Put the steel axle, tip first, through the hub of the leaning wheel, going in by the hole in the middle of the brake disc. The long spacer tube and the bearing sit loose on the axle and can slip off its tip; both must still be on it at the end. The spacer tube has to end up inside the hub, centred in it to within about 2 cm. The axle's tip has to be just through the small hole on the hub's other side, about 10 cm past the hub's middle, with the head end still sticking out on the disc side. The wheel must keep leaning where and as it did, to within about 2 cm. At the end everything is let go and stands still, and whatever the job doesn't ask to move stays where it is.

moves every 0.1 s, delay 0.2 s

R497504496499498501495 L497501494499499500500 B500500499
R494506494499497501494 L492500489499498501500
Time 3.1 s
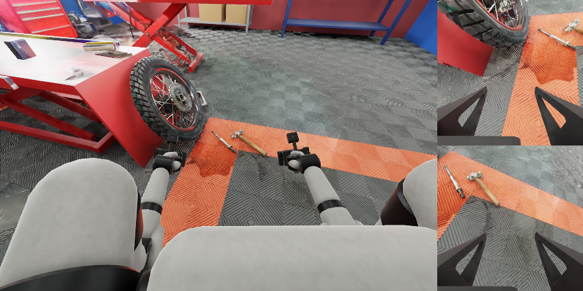C546 R588658387516566573597476501089e576605270 L444659385486567573598521499089e455606268

R488515485498494502490 L487505477497498501500
R482520481497492503494 L481508468495497502500
R485518483498493503500 L481508471495496502500
R486517483498493503494 L484507472496496502500e502506480
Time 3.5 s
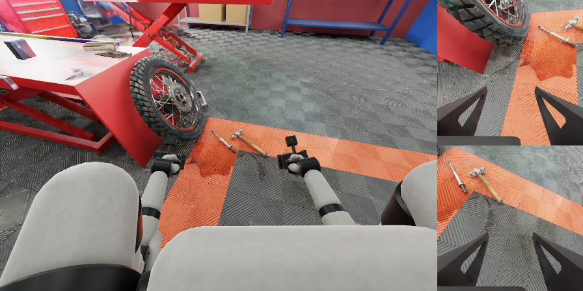C546 R586663383512568572597477506079e577606267 L442660379486568571598521499089e455607264

R483517482498492503494 L483505471496497502500e502506478
R481519481497492503500 L481507468495497502500
R481522479497491504494 L483509466495497502500
R481520479497491504494 L481507466495496502500
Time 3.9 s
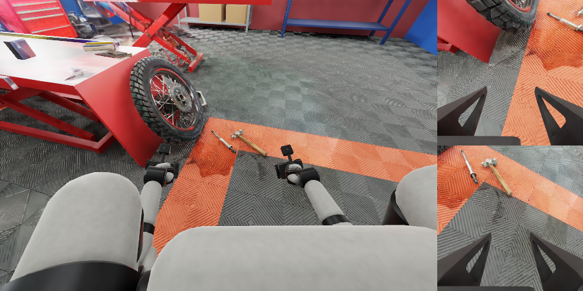C546 R579672374502572569597481517071e579607261 L436663366481573566597524502089e454610254

R483520479497492503500 L482507467495496502500
R481520479497492503494 L482508467495497502500
R481521480497491504494 L482507467495497502500
R483521480497491503500 L482507467495497502500
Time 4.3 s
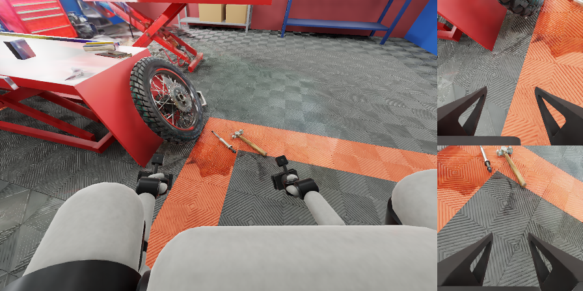C546 R573679367492575566595486527063e581608257 L430666354476576561596526505089e453610245

R484522478497492503494 L484507467495497501500
R482522478497491503494 L484508466495497501500
R483521479497491503500 L483508467495496502500
R485519480497492503500 L484508467495497501500
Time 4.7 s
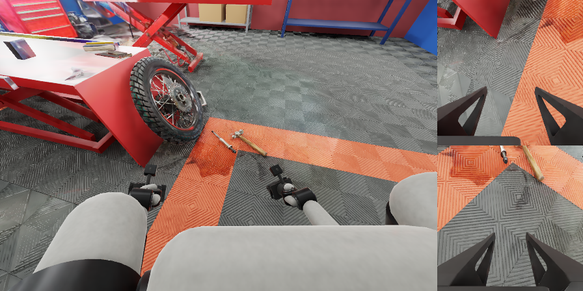C546 R565689357480577561591492540052e582608254 L423669339472580554595529507089e452610236

R485518482497493503500 L483507467496497501500
R486517483497493502500 L483506467496497502500e504498481
R489513487498495502500 L484507467495497502500
R492507492499496502500 L483507467495497502500
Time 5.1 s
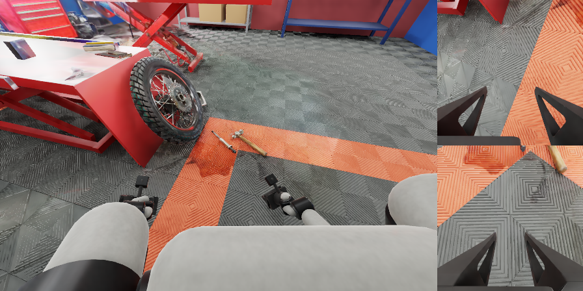C546 R560696350473579555588497548052e582608252 L418672328469582548595531509089e452609228

R493505495500497501500 L482506468495496502500
R494502498 L483507467495497502500
R497500500 L483506467495497502500
R499498501 L483506468495497502500
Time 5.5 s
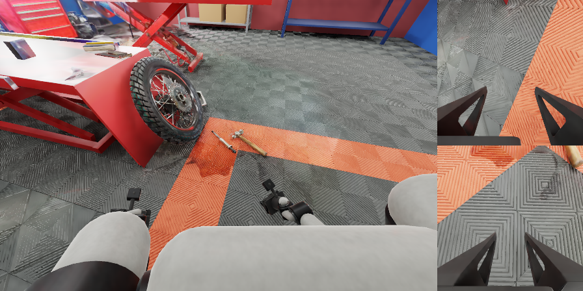C546 R557700347470580552586499552052e582608252 L412675315465584541594534511089e453608221

R499498502 L484506469496497501500
R499499501 L484506468496497501500
L484506467496497502500
L485507468496497501500
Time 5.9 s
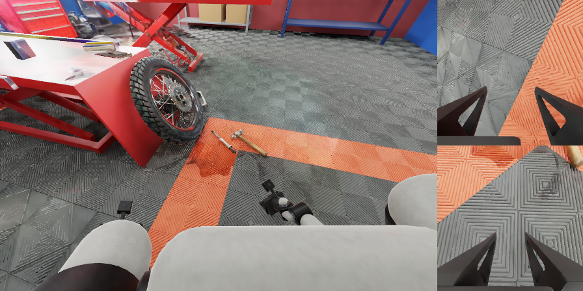C546 R557700347469579552585499552052e582608252 L406678301462586533592537512089e454606215

L483507468496497501500
L482506469496497502500
L489504481497498501500
L491503485498499501500
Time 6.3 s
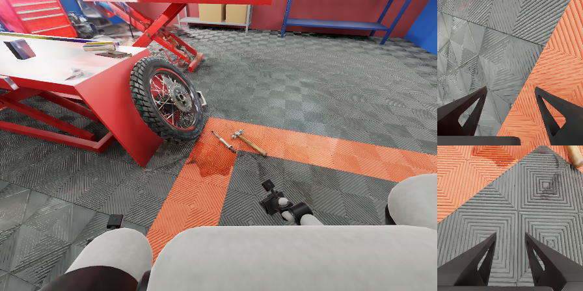C546 R557700347469579552585499552052e582608252 L400681288459587526591539514089e455604210

L490503485498499501500
L488502484498498501500
L491504484e508501497
L492502489499499501500e508502499
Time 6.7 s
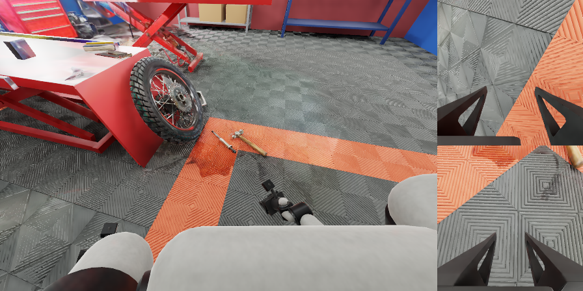C546 R557700347469579552585499552052e582608252 L397682281457588522590541514089e455602207

L493501492
L494501493499499501500
L493500493
L492500493499499501500
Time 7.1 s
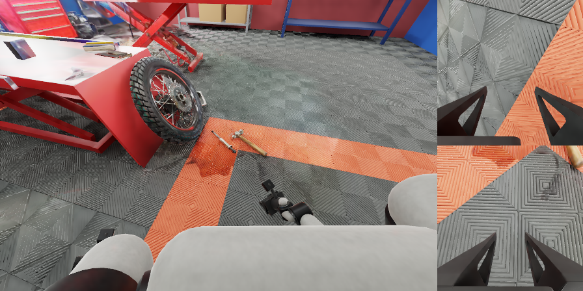C546 R557700347469579552585499552052e582608252 L396684277457588520590541514089e457602206

L493501492
L493500494499499501500e508503501
L494499496e508504502
L496499500
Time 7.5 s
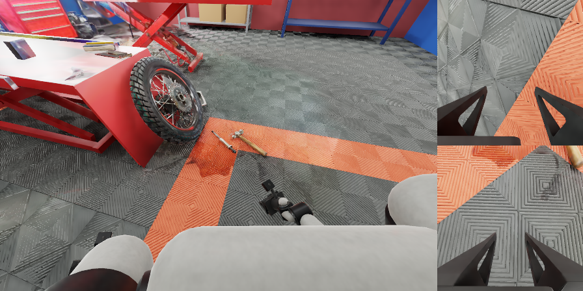C546 R557700347469579552585499552052e582608252 L394684274457588518590542513089e457602205

L497499501
L496499501
L496499501
L496498501
L497498502
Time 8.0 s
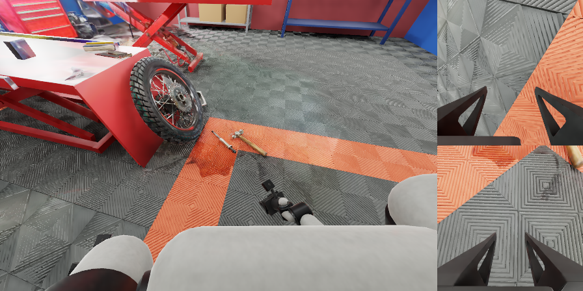C546 R557700347469579552585499552052e582608252 L394685273457589517590541514089e459602205

L498499502
hold
hold
hold
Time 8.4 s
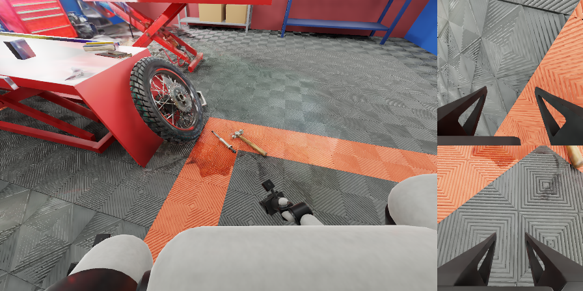C546 R557700347469579552585499552052e582608252 L393685273456588517590542514089e459603206

hold
B505501500
B509502501
B514503501
B517505501
B518505501
B519506501
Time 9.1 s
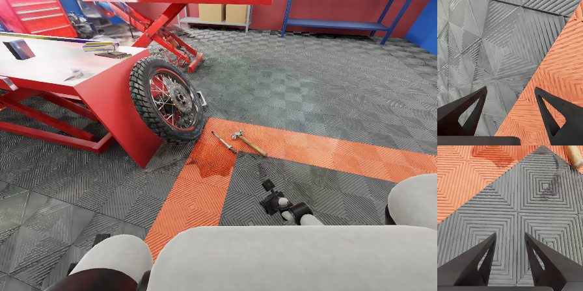C546 R552696349469579552585499553052e578605255 L389681274456588517590542515089e455599208

B519506501
B519506501
B518506501
B518506501
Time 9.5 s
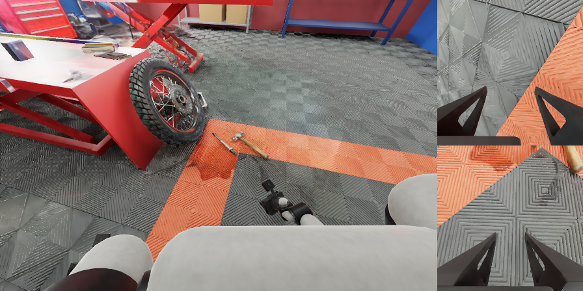C546 R558698346469579552585499553052e583606252 L395683271456588517590542515089e461601204

B518506501
B518505501
B519505502
B519505502
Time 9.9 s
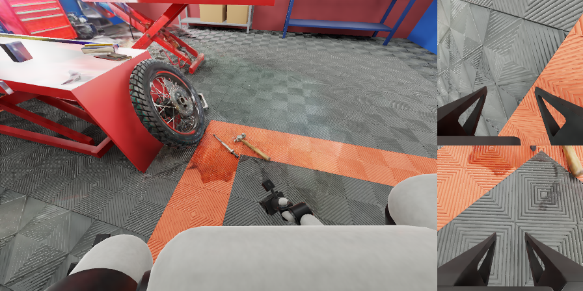C546 R555696345469579553585499552052e580604250 L392681271456588517590542514089e457599204

B519506502
B519506501
B518506501
B518506501
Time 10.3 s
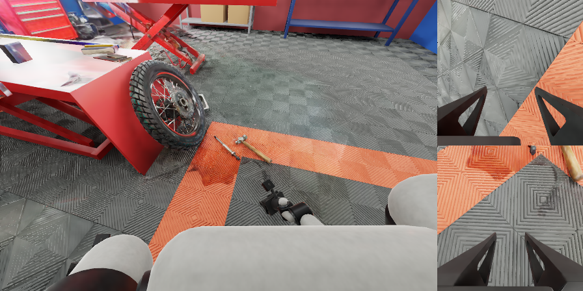C546 R558698345468579552585499553052e584606251 L395683270456588517590542515089e462601203

B518506501
B518506501
B519506501
B519505502
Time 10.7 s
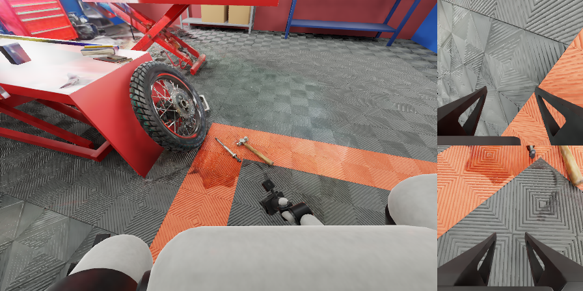C545 R557695347468579552585499553052e583603253 L395680272456588517589542515089e461598205

B519505502
B519505502
B518506501
B518506501
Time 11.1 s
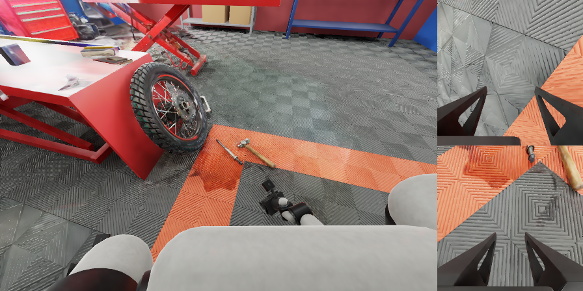C546 R556693344469579552585499552052e581602249 L392678270456588517590542514089e458597203

B518506501
B518506501
B519505501
B519505502
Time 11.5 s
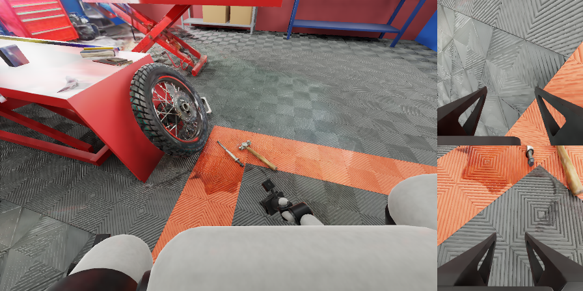C546 R557700344469579553585499552052e581608249 L393684271456588517590542514089e458603203

B519505502
B519506501
B518506501
B518506501
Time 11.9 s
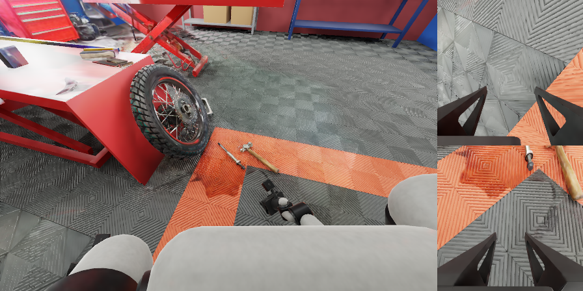C545 R556695347469579552585499552052e581603253 L393680274456588517590542514089e458598206

B518506502
B518506502
B519506502
B519506501
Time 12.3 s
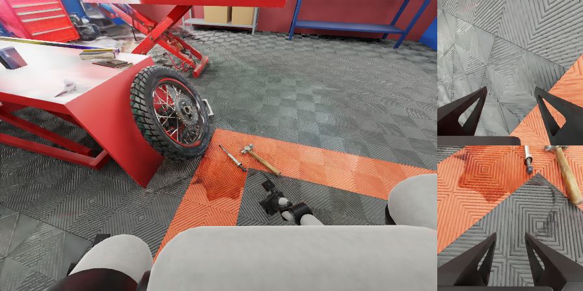C546 R557696346469579552585499553052e582604251 L394681272456588517590542514089e459599205

B519505501
B519505501
B518505501
B518506501
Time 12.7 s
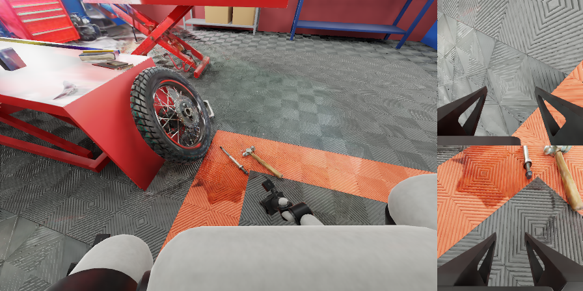C546 R555696344469579553585499552052e580604250 L391681271456588517590542514089e457599204

B518506501
B518506502
B519506502
B519506502
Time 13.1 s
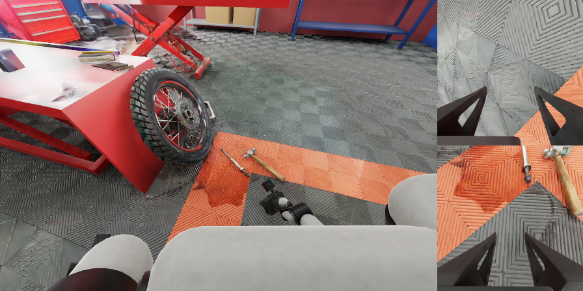C546 R557696349469579552585499553052e582604254 L394680275456588517590542514089e460599207

B519506501
B519505501
B518505501
B518505502
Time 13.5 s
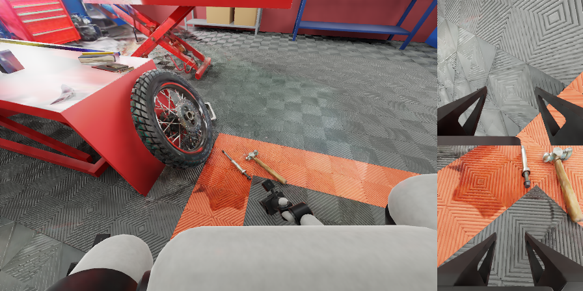C546 R554698347469579553585499552052e578607252 L390683274456588517590542514089e455602206

B518506502
B518506501
B519506501
B519506501
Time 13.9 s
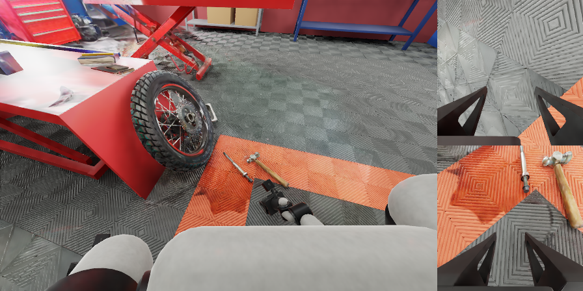C546 R556696346469579553586499552052e580604251 L392681273456588517590542513089e457599206

B519506501
B519505502
B518505502
B518505501
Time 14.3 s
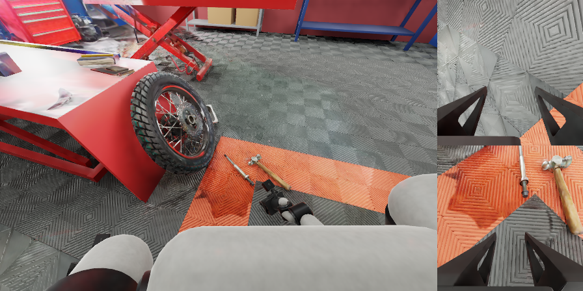C546 R559697349468579552584499554052e585605255 L397682273456588517589542515089e463600206

B518506501
B518506501
B519506501
B519506501
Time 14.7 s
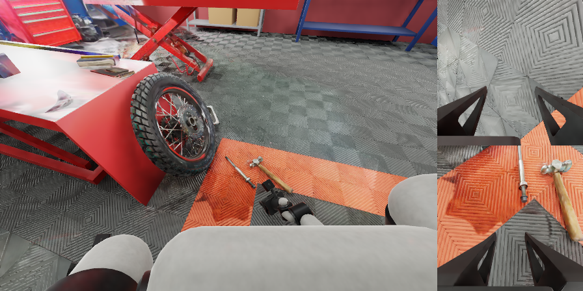C547 R553700344469579553586499552052e577608249 L389685272456588518590542513089e454603204

B519506502
B519506502
B518505502
B518505501
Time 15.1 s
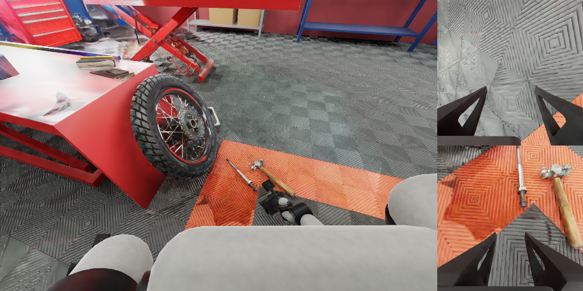C546 R561700347469579552585499553052e586608252 L397685272456588517590542514089e463603205

B518505501
B518506501
B519506501
B519506502
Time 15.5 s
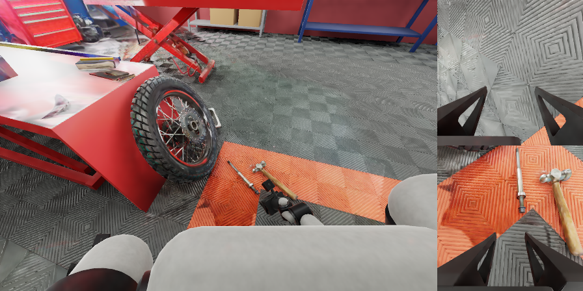C546 R551698345470579553586499551052e574606250 L386683274456588518590542513089e451601205

B519506502
B519506501
B518506501
B518505501
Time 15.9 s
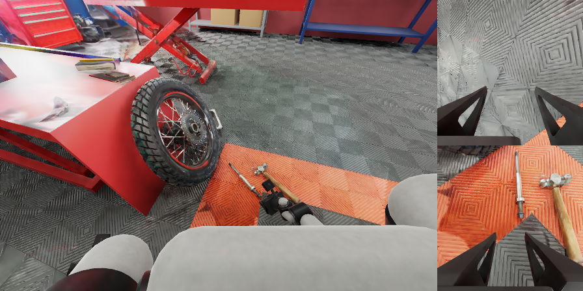C546 R558698346470579553586499551052e581606251 L393683274456588518590542513089e458601206

B518505502
B518505502
B519506501
B519506501
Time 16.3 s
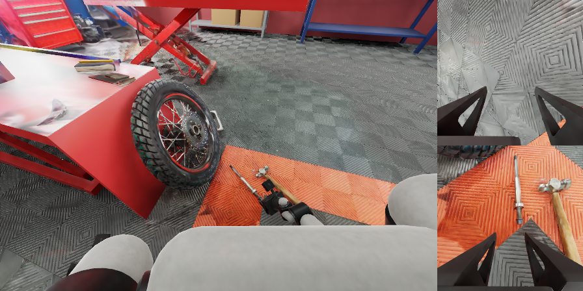C546 R557696345469579552585499552052e582604250 L393681272456588517590542514089e459599204

B519506501
B519506501
B518506502
B518505502
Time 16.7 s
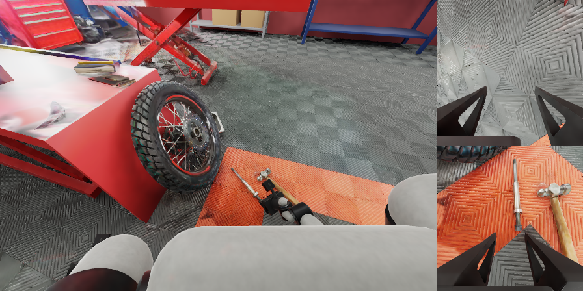C546 R556697345470579553586499551052e579605250 L391682273456588518590542513089e456600205

B518505501
B519505501
B519506501
B519506502
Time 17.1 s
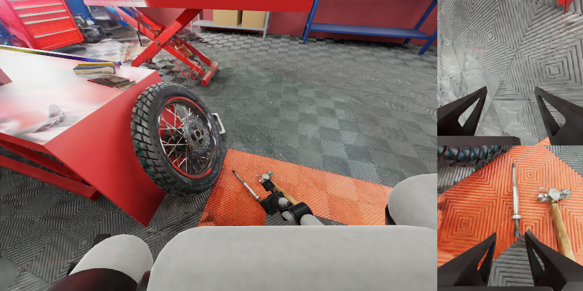C546 R553699345469579552585499553052e578607251 L390684271456588517590542514089e456602204

B519506502
B518506501
B518506501
B518506501
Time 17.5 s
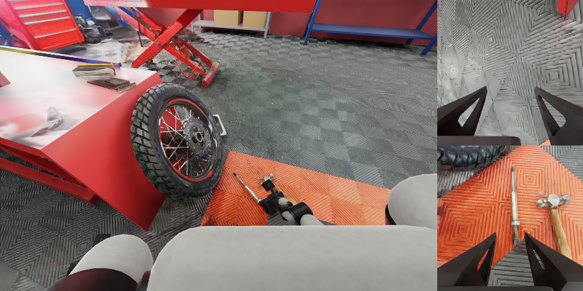C546 R556696345470579553587499550052e578604249 L391681276457588518590542511089e454599207

B519505501
B519505502
B519505502
B519506502
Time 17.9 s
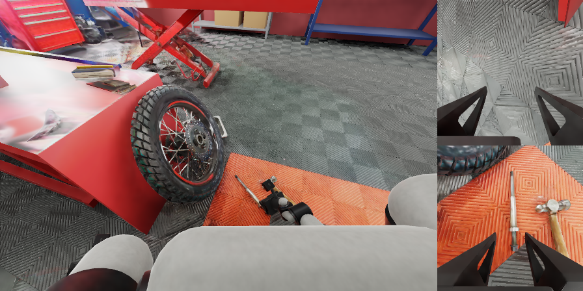C546 R555699347468579552585499553052e581607252 L392684271456588517589542515089e458602204

B518506501
B518506501
B518506501
B518505501
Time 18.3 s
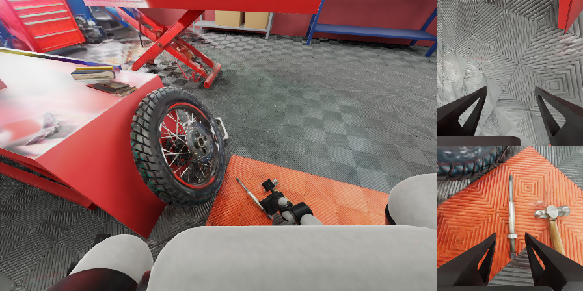C546 R556696345469579553585499552052e581604251 L392681272456588517590542514089e458599205

B514504501
B509503501
B505502501
hold
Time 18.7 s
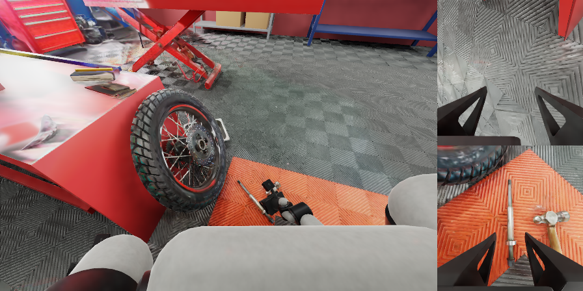C546 R556696346469579552585499552052e581604251 L392681272456588517590542514089e458599205

hold
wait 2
R499507502
R498515503499499500500
R496527503
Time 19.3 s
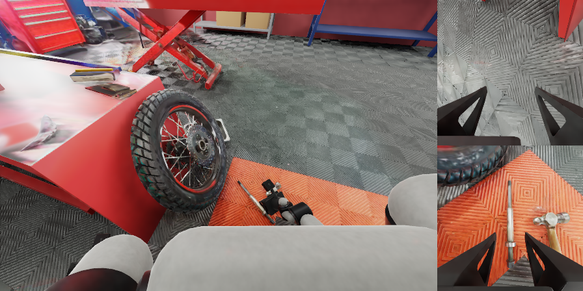C546 R557698346469579552585499552052e580605253 L393681273456588517590542514089e458600205

R495529509
R494521508
R494516509
R495515510
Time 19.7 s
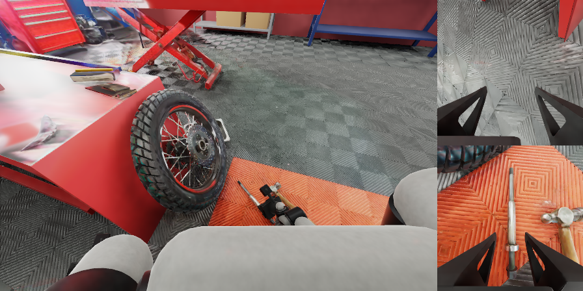C546 R556709345469581550585499553052e574605260 L393681273456588517590542514089e458600205

R494515508
R491508507
R487504509501499503500
R486505508501499503500
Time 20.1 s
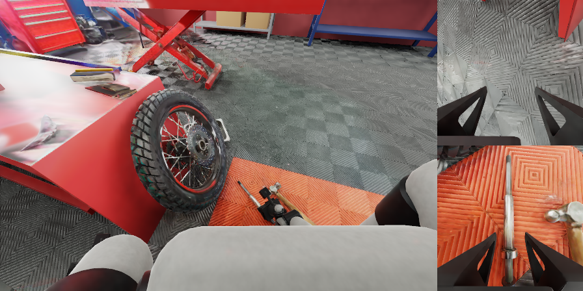C546 R558716346470581550585498553052e566603272 L393681273456588517590542514089e458600205

R493509504
R497510502 L501504496
R498509501 L501502496
R499509501
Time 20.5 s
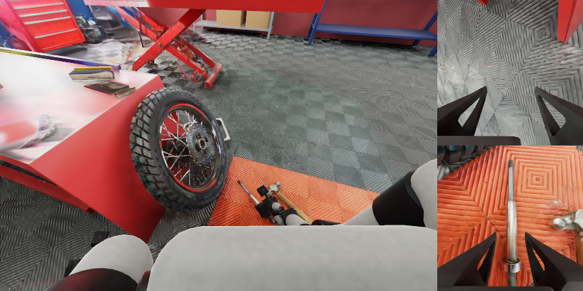C546 R554716349468580551585500553052e562603276 L393679273456588518590542514089e458600205

R498509501
R498509501
R498506501500500500460
R498504501500500500460
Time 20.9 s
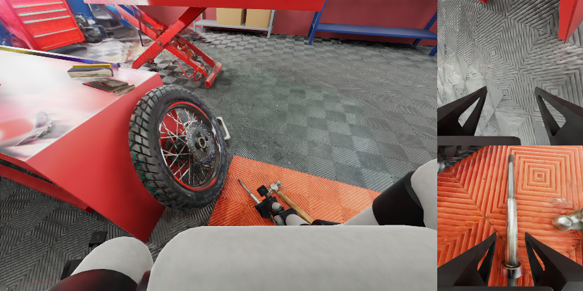C546 R554717348468580551584500554052e562604275 L392678272455588518589542515089e459600202

R500502500500500500462
R499501500500500500479
R500501501500500500479
R502501501499500500479
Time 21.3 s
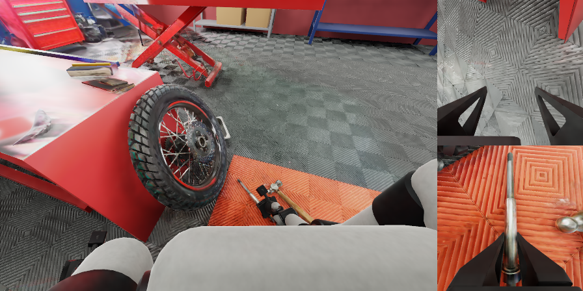C546 R552716348467579551584500554022e562604275 L392677271456588518589542515089e459600202

hold
hold
hold
hold
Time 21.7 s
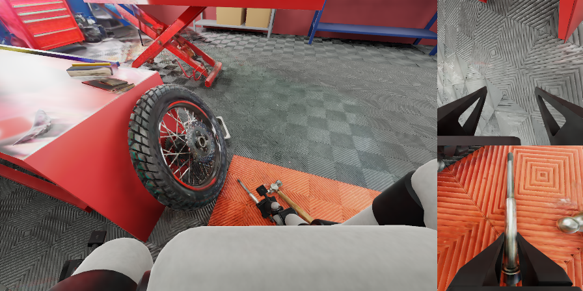C546 R552717348467580551584500554022e562604275 L392677271456588518589542515089e459600202

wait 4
R500496500
R500491500
R508479502502500497490
R515466510504500494490e548494477
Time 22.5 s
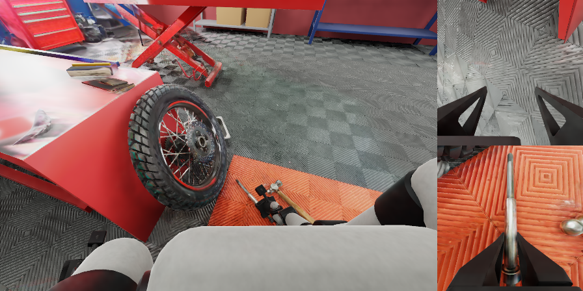C546 R549716347465580549583503556022e566603275 L393676271456588518589542515089e459600202

R513453520507497491490e546491479
R505448522509494489490
R495448519509491487490
R496446522509491486490
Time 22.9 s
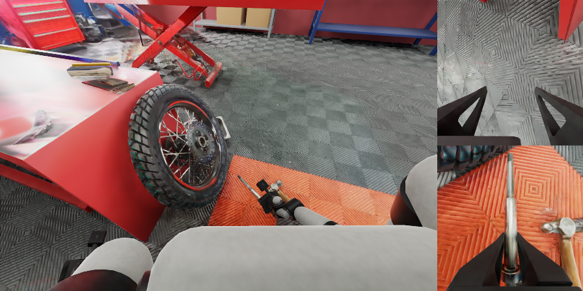C546 R553703350471581551581493558022e582599269 L393676271456588518589542515089e459600202

R498444526510491485490
R498442528511490485490
R496444526512490485490
R495447524511490486490
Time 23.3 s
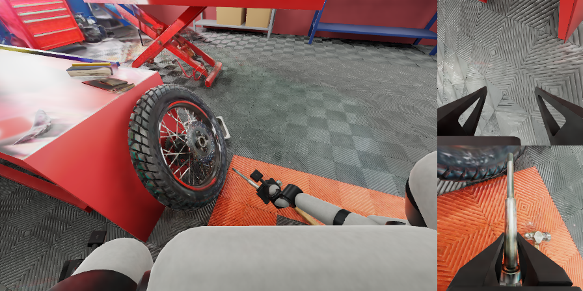C546 R549681356479581555567471568022e593590271 L393676271456588518589542515089e459600202

R494449523511489486490e510486508
R493448523512489486490e508486508
R491450521511489487490
R490451520511488487490
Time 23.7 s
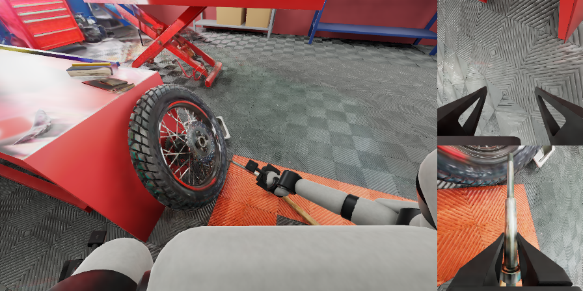C546 R547663363487577562548450572022e597583275 L393676271456588518589542515089e459600202

R490453520511488487490
R490453521512488487490
R489453521513488488490
R489455519512488488490e502481511
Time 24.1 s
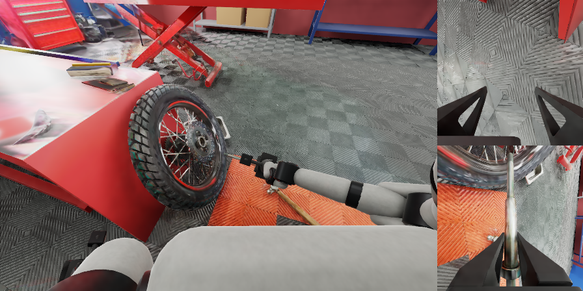C546 R543648367488572568525436572022e599575280 L393676271456588518589542515089e459600202

R488458518512488488490
R488460518512487489490
R487462516512487489490
R487461517513487489490
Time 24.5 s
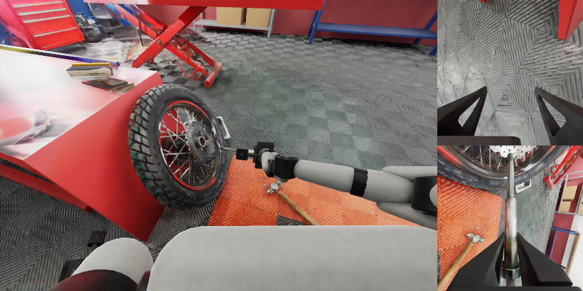C546 R539635372488565575501425566022e600567284 L393676271456588518589542515089e459600202

R485463517513486489490
R484465516512485490490
R485468515512486490490
R485470514513485490490
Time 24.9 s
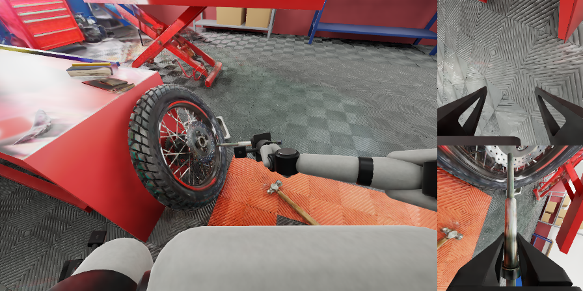C546 R536625375484558580480419555022e600560287 L393676271456588518589542515089e459600202

R486475513512486491490
R486478511511486492490
R488482509509490495490
R490485507508493497490
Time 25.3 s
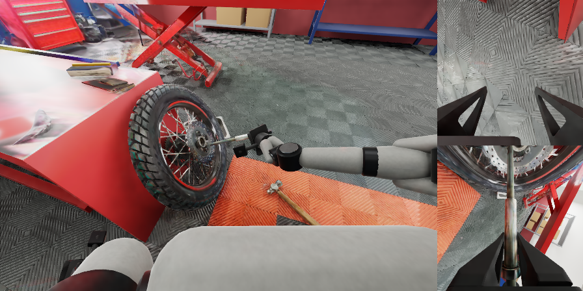C546 R532618379475550583458417538022e600553290 L393676271456588518589542515089e459600202

R492488506506496499490
R493490504504497500490
R493490504503498501490
R493491504503498501490
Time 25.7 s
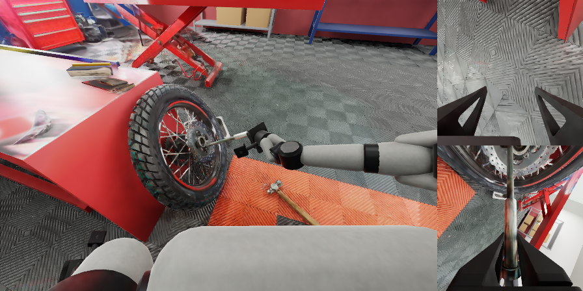C546 R531616380473548584453418532022e599551290 L393676271456588518589542515089e459600202

R494491504503498501490
R494491504503498501490
R495492504503499501490
R497494503
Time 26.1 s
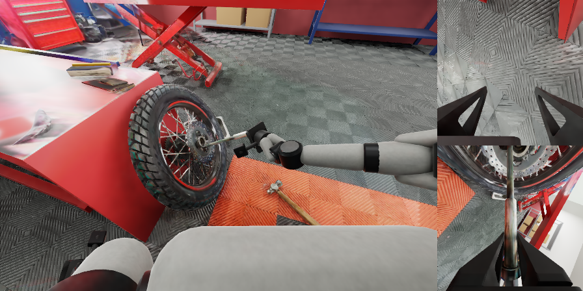C546 R530616380472548583453418531022e599551290 L393676271456588518589542515089e459600202

R498498501
hold
hold
hold
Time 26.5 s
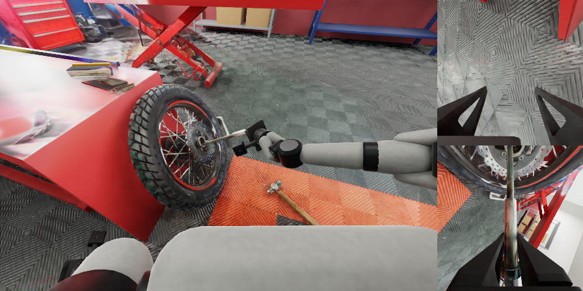C546 R529614381471546584453417529022e599551291 L393676271456588518589542515089e459600202

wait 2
R499500501
R498499503
R493501505
R489503507500500501490
R484509506
R482515504
R476521503
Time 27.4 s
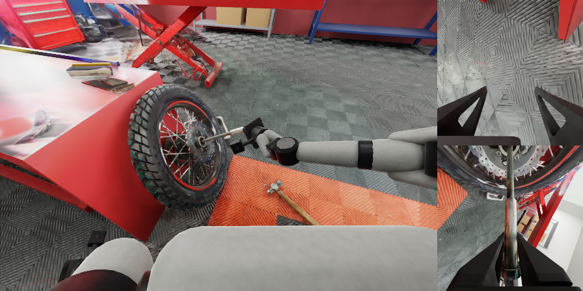C546 R526613383471544585454416528022e597552292 L393676271456588518589542515089e459600202

R474522504
R472521505
R474519505
R481515503
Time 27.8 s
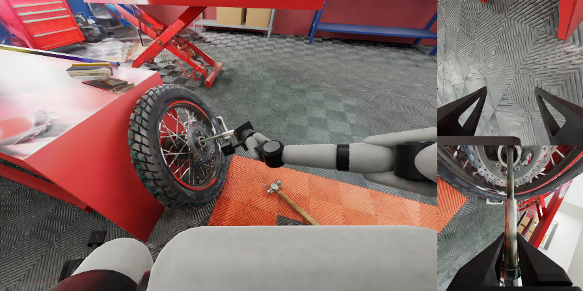C546 R517619385470544584454416528022e590558296 L393676271456588518589542515089e459600202

R486512502
R488512503
R488512503
R489511501
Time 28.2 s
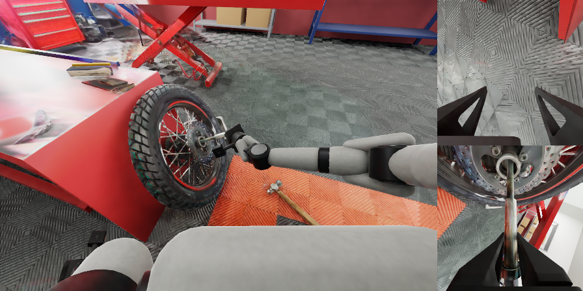C546 R510623387470544584454416528022e584563298 L393676271456588518589542515089e459600202

R491509500
R496507500
R496507500
R495508501
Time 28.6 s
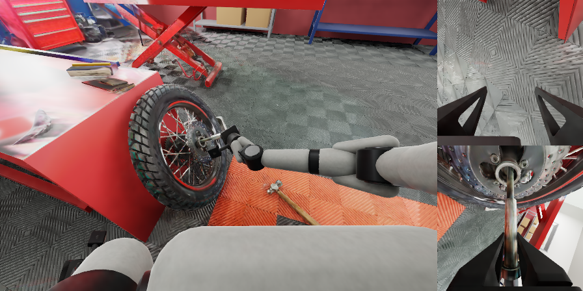C546 R506625388470544584454416528022e580566299 L393676271456588518589542515089e459600202

R494509501
R493509500
R495507499
R498505499
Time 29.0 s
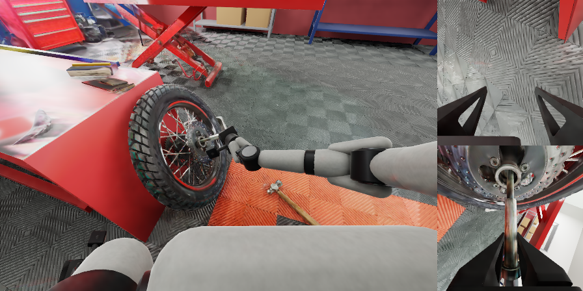C546 R504626388470544585454416528022e578567299 L393676271456588518589542515089e459600202

R499505499
R500505499
R500505498
R500504498
R500504499
R499503499
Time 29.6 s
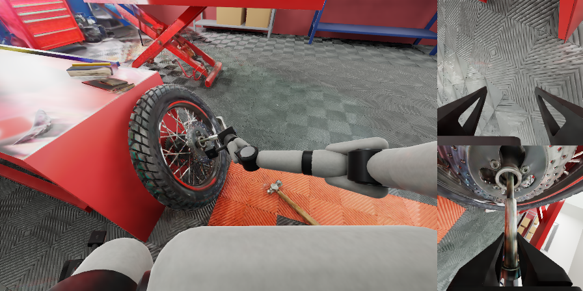C546 R503627388470545584454416528022e577567300 L393676271456588518589542515089e459600202

R499503499
hold
R501502500
R501502500
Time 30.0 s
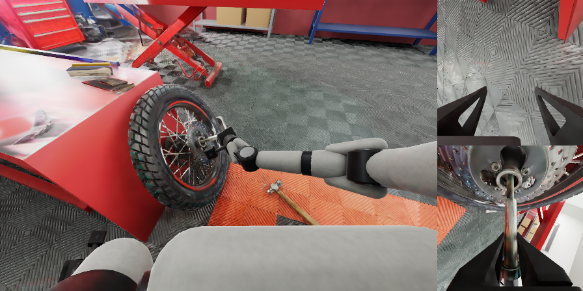C546 R503628388470545584454416529022e576568300 L393676271456588518589542515089e459600202

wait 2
R500503501
R499505502
R495507503
R490506503501500501490
R490502502
R491502500
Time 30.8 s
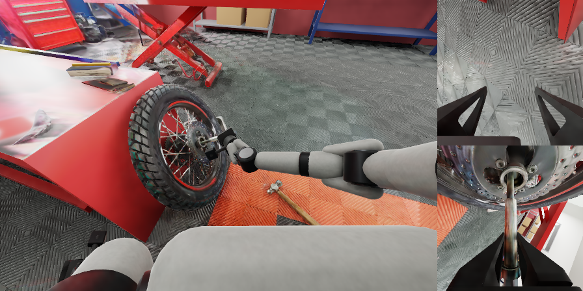C546 R503630389472545585453417529022e575569300 L393676271456588518589542515089e459600202

R492502502
R492503502
R491501501
R490501500
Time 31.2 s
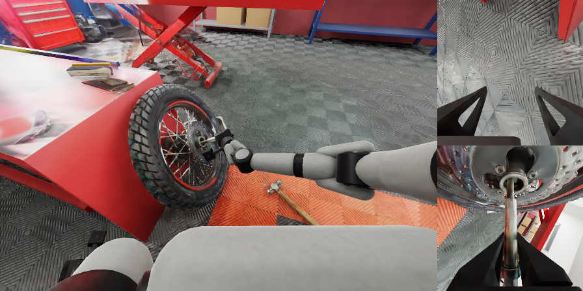C546 R501631390472545585453416529022e572570300 L393676271456588518589542515089e459600202

R489502501
R490501500
R493500500
R494499500
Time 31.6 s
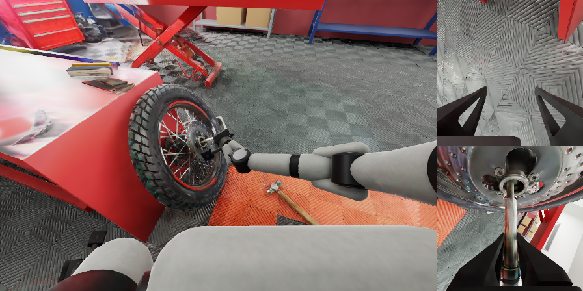C546 R499632390473545585453416529022e570571300 L393676271456588518589542515089e459600202

R494499499
R495499499
R495499499
R495499499
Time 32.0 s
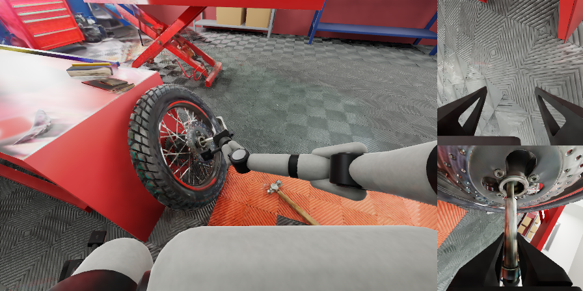C546 R499633390473545585454416529022e570571300 L393676271456588518589542515089e459600202

R495499499
R496499499
R496499499
R497499500
R497499500
R497499500
R498500500
R497500500
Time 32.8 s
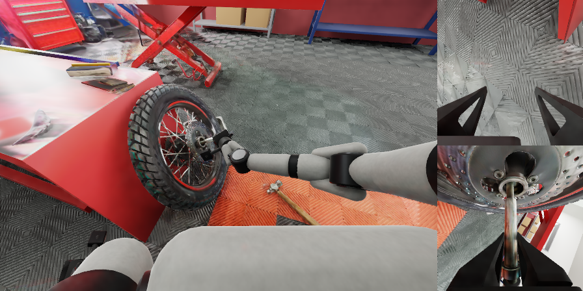C546 R499632390472545585454416529022e570571300 L393676271456588518589542515089e459600202

R497500500
R498500500
R498500500
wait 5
R501499499
R503497499
R507494498
R512494498
R515496500
R517498502
R514500503
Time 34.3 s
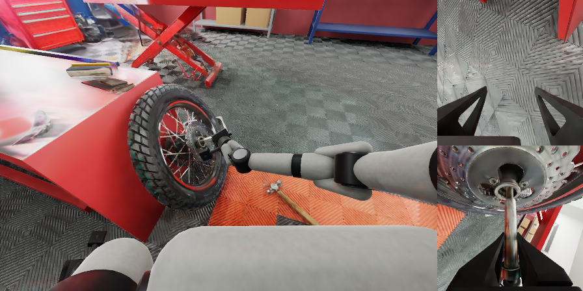C546 R497630388468544584455415528022e572570300 L393676271456588518589542515089e459600202

R512501504
R511502503
R511502504
R511502504
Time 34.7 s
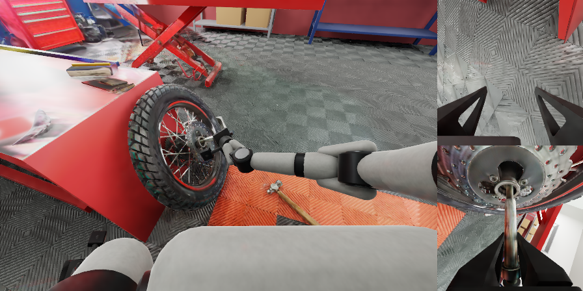C546 R498629388468544584455415528022e573569300 L393676271456588518589542515089e459600202

R511502503
R510503503
R507504501
R504504500
R504504500
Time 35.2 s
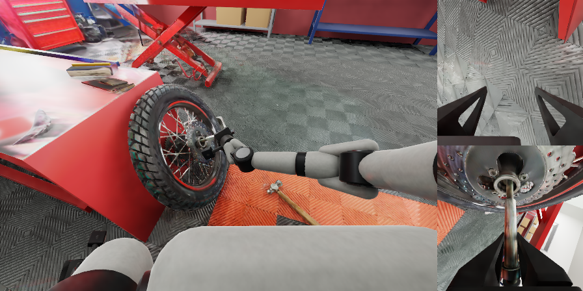C546 R500628389470544585455415527022e574569300 L393676271456588518589542515089e459600202

R503504500
R502504500
R501503500
R500503499
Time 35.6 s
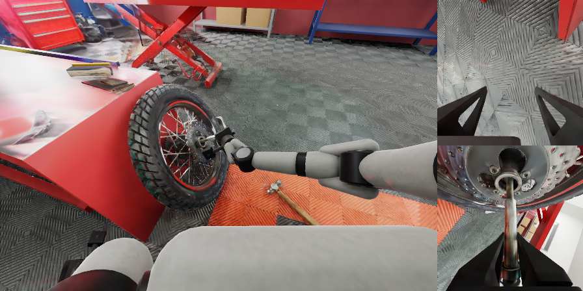C546 R501629389471544585454416528022e574569300 L393676271456588518589542515089e459600202

R499502499
R499502499
R499502499
R499502499
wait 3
R499503500499499501490
R498504500499498502490
R498505502
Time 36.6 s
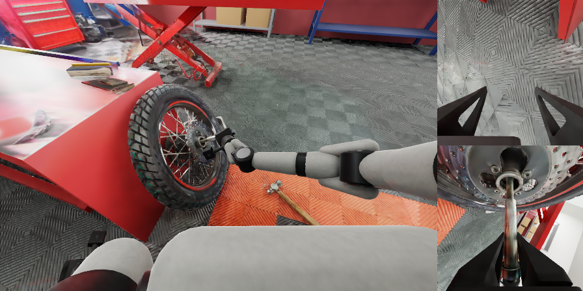C546 R501629389471544585454416528022e574569300 L393676271456588518589542515089e459600202

R497504503500498502490
R494504503
R490502502
R491501501
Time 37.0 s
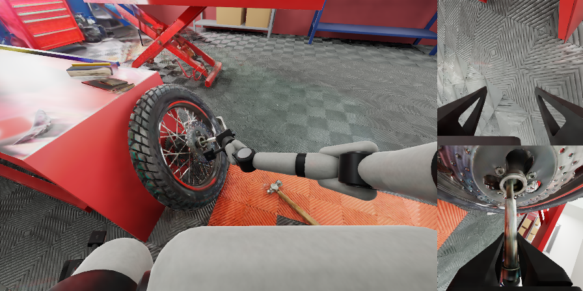C546 R501632389469546583455416529022e573570300 L393676271456588518589542515089e459600202

R491500502
R491500503
R489500502
R489500501
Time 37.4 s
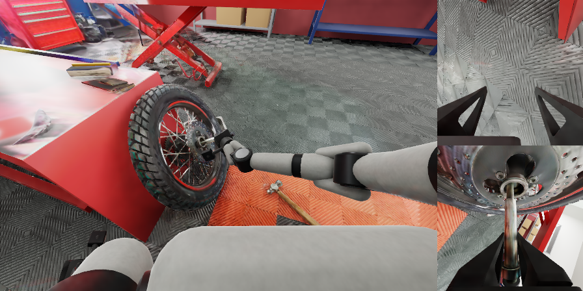C546 R499633390469546583455416530022e571571300 L393676271456588518589542515089e459600202

R489500500
R490499500
R492498500
R494498500
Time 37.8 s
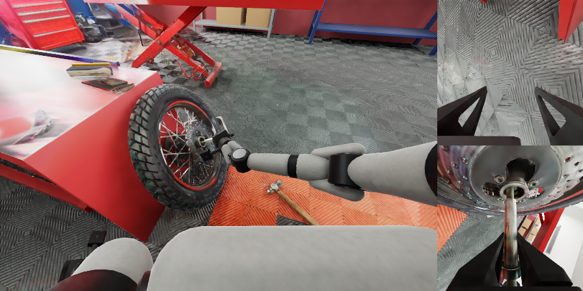C546 R497634390469546583455416530022e569572300 L393676271456588518589542515089e459600202

R494497500
R494497500
R495498500
R495498500
R495498500
R495498499
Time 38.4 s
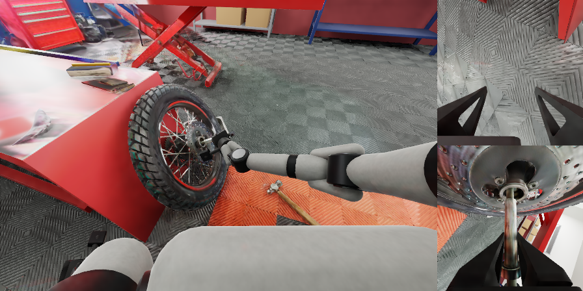C546 R497634391469546583455416529022e569572300 L393676271456588518589542515089e459600202

R496498499
R496498500
R497498500
R497498499
R497499499
R498499500
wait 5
R501499499
R503498499
R505498499500501499490
R507499500
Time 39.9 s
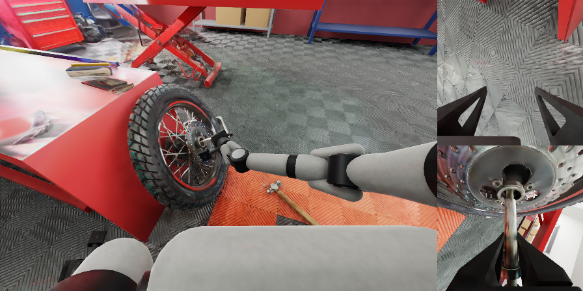C546 R496633390467545583456415528022e569572300 L393676271456588518589542515089e459600202

R507502501500503498490
R505502501500503498490
R503504502
R501506503
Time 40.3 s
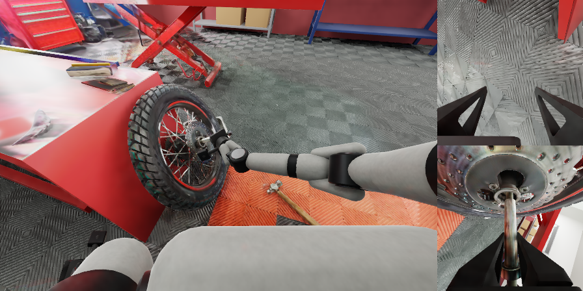C546 R495632389467544583456415527022e569572300 L393676271456588518589542515089e459600202

R501506503
R500507502
R499508502
R499507502
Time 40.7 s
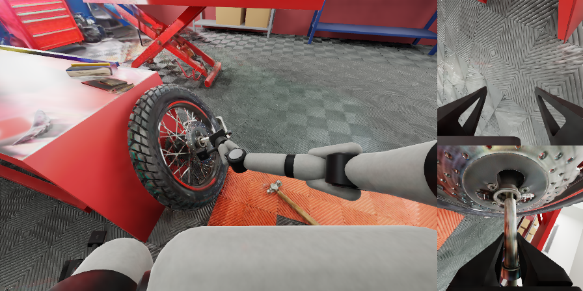C546 R494632390468544584455415527022e567572300 L393676271456588518589542515089e459600202

R499507501
R498507501
R499507501
R501505500
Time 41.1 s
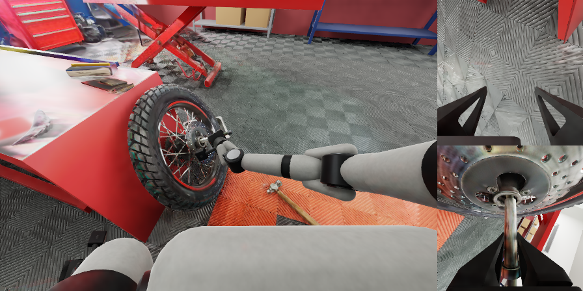C546 R493633391469544584455415528022e566573301 L393676271456588518589542515089e459600202

R502505500
R502504500
R502504500
R502505500
R502504500
R502504500
R502504500
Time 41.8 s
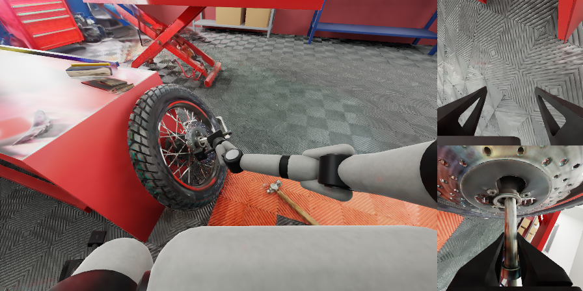C546 R492633391469544584455415528022e564573301 L393676271456588518589542515089e459600202

R502504500
R502504500
R503503500
R502503500
R504503499
R505502499
R505503499
R506504499
R506504499
R506505499
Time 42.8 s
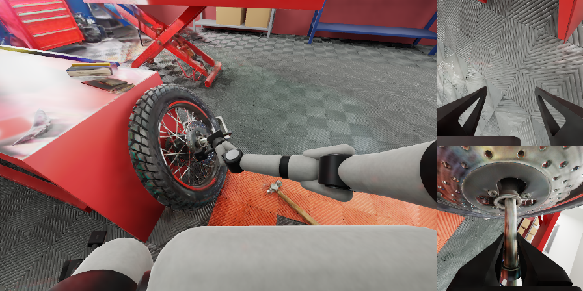C546 R492634390469544584455415528022e565573300 L393676271456588518589542515089e459600202

R506504500
R506504500
R506504500
R506504500
R505504500
R504503500
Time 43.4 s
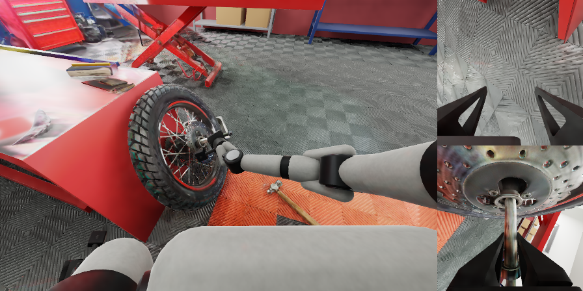C546 R492634390469544584455415528022e565573300 L393676271456588518589542515089e459600202

R503503500
R503503500
R502502501
R502502500
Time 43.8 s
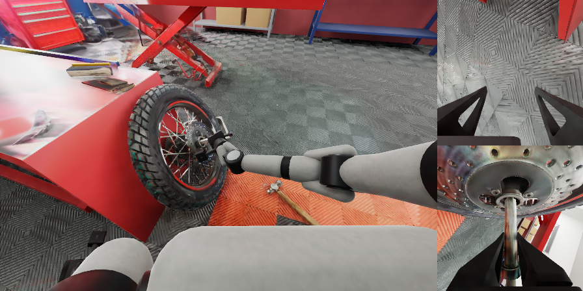C546 R493634390469544584455415528022e565573300 L393676271456588518589542515089e459600202

R501502501
R501502500
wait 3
R499501500
R499501501
R500501501
R500500502
R500500503
R500500503
R500500503
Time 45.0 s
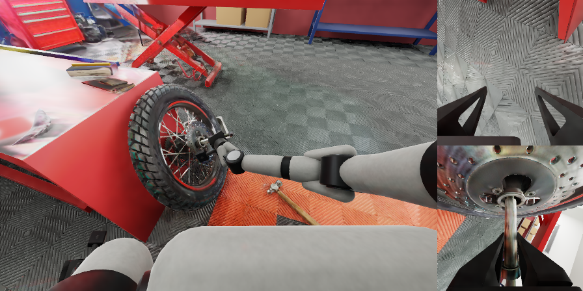C546 R494635390469545584455415528022e565573300 L393676271456588518589542515089e459600202

R500499503
R500499502
R499499502
R500499502
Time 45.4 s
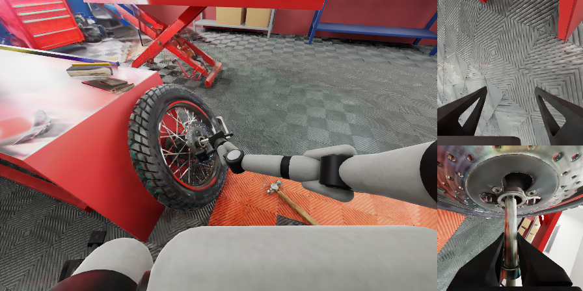C546 R494635391470545584455416529022e565573300 L393676271456588518589542515089e459600202

R500499502
hold
hold
hold
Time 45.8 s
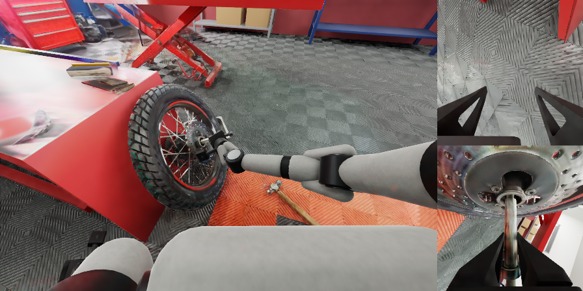C546 R494635391470545584455415529022e565573300 L393676271456588518589542515089e459600202

R499500500
R498500500
R497501501
R496501501
R494502500
R493503499
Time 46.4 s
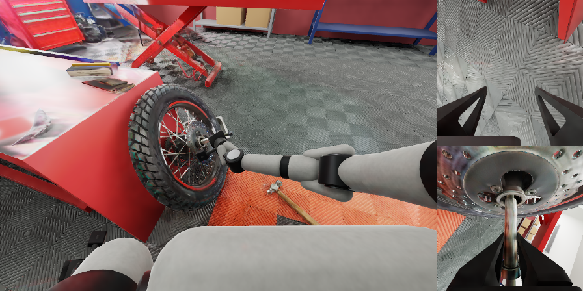C546 R494635392470545584455416529022e564573301 L393676271456588518589542515089e459600202

R491503499
R492503500
R494502500
R496501499
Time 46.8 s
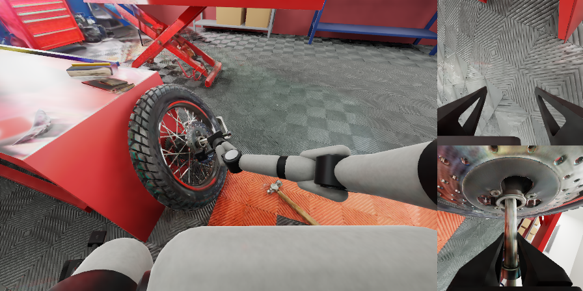C546 R492636392470545584455416529022e562574301 L393676271456588518589542515089e459600202

R497501499
R497501499
R497500499
R497500499
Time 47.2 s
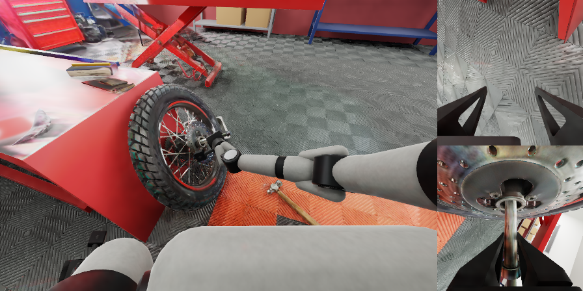C546 R491636392470545584455416529022e561574301 L393676271456588518589542515089e459600202

R497500499
R497500499
R498500499
R498500499
R498500499
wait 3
R494502500
R490504501
R486507502
R485508502
R485508502
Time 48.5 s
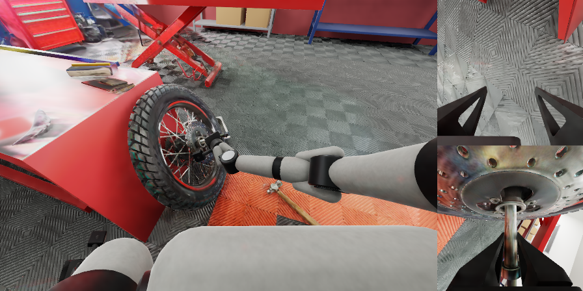C546 R489637392470545584455416529022e559575301 L393676271456588518589542515089e459600202

R486507502
R491504501500500500540
R496502500500499500540
R500502501499500499540
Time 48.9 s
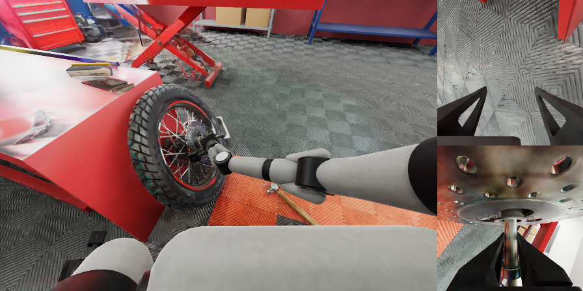C546 R484639393470544584455415528024e553576300 L393676271456588518589542515089e459600202

R509508502498501498524
R511510501498502498510
R512513500498502497500
R510513499498502497500
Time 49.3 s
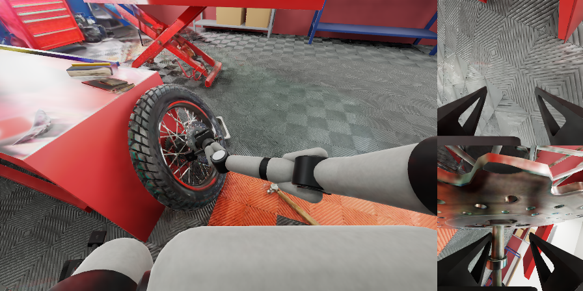C546 R481636393467542585456414526071e551576301 L393676271456588518589542515089e459600202

R507510499
R505507499
R507506498
R511506498
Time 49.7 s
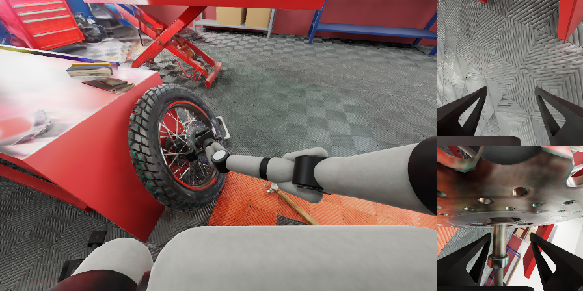C546 R482637393468543585455415527071e552576301 L393676271456588518589542515089e459600202

R523501496499500500493
R528494494499500500493
R524495498500500499495
R523495500501501498495
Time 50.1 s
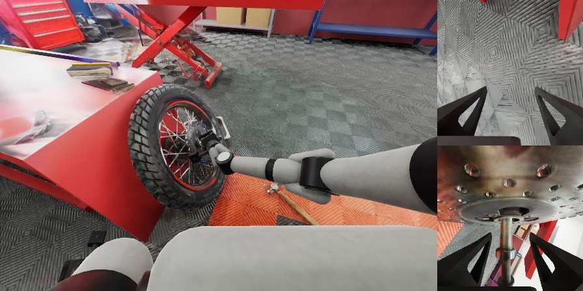C546 R486638391468544584456415528067e557576300 L393676271456588518589542515089e459600202

R517494497500500500495
R517493497
R518495499
R513497498
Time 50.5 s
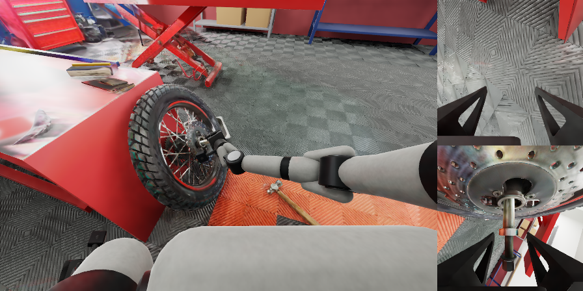C546 R494635390468544584455415527059e566574300 L393676271456588518589542515089e459600202

R509499498
R509498499
R509498499
R508498498
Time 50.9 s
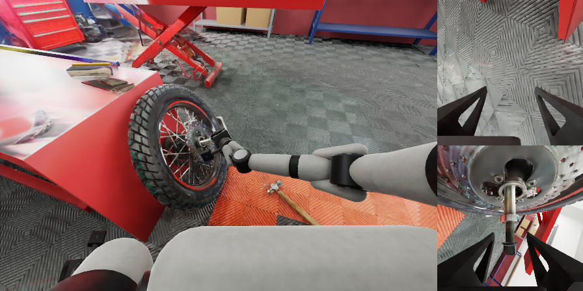C546 R498633390468544584455415527059e570572300 L393676271456588518589542515089e459600202

R508498498
R507499499
R505501500
R502502500
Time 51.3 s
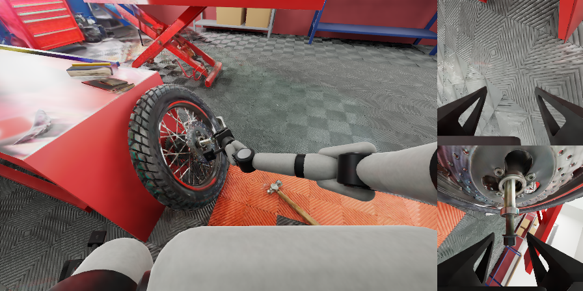C546 R501631390468544584455415527059e573570300 L393676271456588518589542515089e459600202

R500502499
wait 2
R498503500500500499486
R495503501500500499486
R493504501500499500490
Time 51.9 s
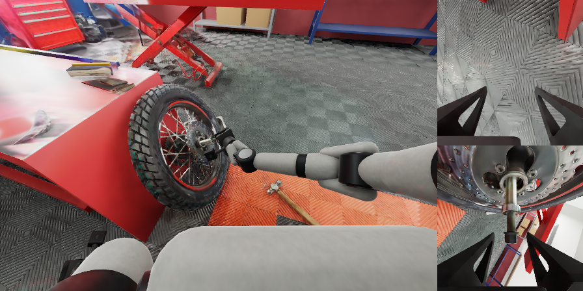C546 R502632390469544584455415527056e574570300 L393676271456588518589542515089e459600202

R493504501
R496503501500500500460
R496502499500499500460
R497501499500499500472
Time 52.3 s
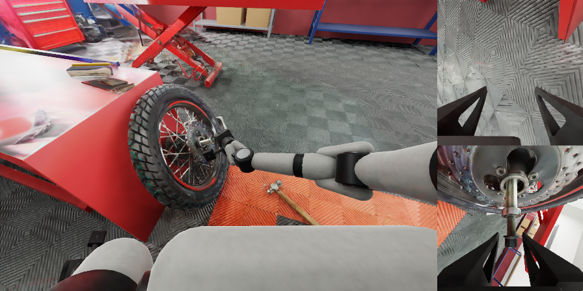C546 R500632390469544584454416528035e572570300 L393676271456588518589542515089e459600202

R498502499500499500475
R499501500500500500475
R498501500500500501475
R498498500
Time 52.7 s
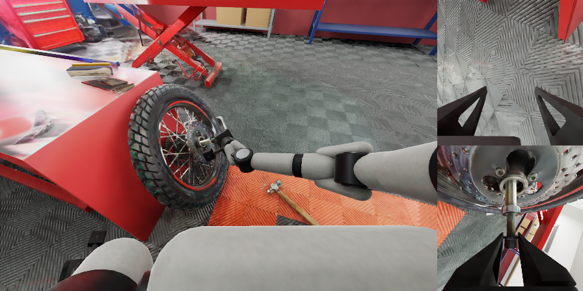C546 R500632390469544584454415528026e572571300 L393676271456588518589542515089e459600202

R499496499
R500492500
R500489500
R501486502
R502486503
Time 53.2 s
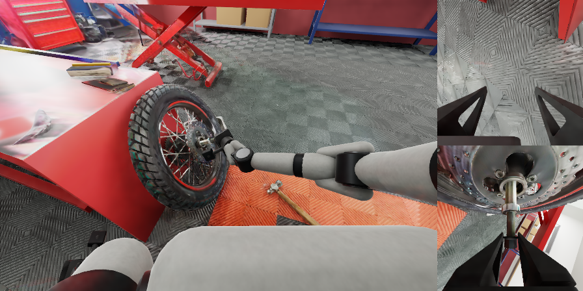C546 R500632389469546583454416529026e572570300 L393676271456588518589542515089e459600202

R503489504
R502491505
R501492505
R501492505
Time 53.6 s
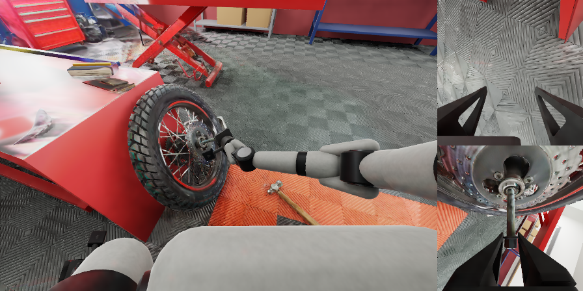C546 R500631388468547582454416530026e574569300 L393676271456588518589542515089e459600202

R502492505
R502492505
R501493505
R500495503
R500497502
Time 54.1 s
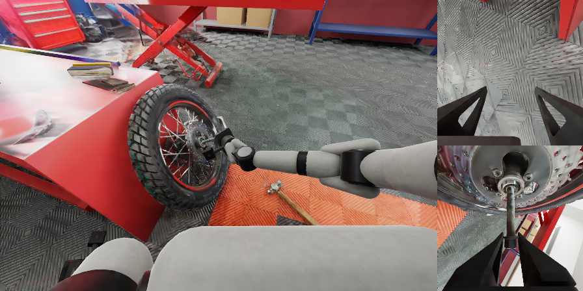C546 R501630389469546583454416529026e574568300 L393676271456588518589542515089e459600202

R499497502
R499497502
R499498501
R499498501
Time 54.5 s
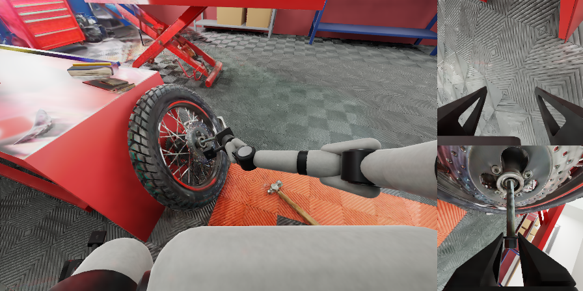C546 R501629389469546583454416529026e574568300 L393676271456588518589542515089e459600202

R498499501
R498499500
R498499500
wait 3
R499501500
R501503500
R501503500500499500523
R501503500500500500523
R501504500500500499521
R502510496
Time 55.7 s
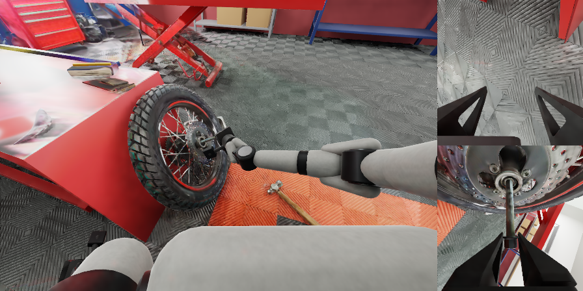C546 R501628390469544584455415528036e574568300 L393676271456588518589542515089e459600202

R503512496498500498500
R503512495497500498500
R503512496497500498500
R507505488498500499506
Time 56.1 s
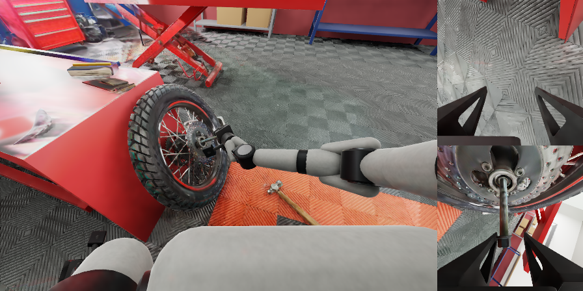C546 R500627391468543585455415526048e574568300 L393676271456588518589542515089e459600202

R510498480499500499506
R512493475499500499509
R514493479499501499506
R515496481
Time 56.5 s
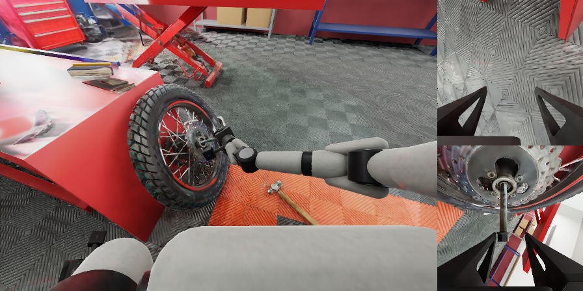C546 R500625385467543584455415525054e578567299 L393676271456588518589542515089e459600202

R513501484497502499500
R510503489498501499500
R509503491
R509503491
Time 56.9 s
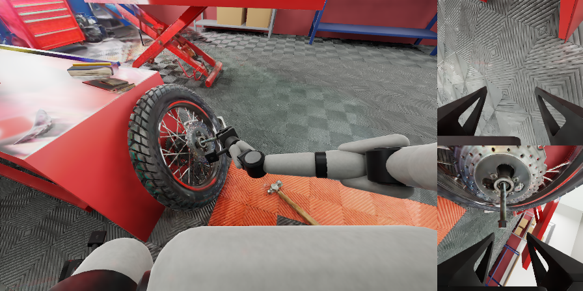C546 R503621379467542584455414525058e584563298 L393676271456588518589542515089e459600202

R508502492
R507502492
R507503492
R507504492
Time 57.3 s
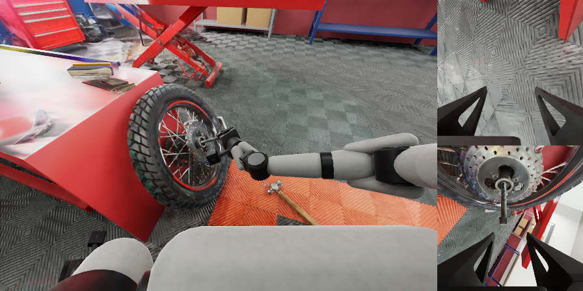C546 R505619376467542584455414525058e586562297 L393676271456588518589542515089e459600202

R507504493
R506505495
R505507497
R505507499
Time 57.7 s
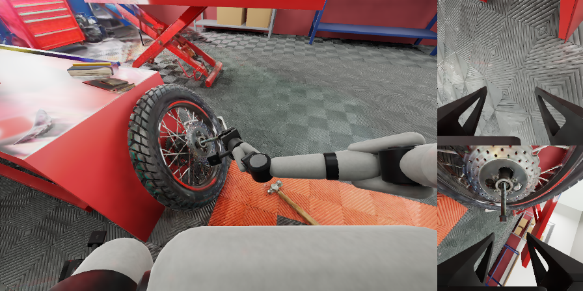C546 R505618374467542584455414525058e587561296 L393676271456588518589542515089e459600202

R505507499
R505507498
R504506499
R504506499
R502504499
R501503499
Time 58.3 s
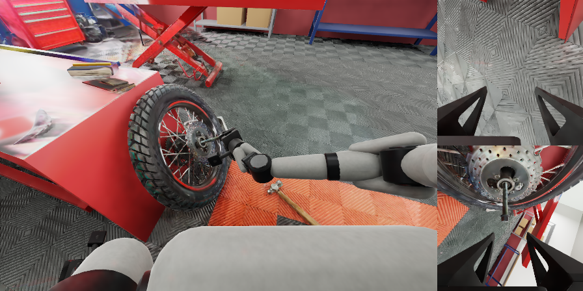C546 R506618374467543584455415526058e588561296 L393676271456588518589542515089e459600202

R501503499
R501502500
hold
hold
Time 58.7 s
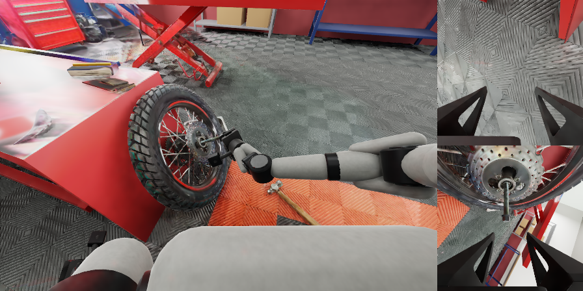C546 R507619373468543584454415526058e588561296 L393676271456588518589542515089e459600202

hold
hold
hold
hold
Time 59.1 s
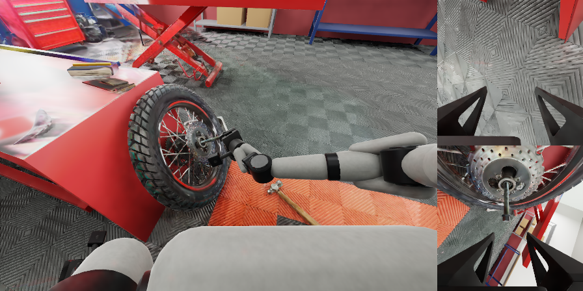C546 R507619373468543584454415526058e588561296 L393676271456588518589542515089e459600202

hold
hold
hold
hold
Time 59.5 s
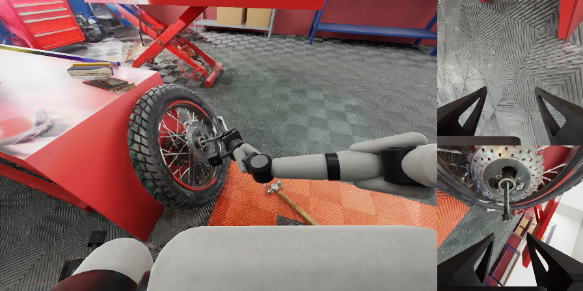C546 R507619373468543584454415526058e588561296 L393676271456588518589542515089e459600202

hold
hold
hold
hold
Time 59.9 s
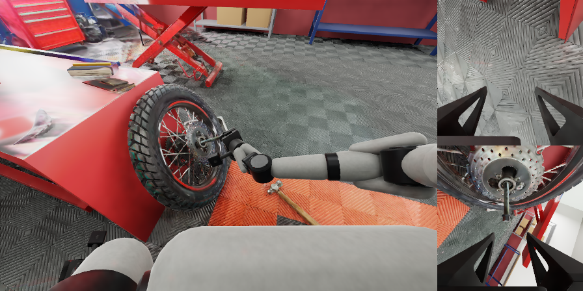C546 R507619373468543584454415526058e588561296 L393676271456588518589542515089e459600202

done
